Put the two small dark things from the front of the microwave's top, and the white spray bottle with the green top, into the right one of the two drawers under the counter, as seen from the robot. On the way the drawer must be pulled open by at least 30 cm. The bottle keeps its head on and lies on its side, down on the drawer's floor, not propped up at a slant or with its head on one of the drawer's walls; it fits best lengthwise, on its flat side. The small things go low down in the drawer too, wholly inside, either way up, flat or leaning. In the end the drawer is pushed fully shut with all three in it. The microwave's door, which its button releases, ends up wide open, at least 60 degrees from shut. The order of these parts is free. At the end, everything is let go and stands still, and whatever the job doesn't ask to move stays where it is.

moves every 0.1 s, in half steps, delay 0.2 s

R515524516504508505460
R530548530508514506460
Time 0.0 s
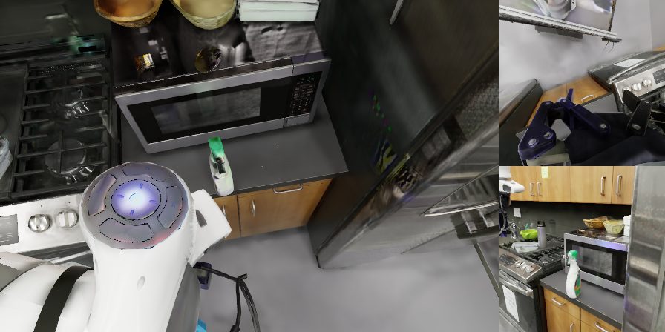C565 R465640264482598498403482519089e465578147

R549584548512522511460
R555596558514526511460
R562602563517528515468
R561600562517528515478
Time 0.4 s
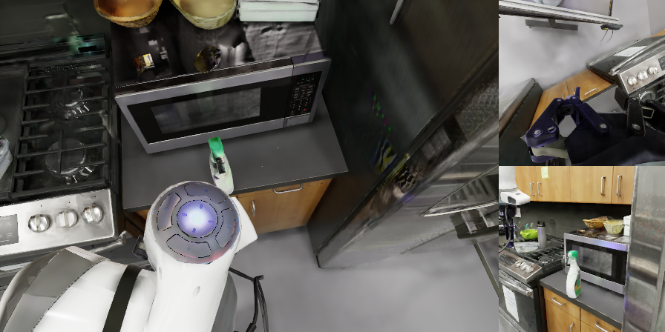C565 R473654273476597508409474532057e466576151

R559598563517528515488
R560598564516528513500
R560600564516528513500
R560600564517526515500
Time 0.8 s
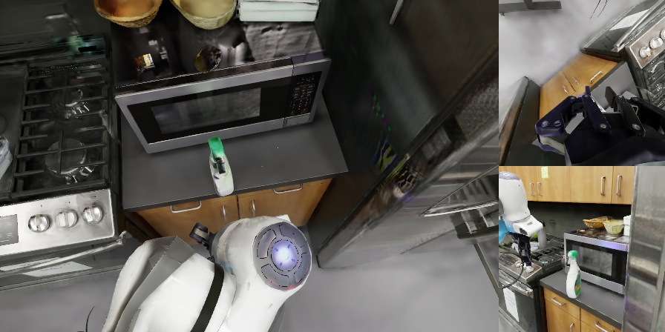C565 R486674285470592525420461546034e470570165

R559600566517528515500
R563598567517528515500
R563598570516528513500
R564598572519528513500
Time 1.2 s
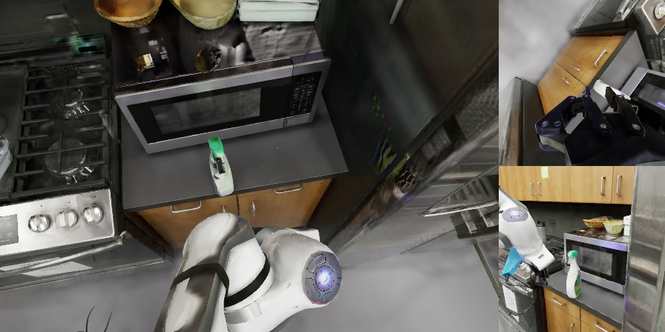C565 R499695297468585541436449557034e479567191

R565600571519528513500
R567602572519530513500
R570602570519530513500
R564596566517528512500
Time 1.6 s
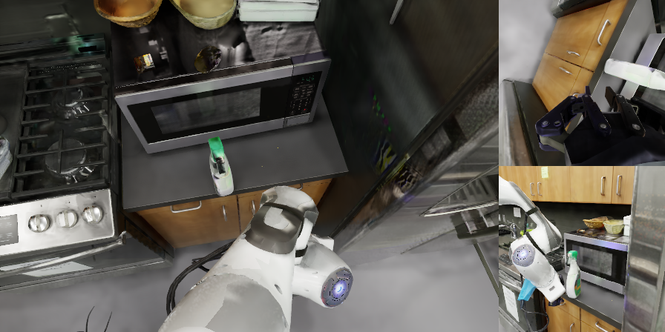C565 R512716310470577557455436562034e483574223

R564596566517528512500
R563598567517528512500
R562598566517528512500
R561594562514526511500
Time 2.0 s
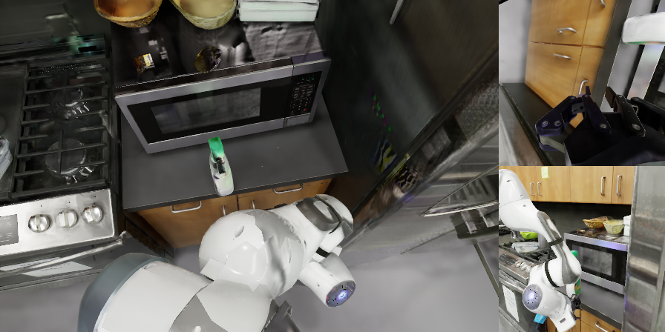C565 R525736323477567571475425562034e488591247

R548570549512520508500
R534552539508516506500
R515522519505508503500
R505506509
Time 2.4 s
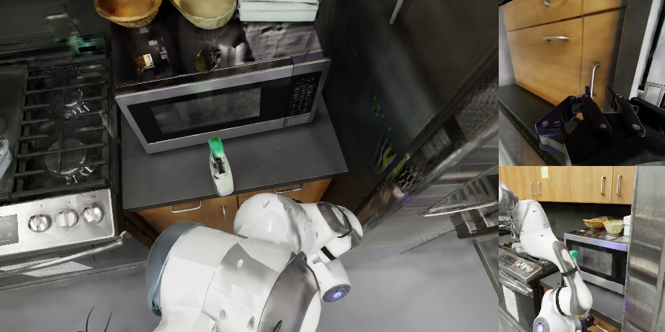C565 R535752332484559579489419558034e494607259

hold
hold
hold
hold
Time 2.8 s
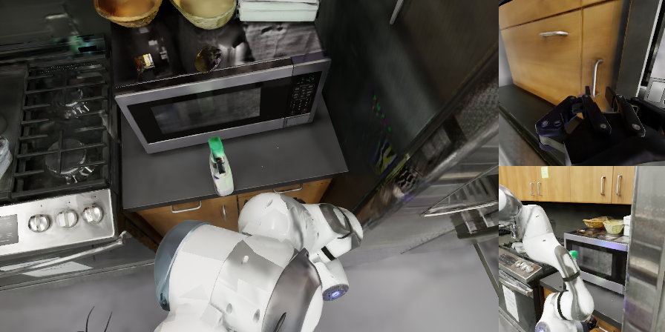C565 R536753333485558580490419557034e495612261

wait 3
R496518527
R490536554
R490550567498500501491
R494548559497502500491
R500532544499502498493
R498526538
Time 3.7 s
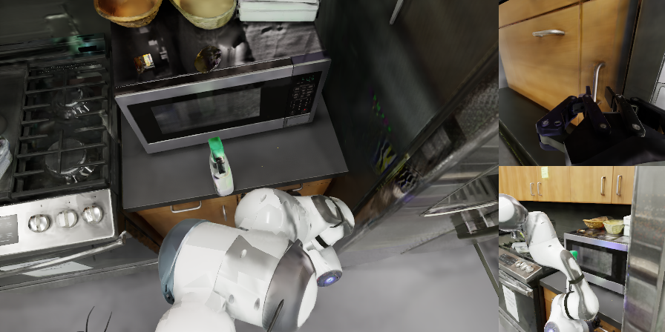C565 R533760344484558580490419557025e495618264

R496520524500500500493
R500514513500500500493
R503504503500502500495
R501502502
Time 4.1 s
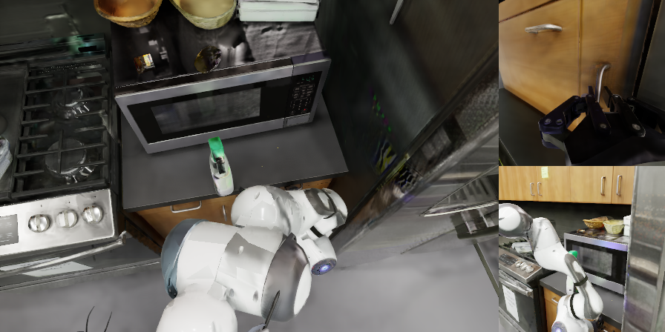C565 R533763349484558580490418557018e494623266

R500502503500500500482
R498504501500500500482
R500504500500500500482
R500500503500500500490
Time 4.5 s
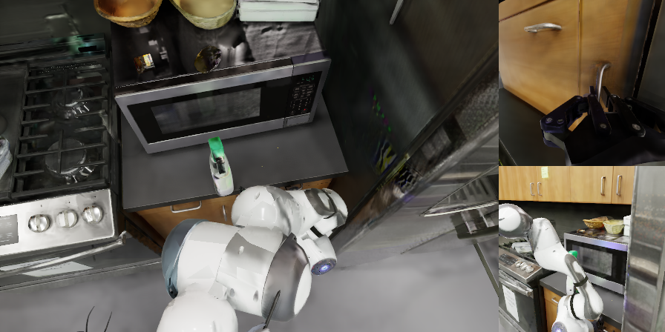C565 R533763349485558580490418557011e495624266

R498496501500500500490
R498496501500500500490
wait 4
R503498485497500500490
R507498471
R512498436494500499490
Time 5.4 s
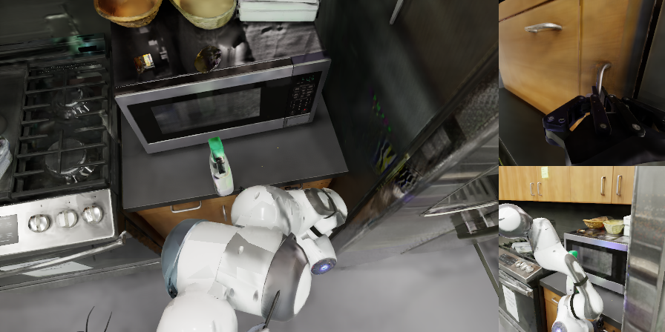C565 R533763349485558580490419557011e495623265

R517498414494500499490
R521498387492500499490
R524498374490500498490
R524498372490500498490
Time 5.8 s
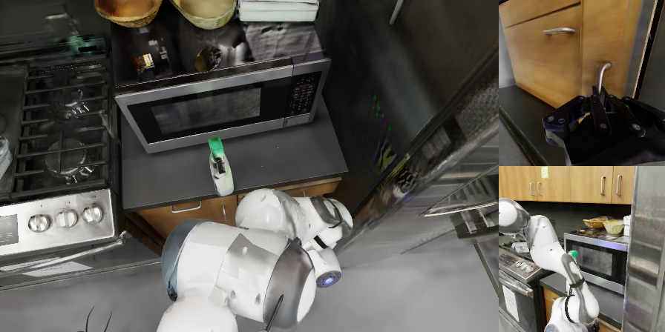C565 R536764334485562577489422561011e496618263

R524498372490500498490
R524498374492500499490
R524498374489500499490
R526498373489500499490
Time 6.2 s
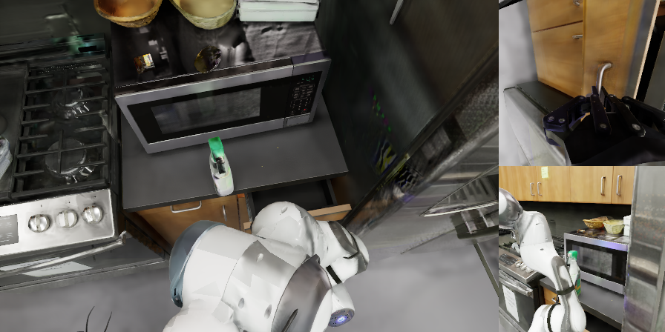C565 R541764308487568572489427567011e500612259

R526498373490498498490
R526498373490498498490
R526498373490500498490
R525498376490500498490
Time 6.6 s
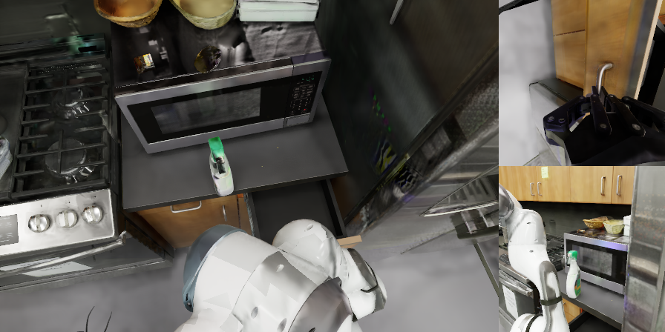C565 R545764282487574566487432573011e505609255

R525498379490500498490
R520498401493500498490
R518498424494500499490
R509496467499500498526
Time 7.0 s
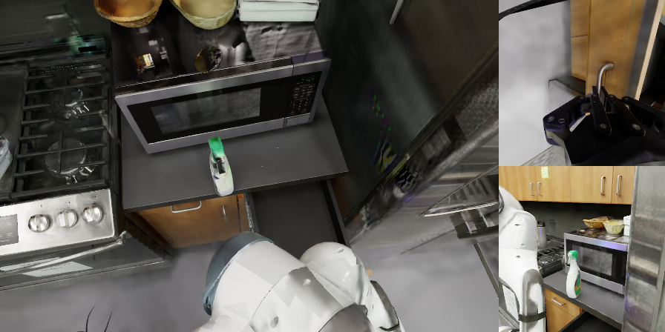C565 R550764258488579560487439578011e511607251

R504496492500498500526
R503496503500500500525
R503502497499500498516
R505504496499500498506
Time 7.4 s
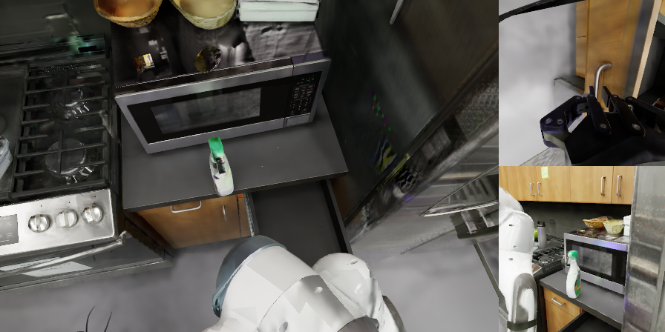C565 R550763255488579560487439578030e513607250

R503504497
R503504497
R502504499
hold
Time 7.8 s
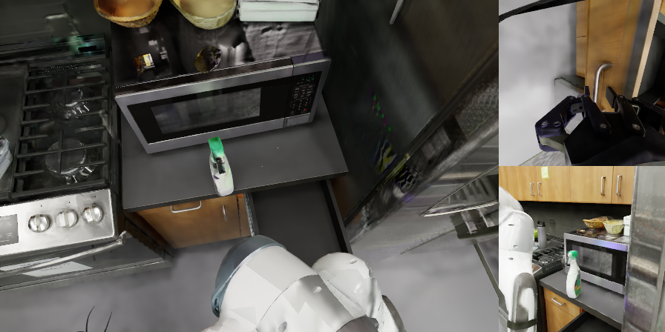C565 R550763254489579560486439578037e513607250

hold
hold
R502468490
R504436479
R490394490505492493540
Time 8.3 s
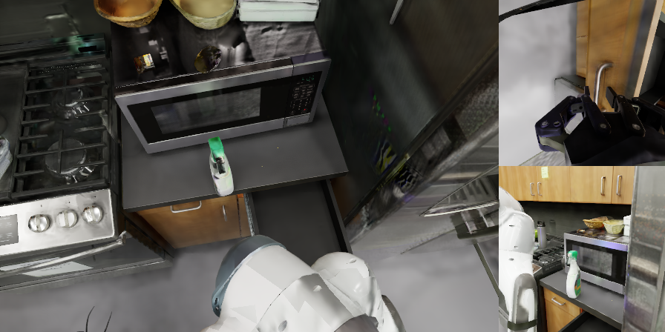C565 R551763254489579560486439578037e511604248

R475382507509484485540
R448392547515470475540
R433406573519462466540
R427414585521460462532
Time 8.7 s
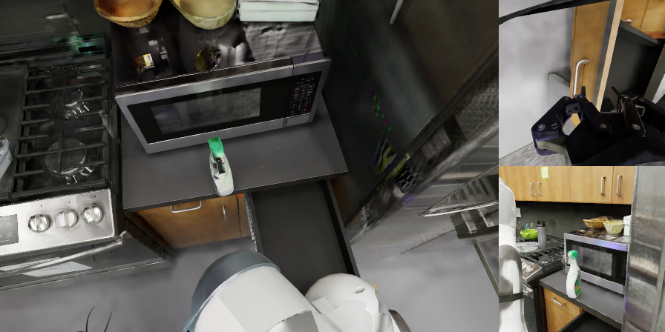C565 R547741256490576564469436571058e503588237

R432414581520462461522
R433412583522462461512
R432416581522462461500
R426426584522462461500
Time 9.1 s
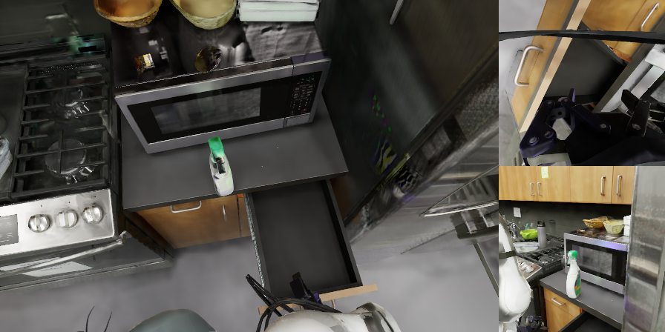C565 R533723275489568573434441546089e491573221

R420434586521460462500
R416446590521460462500
R414454588522462461500
R411462591521462459500
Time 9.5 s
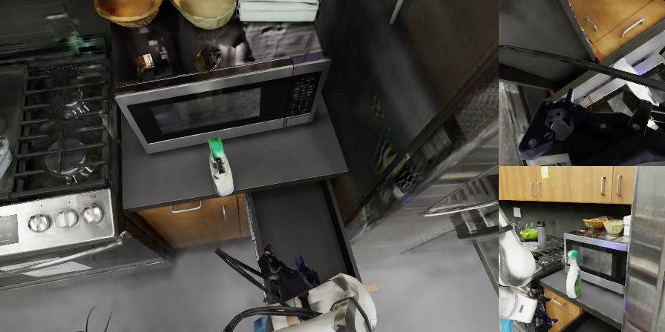C565 R516709294484558580410458512089e486568208

R407468592522462461500
R413474586521464465500
R423482576517468468500
R445488556512478477500
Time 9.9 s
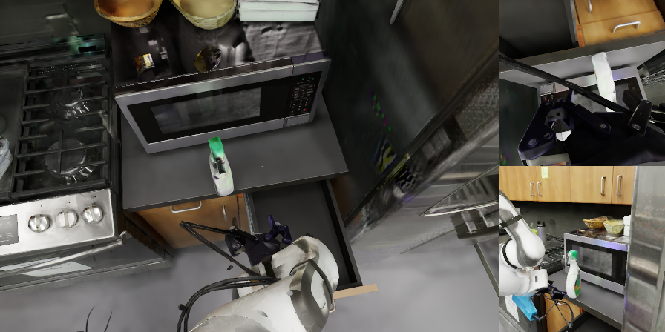C565 R497701313476550583403485480089e481568210

R462488542509484482500
R485496517504492492500
R499498506
hold
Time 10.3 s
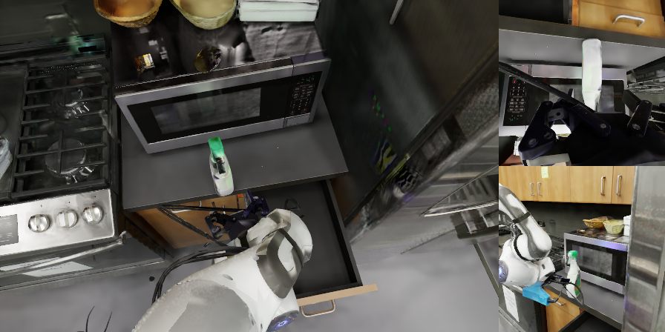C565 R487699322471548583406500467089e479569214

hold
hold
hold
R492516525503496500500
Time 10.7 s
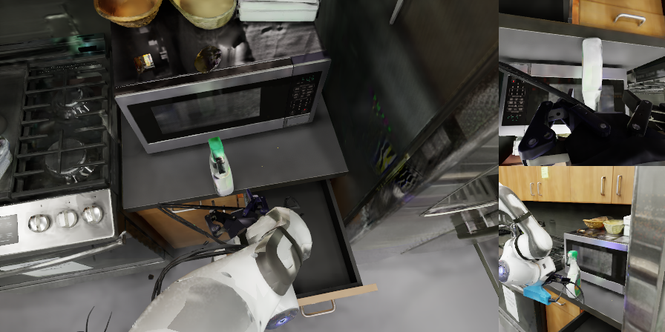C565 R488699322471548583405499467089e478569216

R484530550503490500500
R479546569503490500500
R477544570501492502500
R478532565
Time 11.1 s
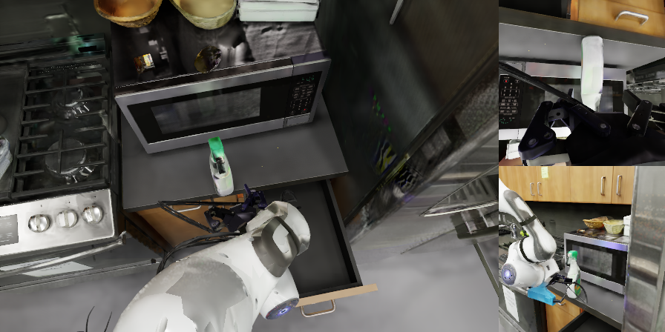C565 R485705329466547582407500462089e476573224

R477532560
R477528557
R479528551e461534544
R491514530499502498460e468520524
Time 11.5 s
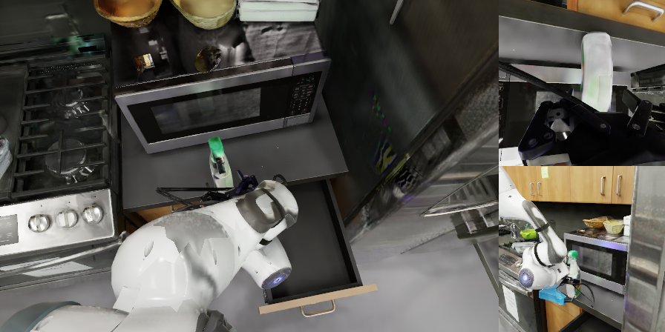C565 R480711341464546582408499460089e472580237

R496504511502502499460
R503496500500502500460
R506496498502502499460
R498496501500500500460
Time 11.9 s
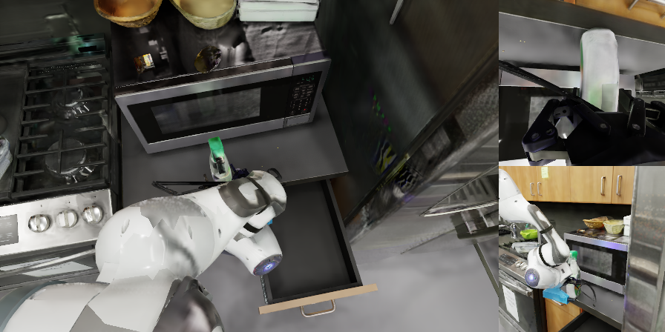C565 R479714345466546582408499461066e467583241

R496496501500500500460e482502500
R499474496500500500460e485488481
R499450493500500500460
R506432492501500502460
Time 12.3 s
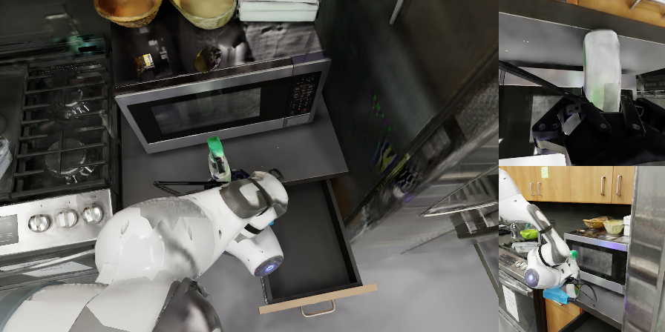C565 R479713345466547581408500461046e468582239

R512428493503500500460
R506462495503500500460
R498486501
R499496506
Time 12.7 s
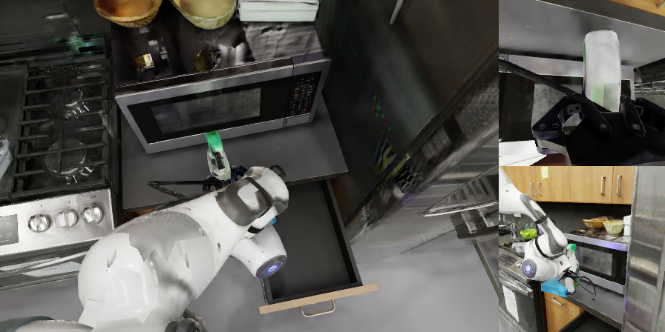C565 R480702343466546582408500461046e468577233

R504492507
R505488509
R504490507
R501494504
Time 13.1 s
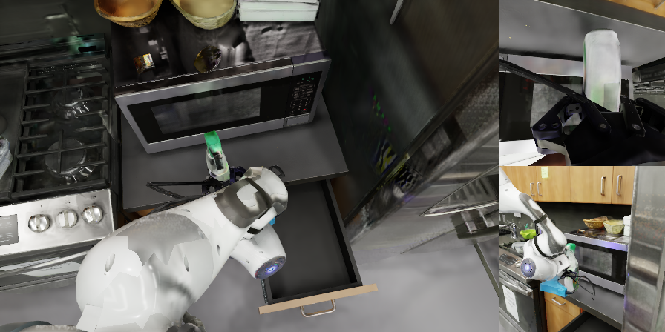C565 R479703343465546582408500461046e468577232

hold
hold
R517494489490498503490
R535492477479496509490
R564484461465490513490
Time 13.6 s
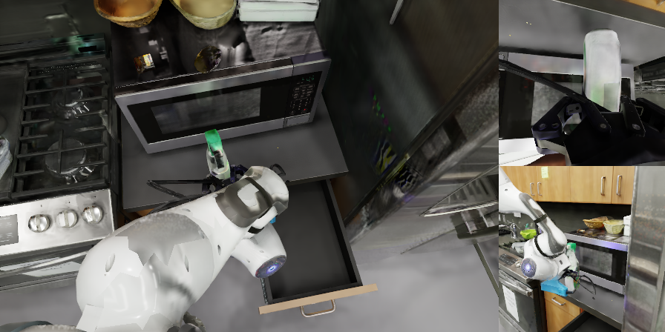C565 R480703343465547581408498461046e470576231

R577480455457488517490
R584488444447486517490
R582488443444486517490
R577502440442486514490
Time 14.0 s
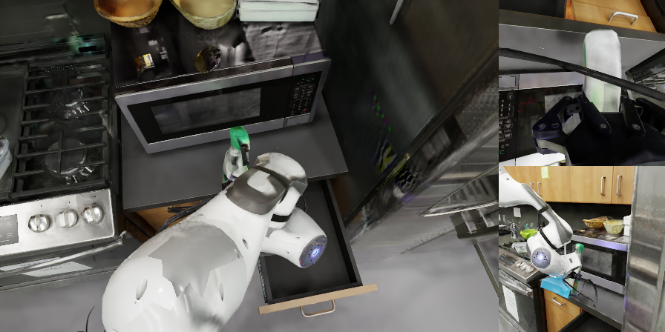C565 R495699333454564562412476459046e475575228

R576510441441486510490
R563524441441486504490
R556530442440484500490
R548538442441486494490
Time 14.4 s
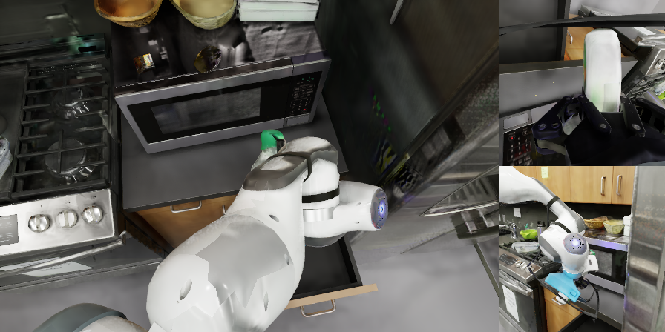C565 R510701320444578527418454466046e479578234

R544546441440486493490
R540552441440484490490
R537550441441484491490e514570568
R538558446444484489490e519578564
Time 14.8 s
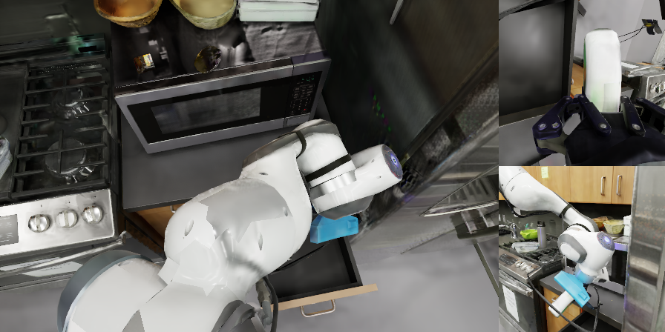C565 R518710307448584487419446478046e480589247

R537566447448486491490
R528588462461490493490
R518604480473494496490
R509610495489498499490
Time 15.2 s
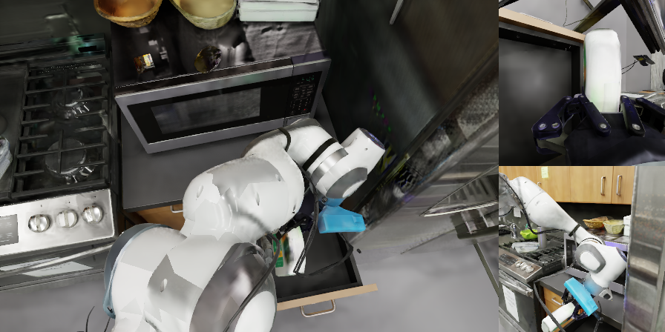C565 R525725296456577453417446489046e482605259

R508606501
R504600505
R503592500
R500568500e525544508
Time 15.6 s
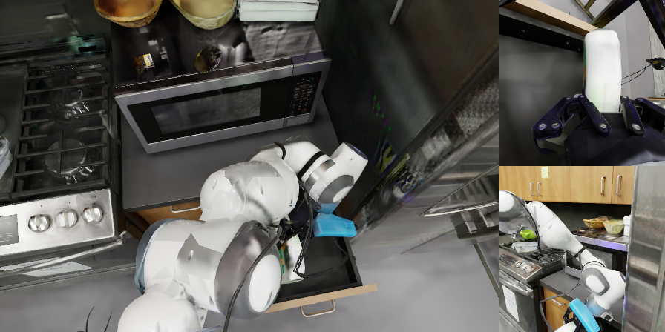C565 R526747296457575450416446491046e486620267

R502544499e523528502
R503528497
R503530495
R498526494497500500537
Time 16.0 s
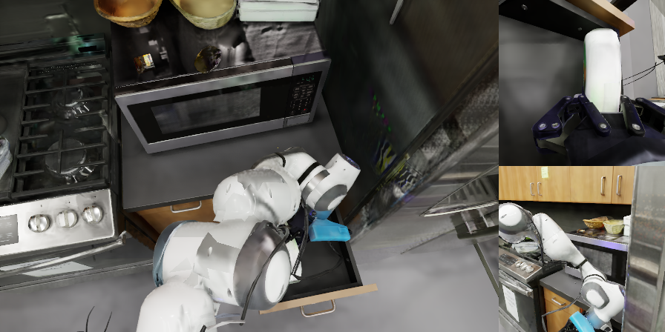C565 R527757297457575451416446491046e489628268

R497514497497500500537
R500500497497500500537
R499500496497500500529
R500510490497500500519
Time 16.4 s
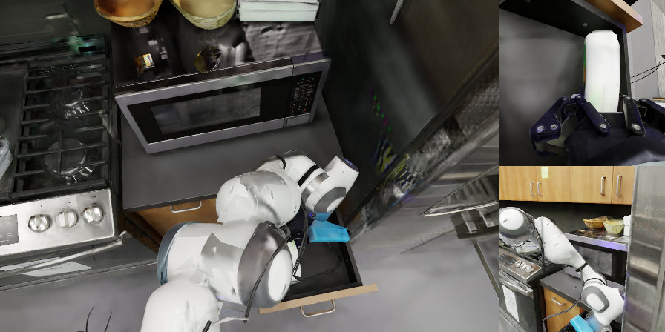C565 R527759297457575450416446491063e490631269

R498510491497500500510
R499508496
hold
hold
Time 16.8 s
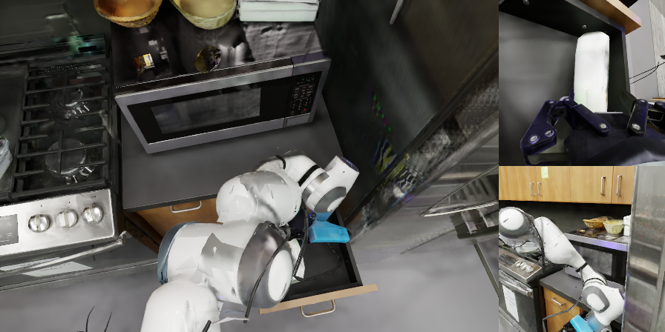C565 R526760296457575449416446491082e490631269

hold
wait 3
R515488509501500494500
R529476520503500487500
R533462525506498485500
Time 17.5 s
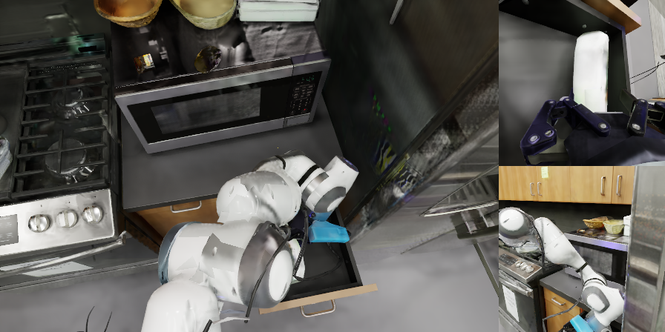C565 R527760296458575449416447492082e489630269

R525456521506498485500
R506432508510498484500
R492410499517498483500
R469380497523496484500
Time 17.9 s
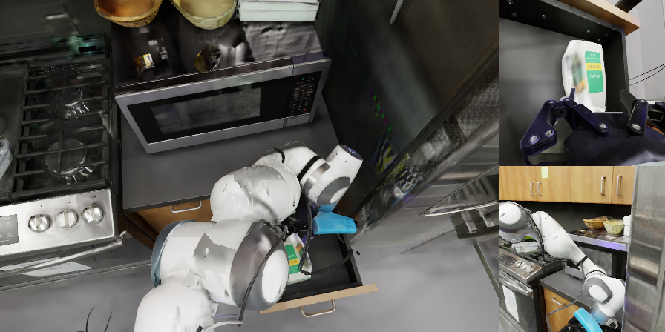C565 R533751301467581452410457489082e485621266

R462372498526496484500
R450382512524496485495e452370413
R441392522524498488495e468388407
R429404540521500494500
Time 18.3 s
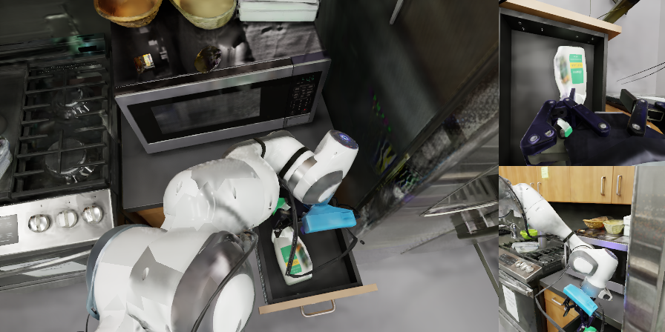C565 R525726303477591467407469480081e474598255

R421412546519502495500
R421418552517502496500
R418416551517500496500
R421414549519500498500
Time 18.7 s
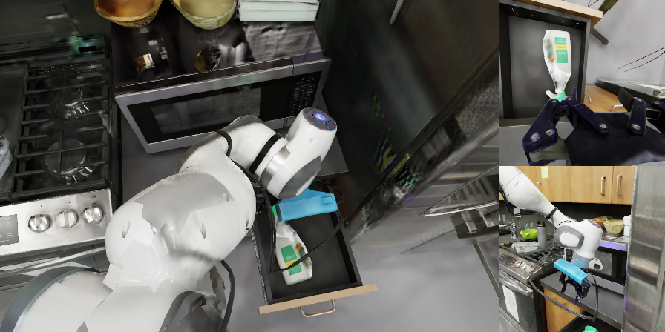C565 R509707314480596480406476477077e470581239

R424414549517502496500
R421416552517502496500
R421416552517500496500
R421416555519500498500
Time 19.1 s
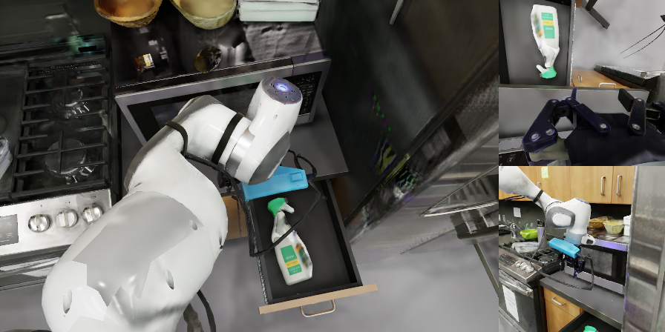C565 R492688325482598493405481474077e469574227

R421416552519502498500
R422416553519502498500
R419416553517500496500
R422416556516500497500
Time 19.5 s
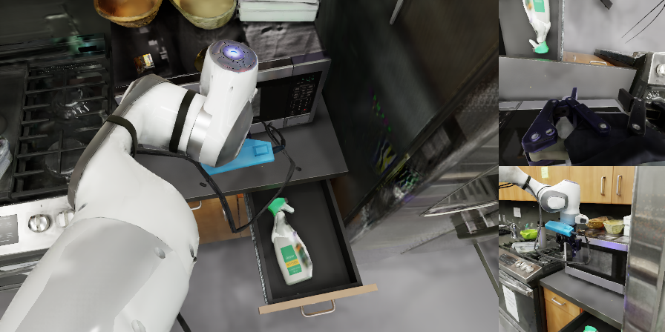C565 R475670337484598507405486472077e469571220

R422416559517502499500
R424426568519502498500
R425434579520502496500
R430456598519502495500
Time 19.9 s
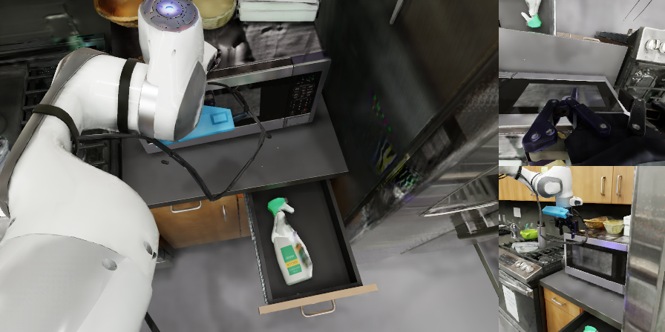C565 R458652350485597520405491471077e466571220

R436466612519500498500
R447486618517500499500e461546578
R455494619517500499500e471554581
R472500595514502499500
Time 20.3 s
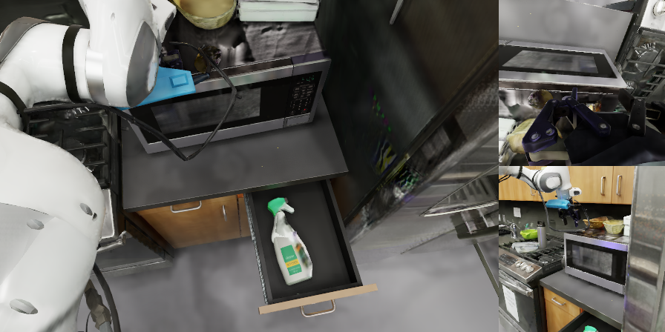C565 R444644371488594533404498470077e458577229

R473498571510500500500
R483498532
R500498513
hold
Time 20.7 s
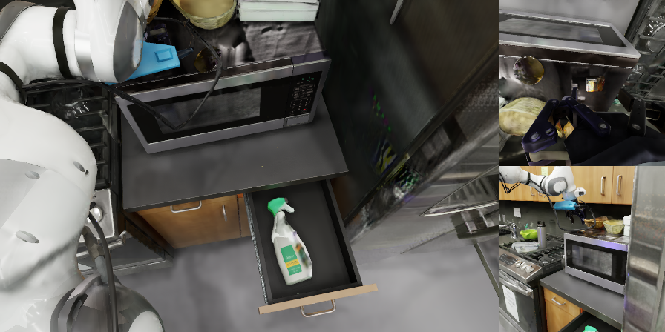C565 R439644386489591540404501471077e454584239

hold
hold
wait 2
R493520511500494500500
R485542523502490499500
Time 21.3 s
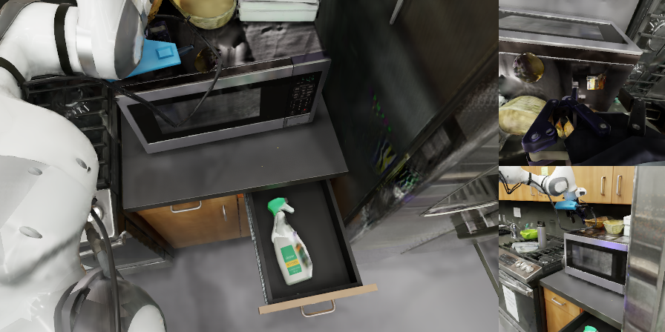C565 R440644386488591539404500471077e453586241

R484554531501492502500
R487548529501494502500
R491530520
R493526516
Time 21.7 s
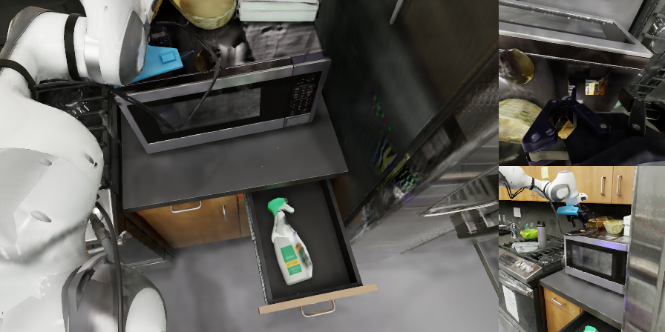C565 R437654390486591539406500465077e452589245

R493522514502500499492
R496516511502500499492
R499504506500500500460
R500500503500500500460
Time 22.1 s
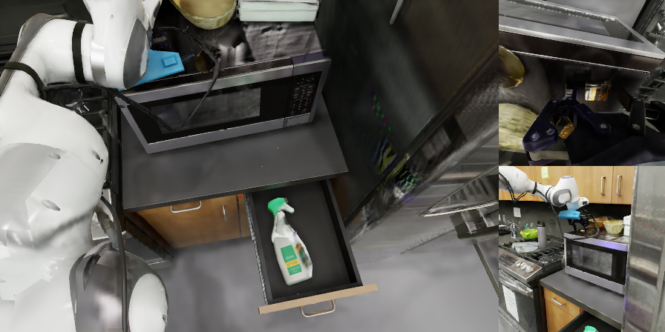C565 R436658392486591539406500465069e452592247

R500500503500500500460
R498502501500500500460
R500502503500500500460
R498504501500500500461
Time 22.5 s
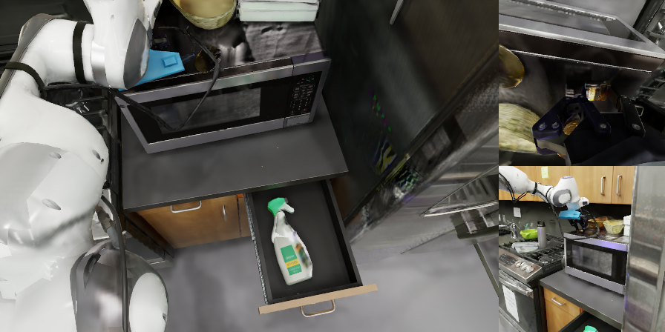C565 R436658393486591539406500465040e452592248

R501482492500500500463
R503458482500500500463
R505442475499500498463
R506442472
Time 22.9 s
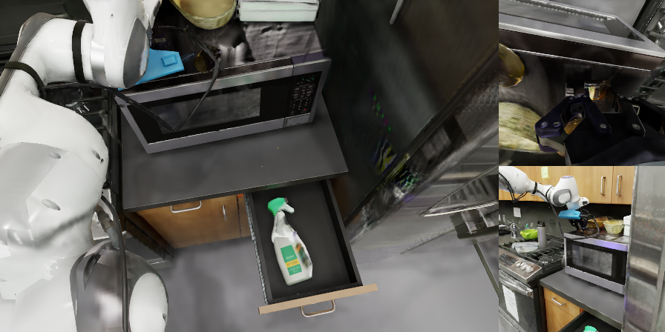C565 R436655392485591540406500465038e452591246

R504474486
R502494496
hold
hold
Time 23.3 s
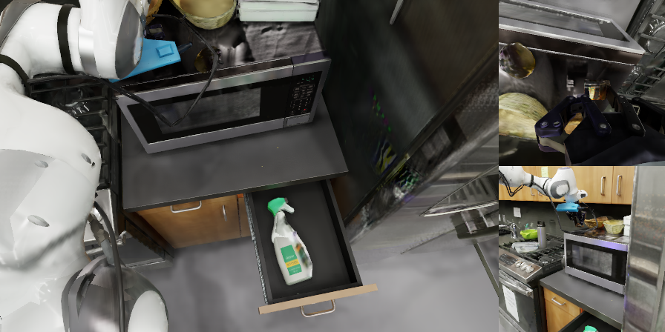C565 R436648388486591538407500465038e453588243

hold
hold
hold
hold
hold
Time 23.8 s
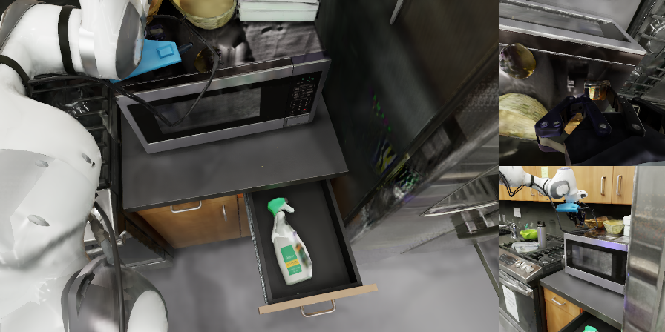C565 R437647389486591539406501465038e454586241

hold
R517498470498506501490
R534498444497512503490
R558496406496518501490
R569498392496524501490
R580522396493528501490
R587540408493528501490
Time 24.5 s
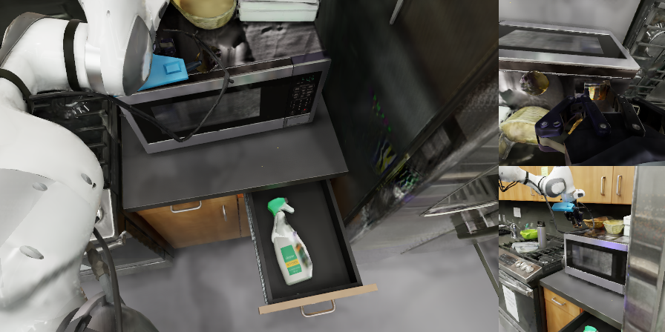C565 R447647373490592537403499478038e458578231

R596564437494526499490
R593574452496524501490
R593584465496524501490
R594586470496526501490
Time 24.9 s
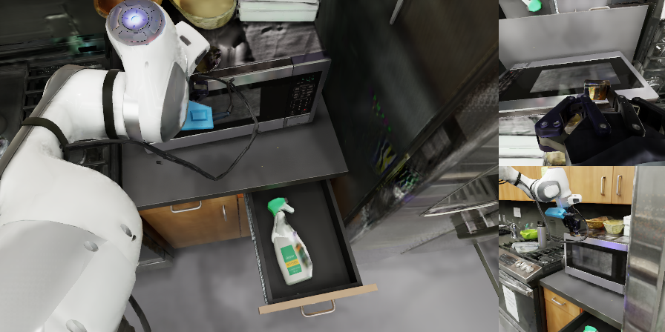C565 R467658358496594533400497497038e466571220

R591586472496526501490
R591588472496524501490
R592588474496524501490
R594588472494524502490
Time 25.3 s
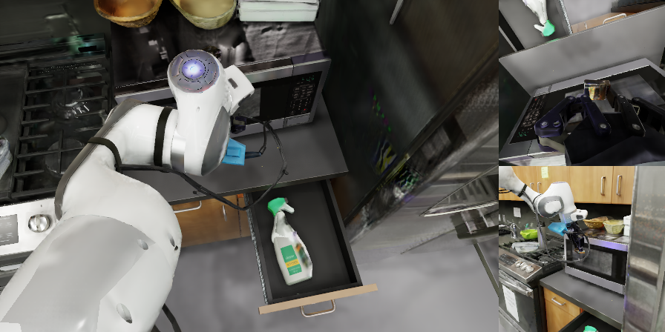C565 R487676351502596529401497517038e467572223

R595586474494524502490
R593586475496524501490e509526549
R592588474496524501490e516528551
R592590471496524501490
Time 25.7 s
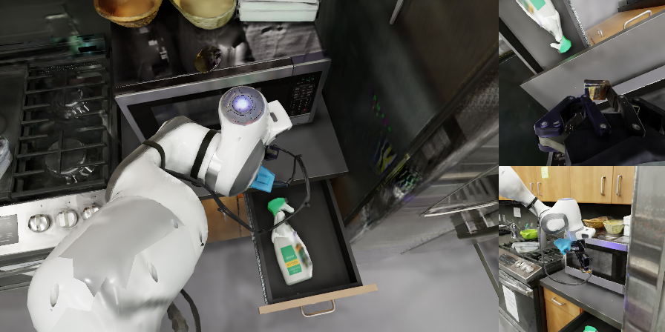C565 R507694344506597524406497535038e467577231

R591586475496524501490
R590586478496524501490
R593588478494524502490
R596588476494524502490
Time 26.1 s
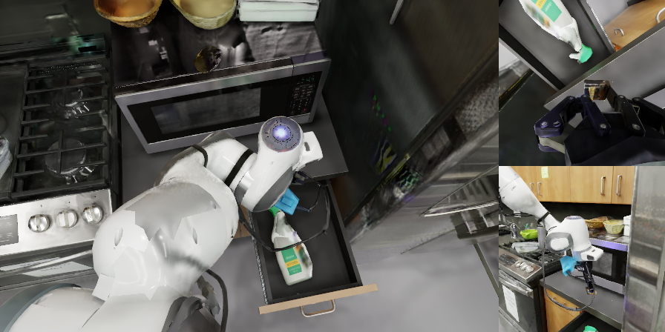C565 R526713337509598518415498552038e470584242

R592590477494522502490
R588592478496522501490
R573604482497518503490
R559616483498514501490
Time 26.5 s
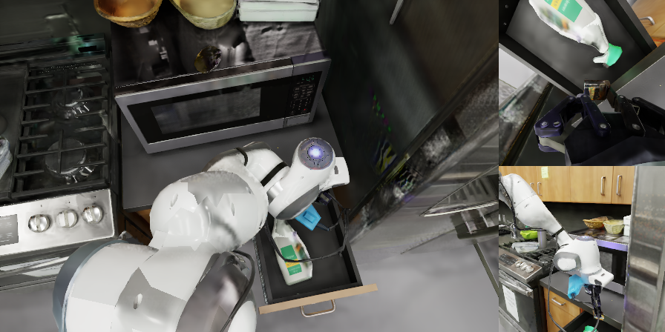C565 R546731330511599512425501567038e477596254

R535624489500506500490
R521626494
R507598499e545566523
R508572501e537550514
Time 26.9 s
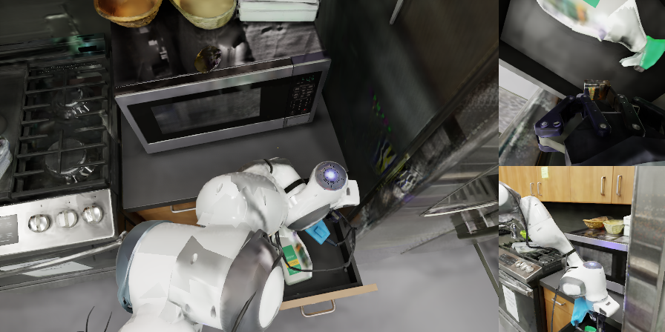C565 R554756326512599509429502571038e485611263

R505542503
R503536503
R498524504501500502519
R500510503501500502519
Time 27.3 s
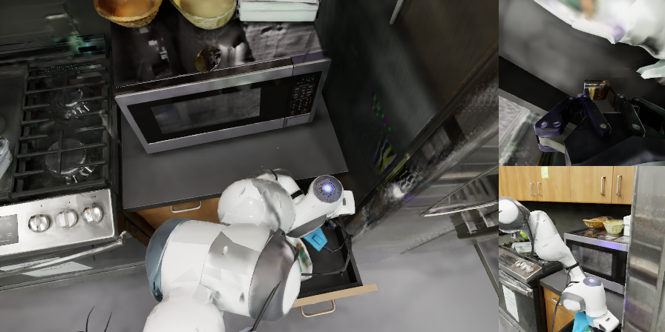C565 R555767325511599510429501571038e490620265

R503498503501500502519
R498500501500500500512
hold
hold
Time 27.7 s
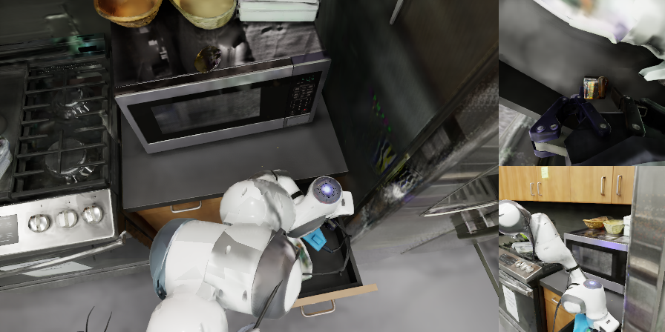C565 R555768326511599510429501571057e491621266

hold
hold
hold
hold
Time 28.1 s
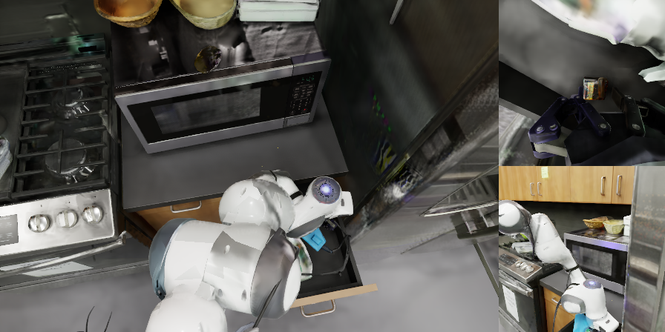C565 R555768326511599510429501571057e490619265

R498468501
R497436500
R489388499
R485370494
R473366499500498500528
R464372503500498500528
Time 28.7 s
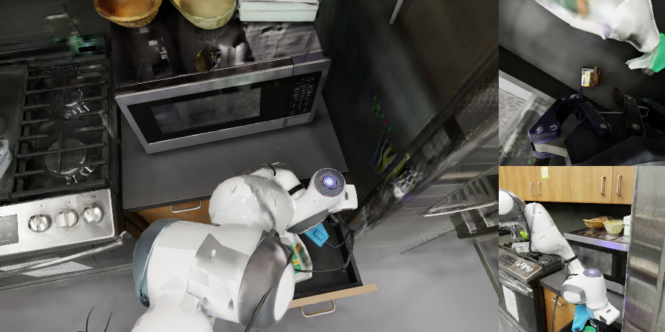C565 R554749327512599511429501571057e485609261

R449380513502496499526
R441384520502494496516
R432390524502494496507
R426396527502494496500
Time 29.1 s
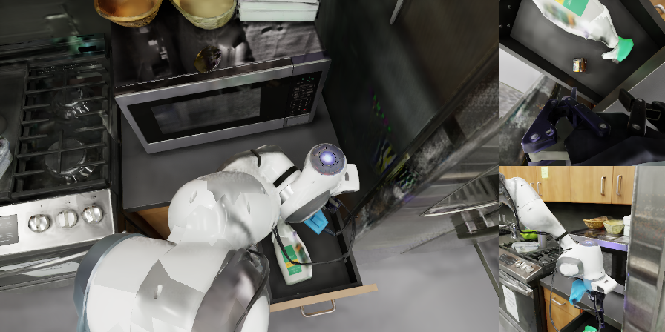C565 R545723331512598514427500568085e476592251

R427396531505494496500e475446438
R429398530505494496500e482450437
R429398527505492496500
R427398531502492496500
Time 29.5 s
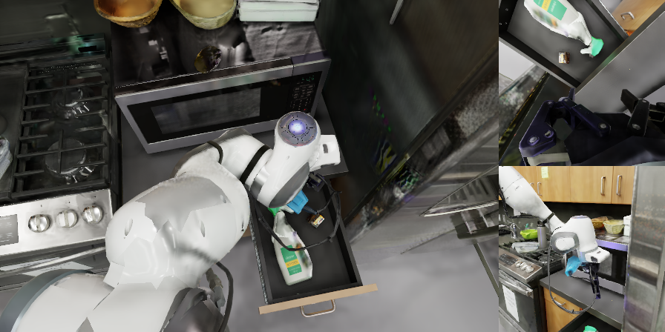C565 R530702339515597518424499564085e469582239

R426398532503494495500
R428398533503494495500
R429398530505494496500
R430398531503494497500
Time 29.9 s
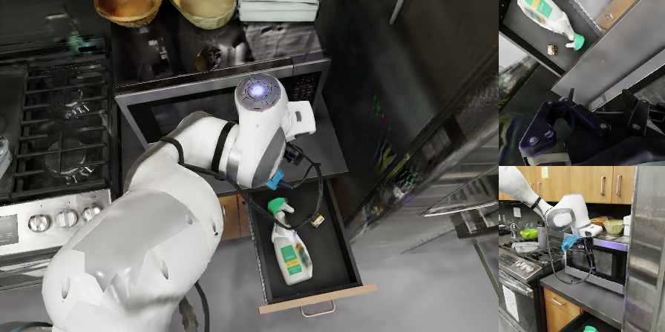C565 R514680348516596523420499560085e467575229

R430398534503492495500
R429398537503492495500
R428410548503494495500
R429418558503494495500
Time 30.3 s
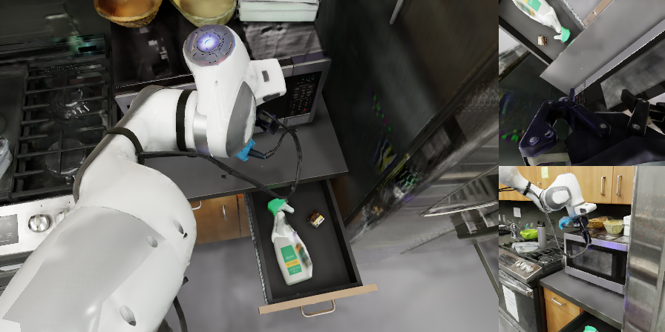C565 R498659356517594528416499555085e466573224

R428442582505492493500
R428460598505492496500
R438484607505492496500
R445494610505494496500e475570593
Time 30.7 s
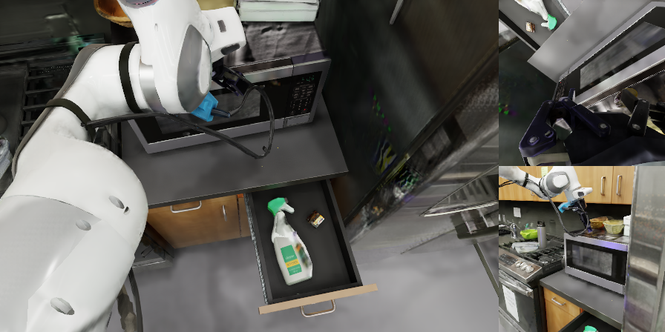C565 R482645372519592534413500550085e460577230

R460500587503496497500e491560574
R474500566502496499500
R490496529
R495498507
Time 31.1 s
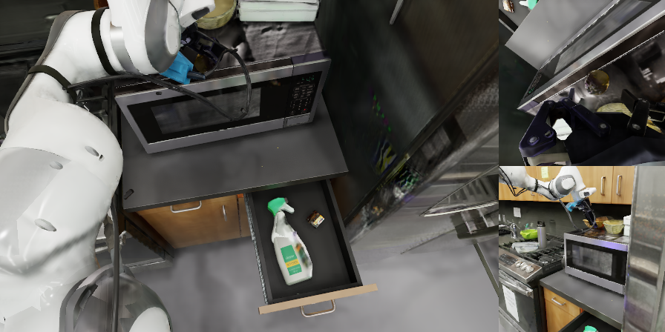C565 R473645390520591537411500546085e455588244

R506500495
R505498496
R503498497
R503498497
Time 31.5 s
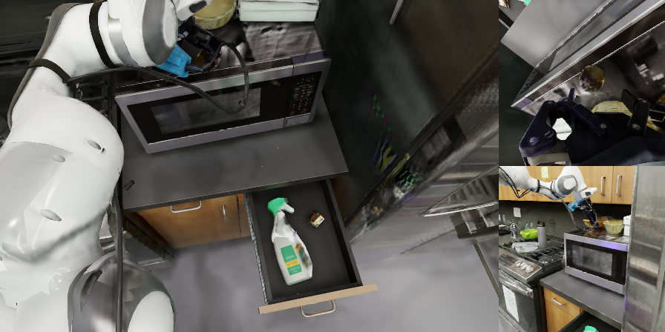C565 R472645391519591537411500545085e455590246

R503500497
hold
hold
hold
hold
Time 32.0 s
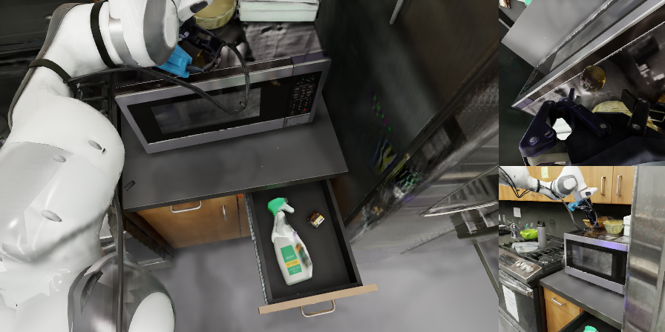C565 R472645391519591537411500545085e455591247

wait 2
R505522509500510500500
R510544518500518500500
R510552525499516498500
R507542525500510497500
R507528518
R509528514
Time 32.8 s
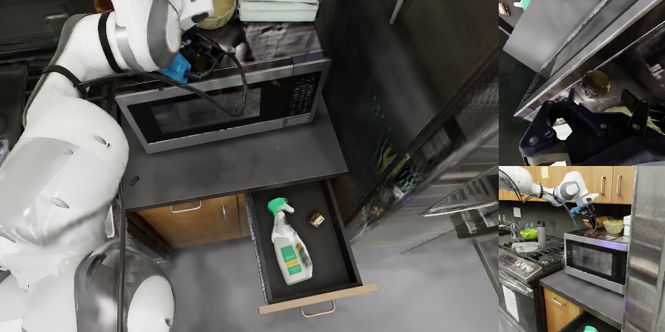C565 R474654395523591535416501554085e454596251

R506522513501500502491
R503514510501500502491
R500504503500500500460
R498502501500500500460
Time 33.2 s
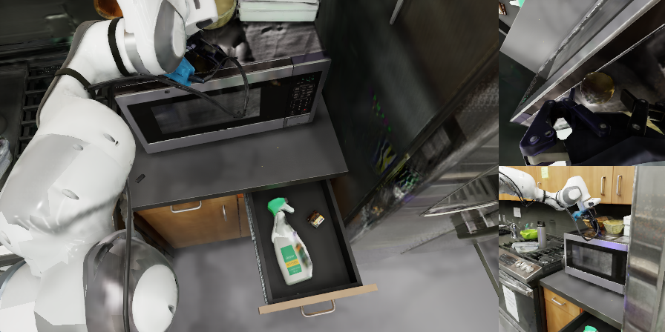C565 R476658396523591535416501555076e454598253

R498502501500500500460
R500502503500500500460
R500502503500500500460
R500502503500500500460
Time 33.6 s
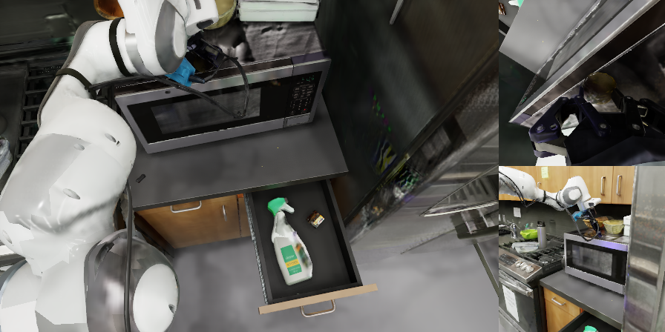C565 R475659397523591535416501555054e454598253

R501478492500500500460
R504456479
R504442473
R504448473
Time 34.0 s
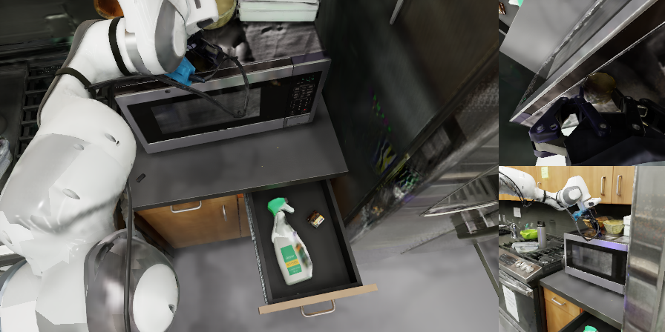C565 R476655396523591535416500555054e454597252

R503478487
R501496494
hold
hold
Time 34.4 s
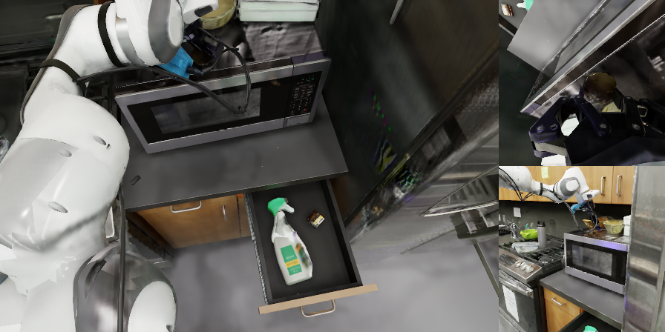C565 R476649392523591534416500555054e455593249

hold
hold
hold
hold
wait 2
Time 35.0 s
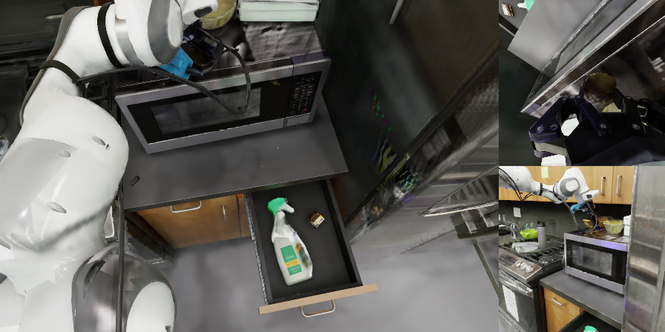C565 R476648392523591535416501555054e455592248

hold
R518496472498502501490
R537494444497502503490
R560494409495504504490
R570500393494504505490
R575528392494504505490
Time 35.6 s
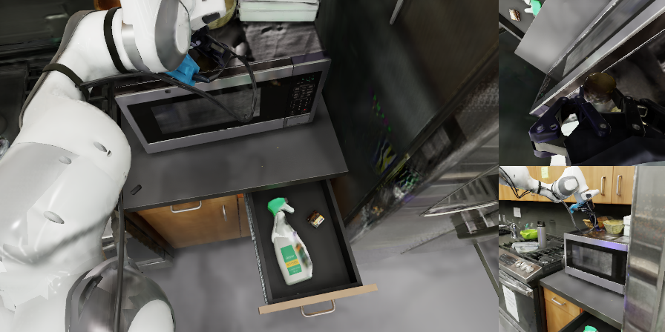C565 R483647382523592532418501557054e457586241

R575546400497504505490
R573572415497504503490
R567584424495504504490
R564592432495504504490
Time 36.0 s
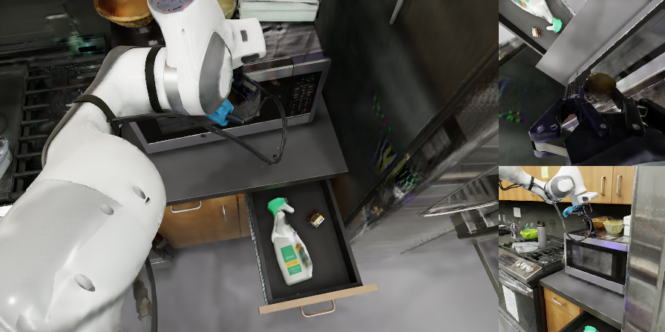C565 R500656361521594527420500560054e464575228

R568592434497504505490
R568592434497504505490
R568590434497504505490
R565590437497504505490
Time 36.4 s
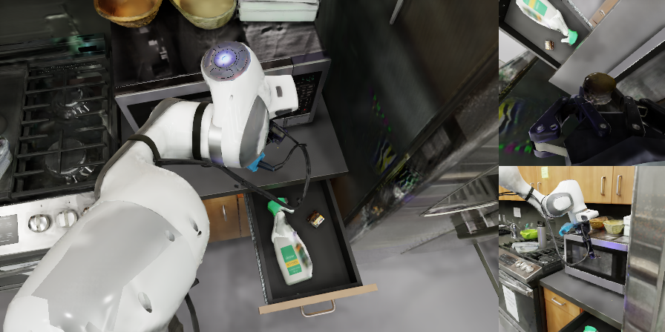C565 R514676346519596523422500563054e468573225

R567594437495504504490
R569594439497504503490
R567594440497504503490e522518534
R569594439497504505490e530520537
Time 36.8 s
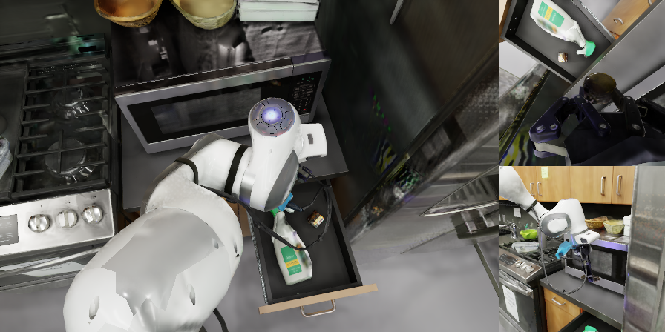C565 R528695331517597518425501566054e472575229

R570594437497504505490
R570592440497504505490
R566596441497504505490
R568596441497504505490
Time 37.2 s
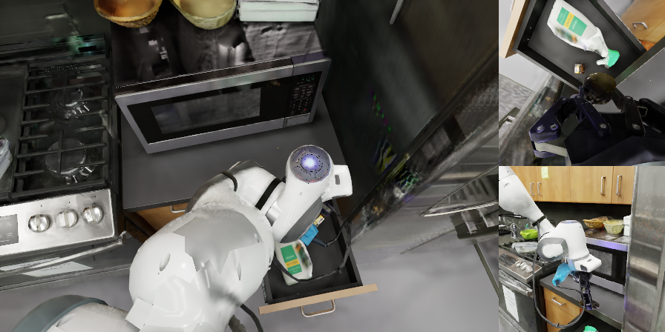C565 R542715317514598514427501568054e478580236

R568596441497504505490
R556606454
R546618465500502503490
R532628479
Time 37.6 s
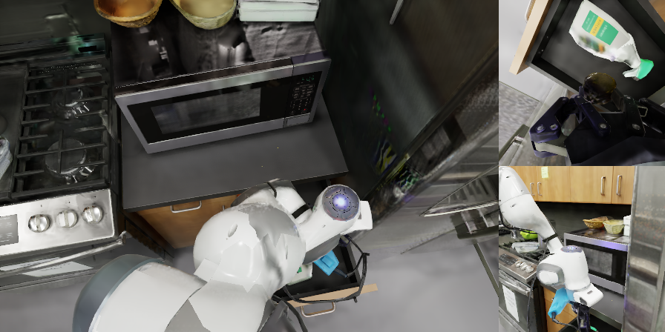C565 R555735303511599510429501570054e489589245

R522628489
R511600501
R508576504
R505546506
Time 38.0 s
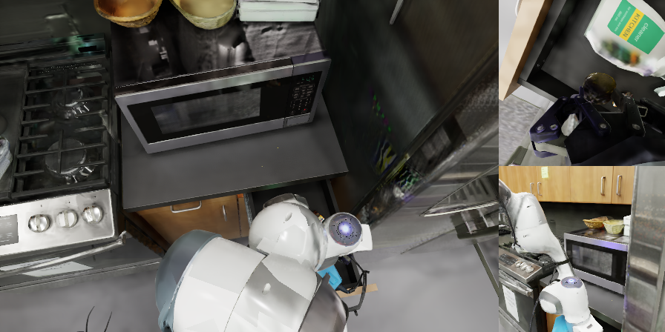C565 R559760298511599509429501571054e501603253

R502536506
R503522503500502500519
R503510503500502500519
R502500506500500500519
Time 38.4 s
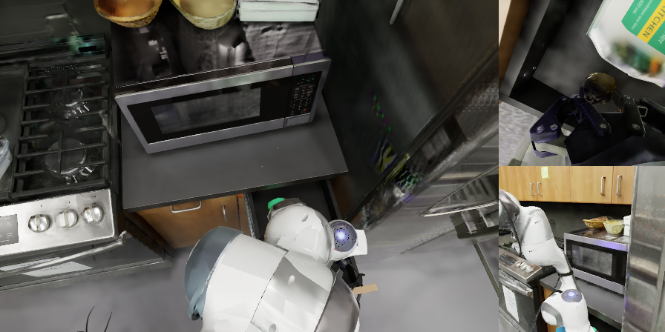C565 R560767298511599510429501571054e506610256

R500500503501500502513
Re509500495
hold
hold
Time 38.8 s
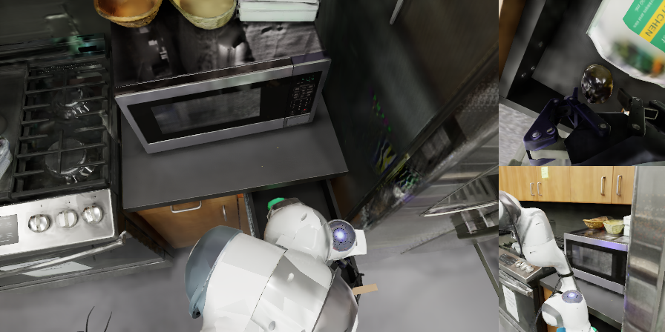C565 R560767299511599510430501571074e506611256

hold
hold
hold
hold
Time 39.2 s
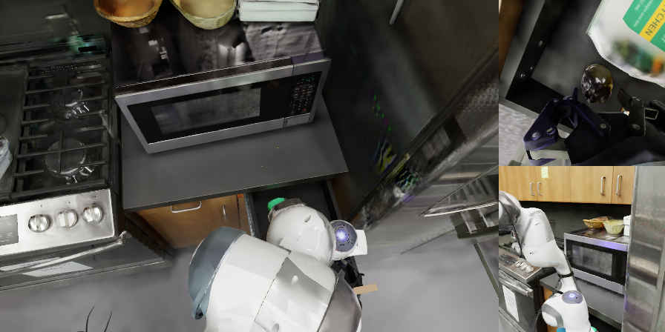C565 R560767299511599510430500571074e506610255

R499466498499490498500
R496432495497478500500
R492384484497466503500
R488366473495460504500
R487384433494452502460
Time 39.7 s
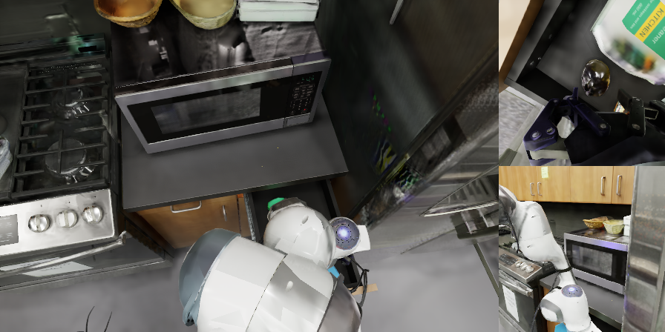C565 R559755299510599511420501560074e503601250

R480410403493448504460
R480458372494452502460
R484482363497456503460
R481502360497458503460
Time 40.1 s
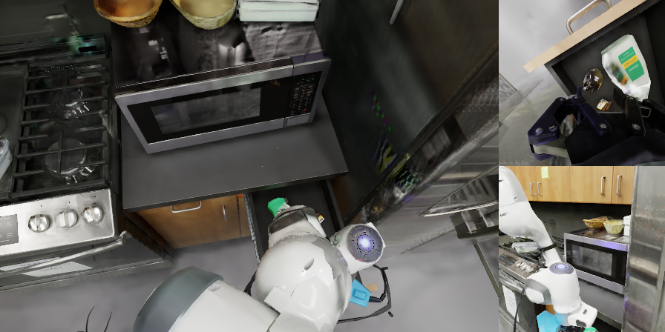C565 R557736281504600509404502528051e500583234

R481502363496460501460
R483530382498464501470
R485564396498468501480
R495612440500482500490
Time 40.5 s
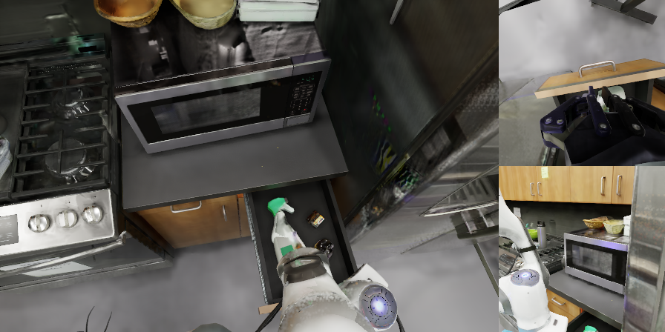C565 R553737253500600507400501498011e507580222

R502632480500494500500
R503608516
R501576514
R499526521504500499500
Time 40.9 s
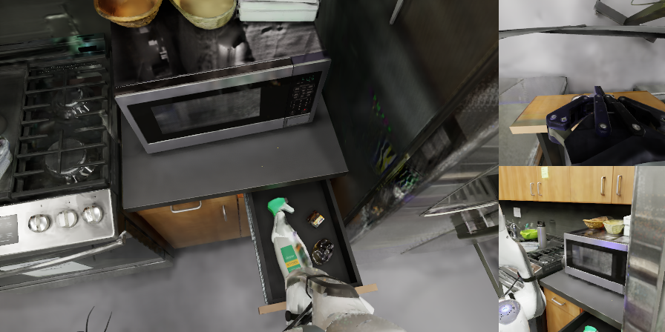C565 R552761245499600506400500490000e524591222

R496510527
R496504527506500501500
R496502529
R489502553508500501500
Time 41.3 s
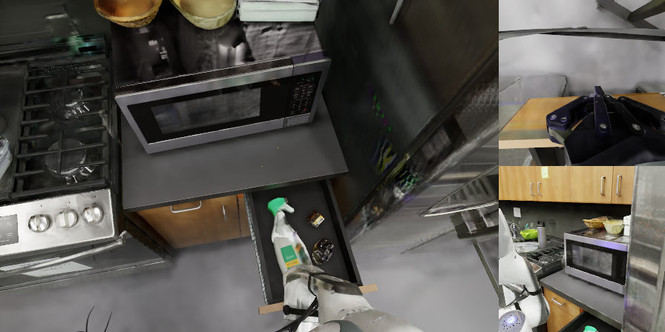C565 R551765249500600508400500490000e531599222

R487502573510500502500
R481502606514500501500
R478502621515500503500
R476500635517500502500
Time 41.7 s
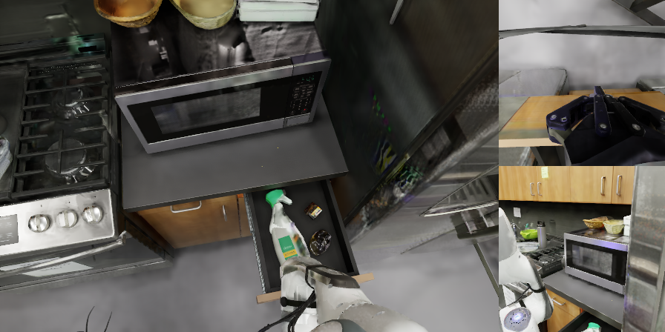C565 R549765261499599514401500490000e532601224

R476500638520500502500
R476500635520500502500
R478502634520500502500
R478502634518500503500
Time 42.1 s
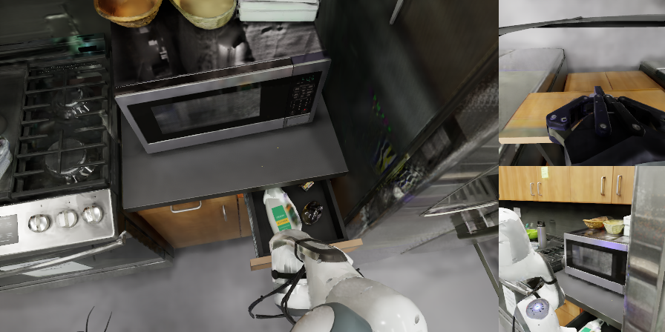C565 R544764288498596527401500490000e533607230

R478502637517502502500
R477500640518502500500
R478500637520500502500
R479500629518500503500
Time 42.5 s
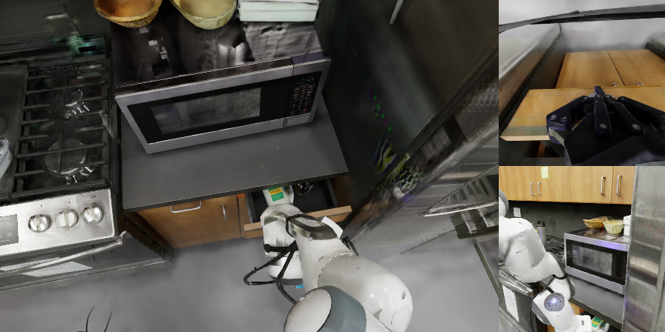C565 R539765315497592538400500490000e533616236

R482500620518500503500
R487500591511500501500
R492500566507500499500e483522527
R495500535
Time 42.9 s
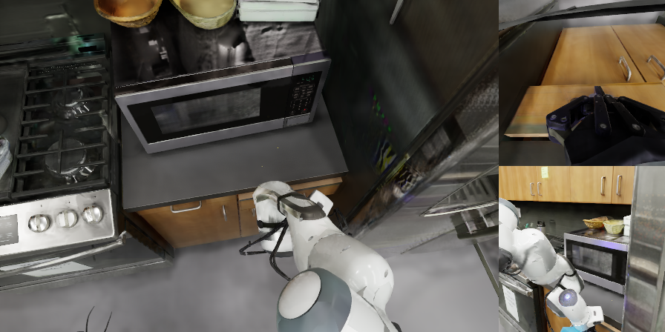C565 R535765338495587549401500490000e532624243

R496502524
R495502525
R496500529
R496498521
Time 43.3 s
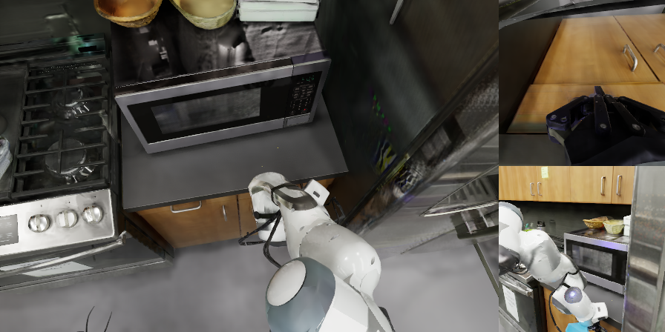C565 R535765343495587549401500490000e529626247

R499498511
R499496508
R499496508
R499496508
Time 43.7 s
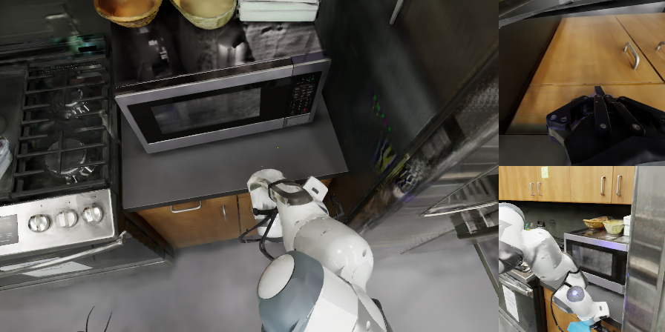C565 R534765345495587549401501490000e529625246

R499496508
R499496508
R499496508
R506478482504500502500
R513460456507500502500
R526418440513500503500
R530396442513500503500
R529376482514498501500
R523372509511498501500
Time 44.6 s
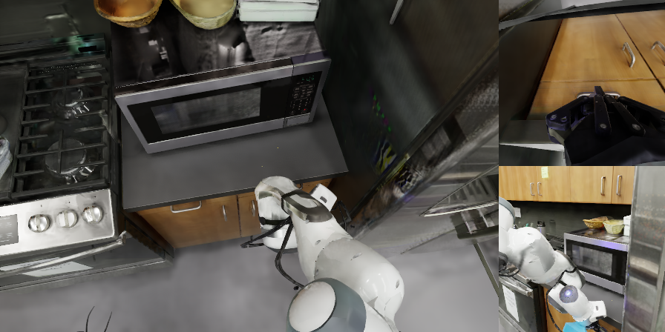C565 R540751336495583555400500491000e535618235

R520388556513498503500
R519408580514500504500
R508458615514500504500
R503492630513500503500
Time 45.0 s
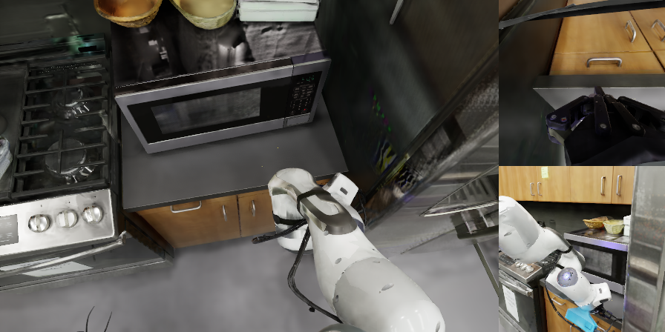C565 R545727345494577563400500490000e534608228

R494514642511500501500
R497512642510502500500
R493506630
R486508622
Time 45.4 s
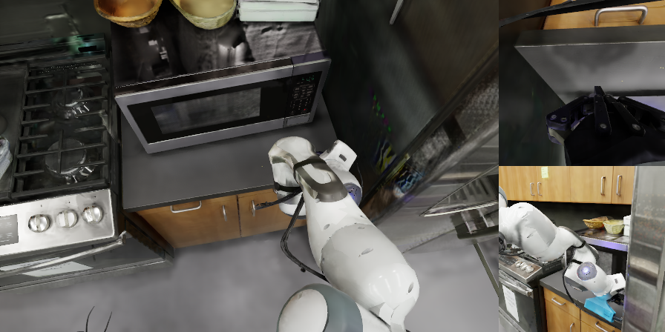C565 R544726372493572570400500490000e528616241

R487506591e448544563
R495506563e468540539
R506510529
R505504522
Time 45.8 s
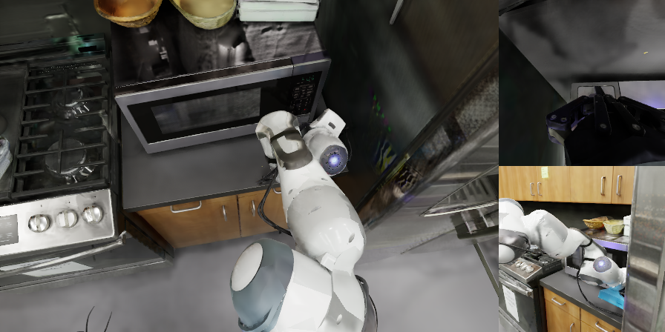C565 R540726392494571570400500491000e518624255

R495498525
R492502525
R494502518
R496502508
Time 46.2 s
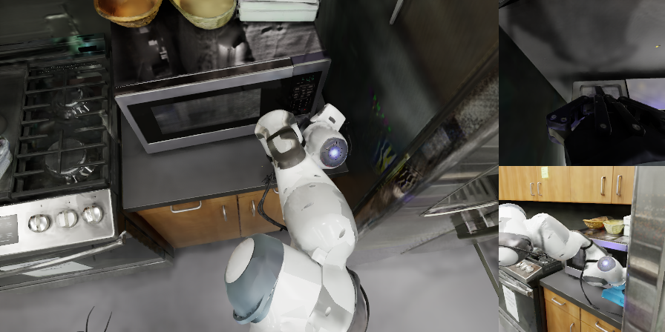C565 R541726395493571570400500491000e517627257

R500500500500500500500
R500500500
R503504495
hold
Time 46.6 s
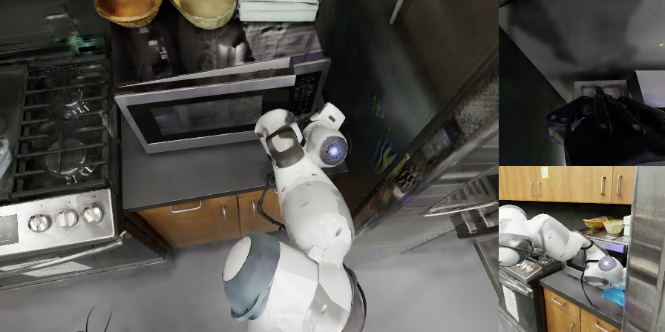C565 R542727395494572569400500491000e516628257

R497498503
R495498504
R495498504
R499488470
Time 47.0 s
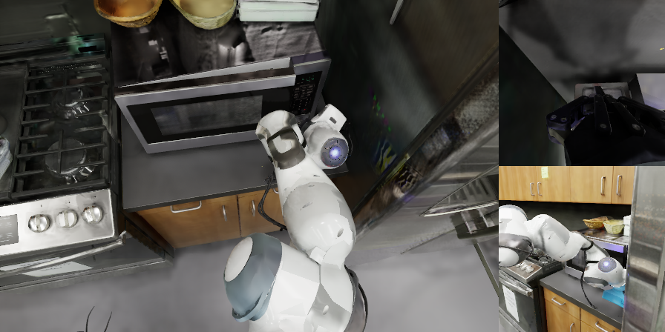C565 R542728394494572569400500491000e517627256

R502480439
R504462394499496498500
R503452374497494497500
R488422394493480485540
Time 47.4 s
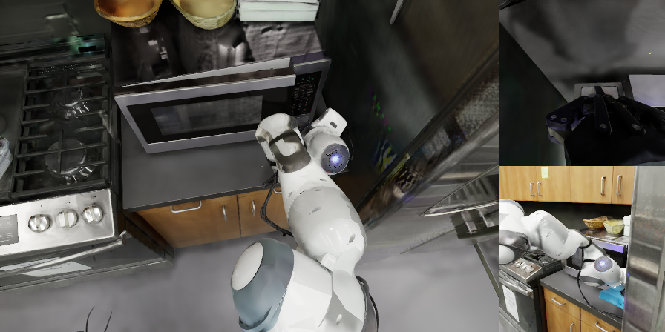C565 R543723385494572570400501490000e520619250

R475400425490466475540
R465378464487460469540
R467384473485458466540
R474394475484456464540
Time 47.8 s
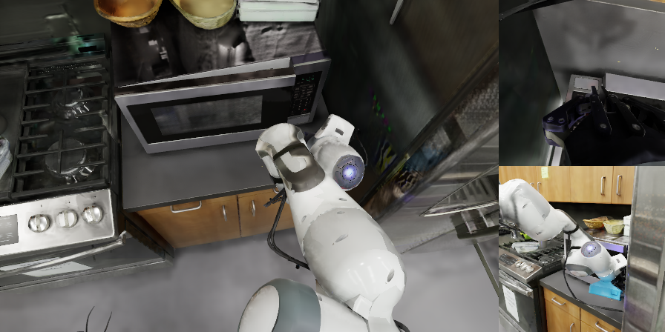C565 R538702370492576565407517469022e518598237

R474390477484456464531
R476394481485456466521
R476400483486456467512
R480414498487454469500
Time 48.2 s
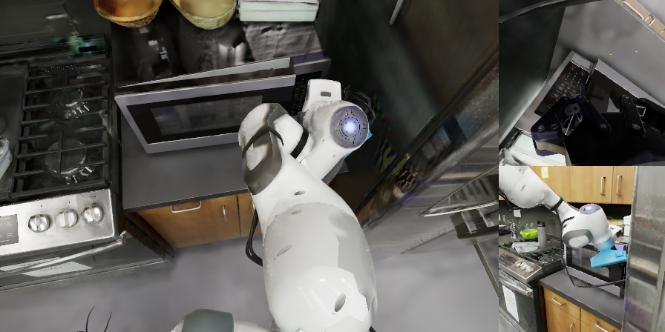C565 R531678366494584554430535438060e504582230

R484424505487452472500
R487436516487450475500
R491442520487450475500
R492448528487452475500
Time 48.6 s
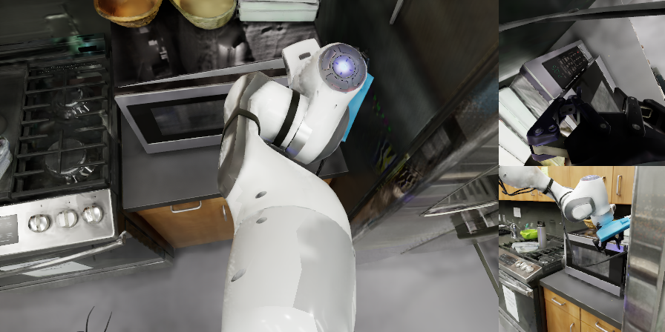C565 R526661367495589545466541415063e498578228

R490450532487452477500
R486470550489464483500
R488492567492476491500
R489520571496490495500
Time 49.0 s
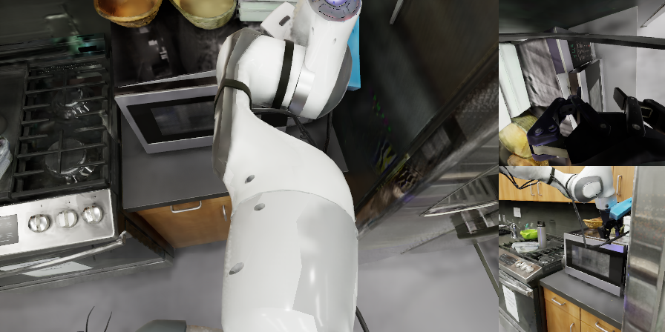C565 R523650374497593536502536407063e499583234

R494522562
R503508529
R502502506
R506500495
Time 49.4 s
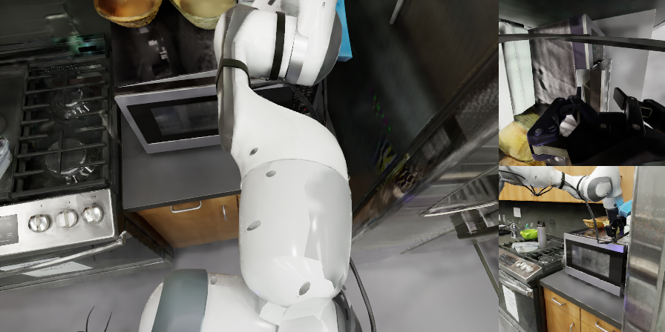C565 R520653386497594535508535407063e501592244

R506502495
R503504497
R503504497
R503502497
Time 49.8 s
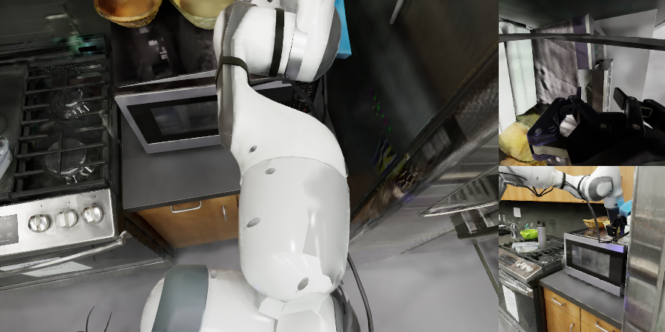C565 R521653386497594535507535407063e501593245

hold
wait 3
R500526497
R500552497
R502560499
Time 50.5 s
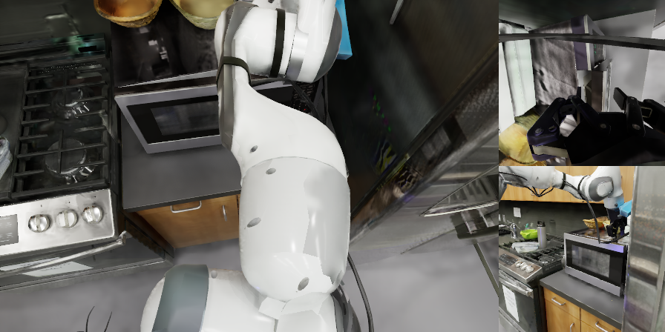C565 R521654385497594534507534406063e501593245

R501548502
R502536499
R502540496
R507530474
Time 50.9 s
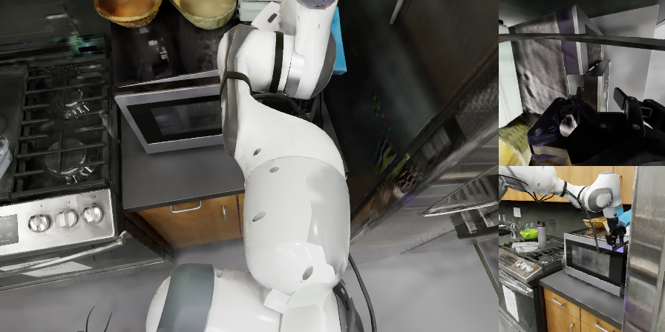C565 R521665385497594534507534406063e502593244

R510514453
R507500427499506498500
R501498422499510498500
R491500404497520500500
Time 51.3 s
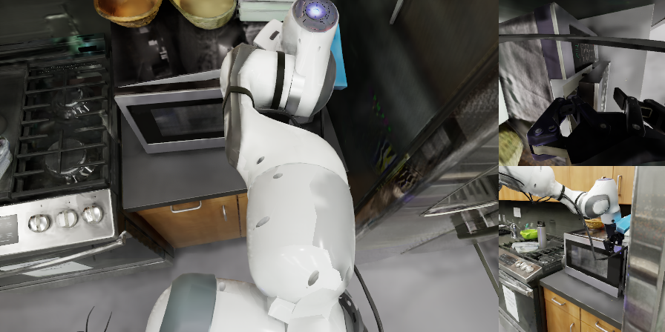C565 R523669376498594534505534406063e501587238

R489500385496526501500
R483498369493530501500
R475498371493530501500
R464500377493528501500
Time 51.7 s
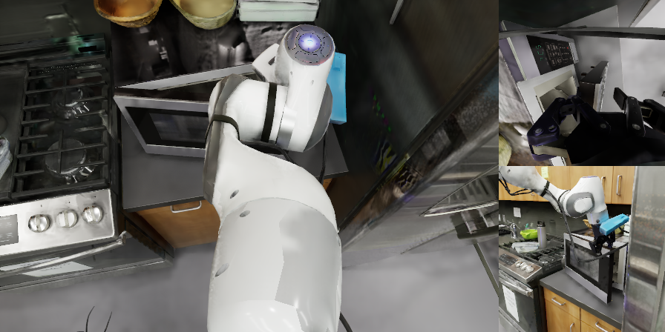C565 R522668354503595530488530405063e492575224

R458498379493528501500
R449498384494530502500
R445498385494530502500
R434498388494528502500
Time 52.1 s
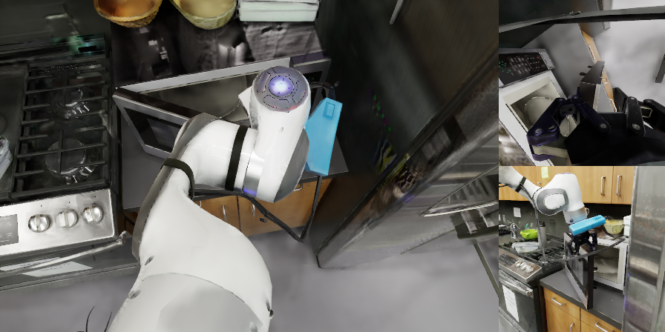C565 R514668329508597523467524409063e474567206

R429498390493528504500
R419498398493528504500
R417498405493530504500e433520408
R415498415494528502500e445524411
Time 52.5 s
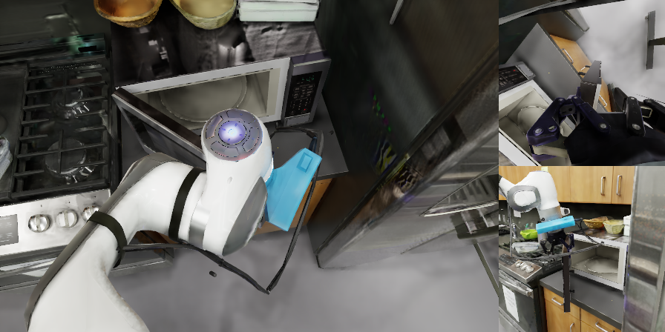C565 R500668306509598516447519417063e456568189

R414498420495526504500
R420498434495524504500
R422500442495522504500
R432500455497518503500
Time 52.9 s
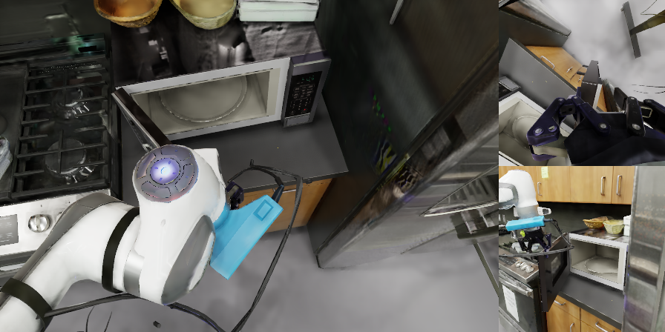C565 R482667290509599510431514429063e445573172

R444500460497514503500
R472500479498508501500
R491500495
R503502503
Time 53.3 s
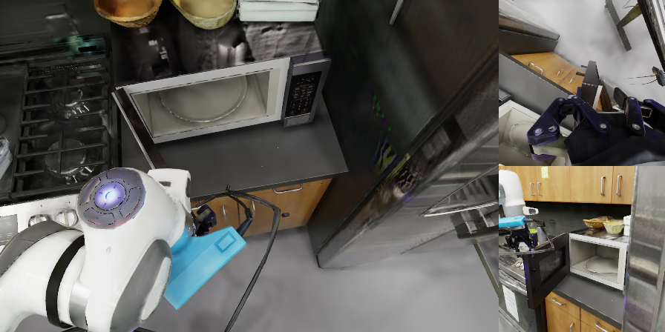C565 R471667282508599507424511436063e440577163

hold
hold
hold
hold
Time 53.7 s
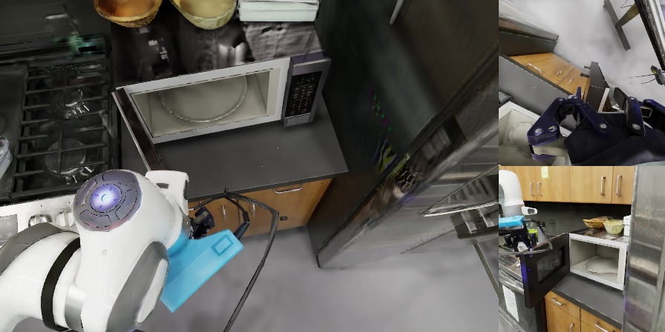C565 R471667282508599507423511437063e440578162

hold
R501470502500500500527
R504438502500500500527
R508400501499500498524
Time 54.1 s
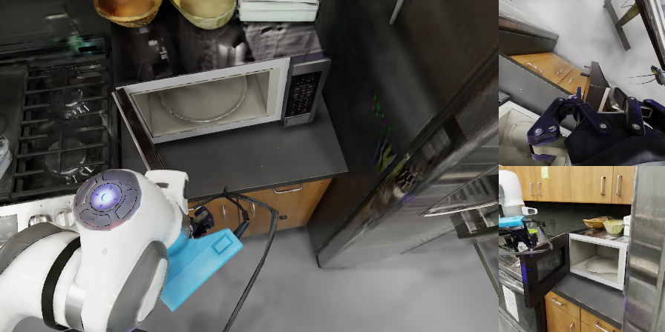C565 R471666283508599508424511436065e440578162

R508388501499500498514
R508410501497500500505
R507432499
R506472498
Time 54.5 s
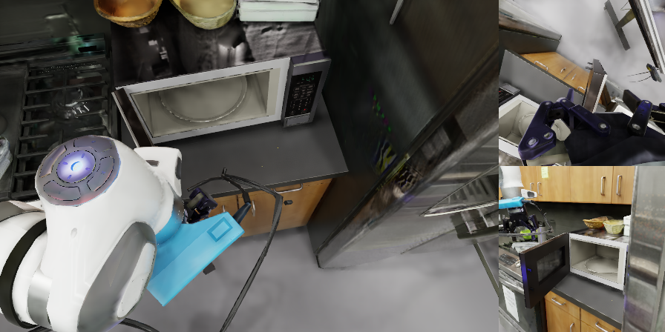C565 R472645284508599508424511436089e439578161

R502490499
R502504496
hold
hold
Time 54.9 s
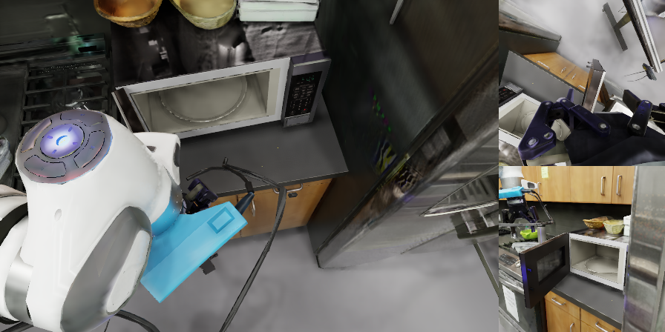C565 R473642283508599507424510436089e440578162

hold
hold
hold
hold
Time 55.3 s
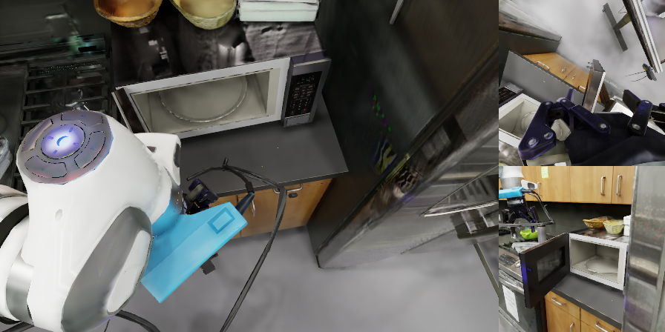C565 R473642283508599507424511436089e440578162

hold
hold
hold
hold
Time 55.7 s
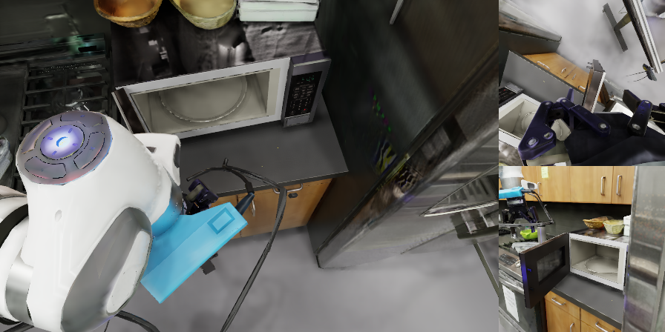C565 R473642283508599507424511436089e440578162

hold
hold
hold
hold
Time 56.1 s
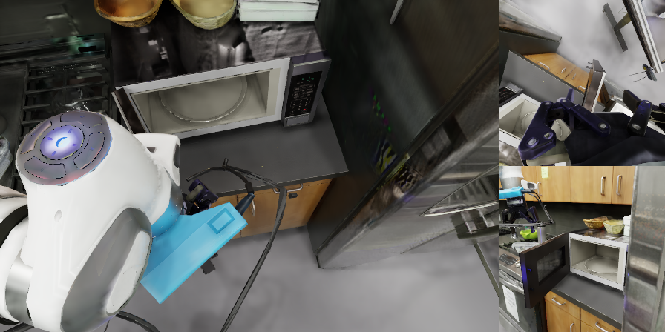C565 R473642283508599507424511436089e440578162

done
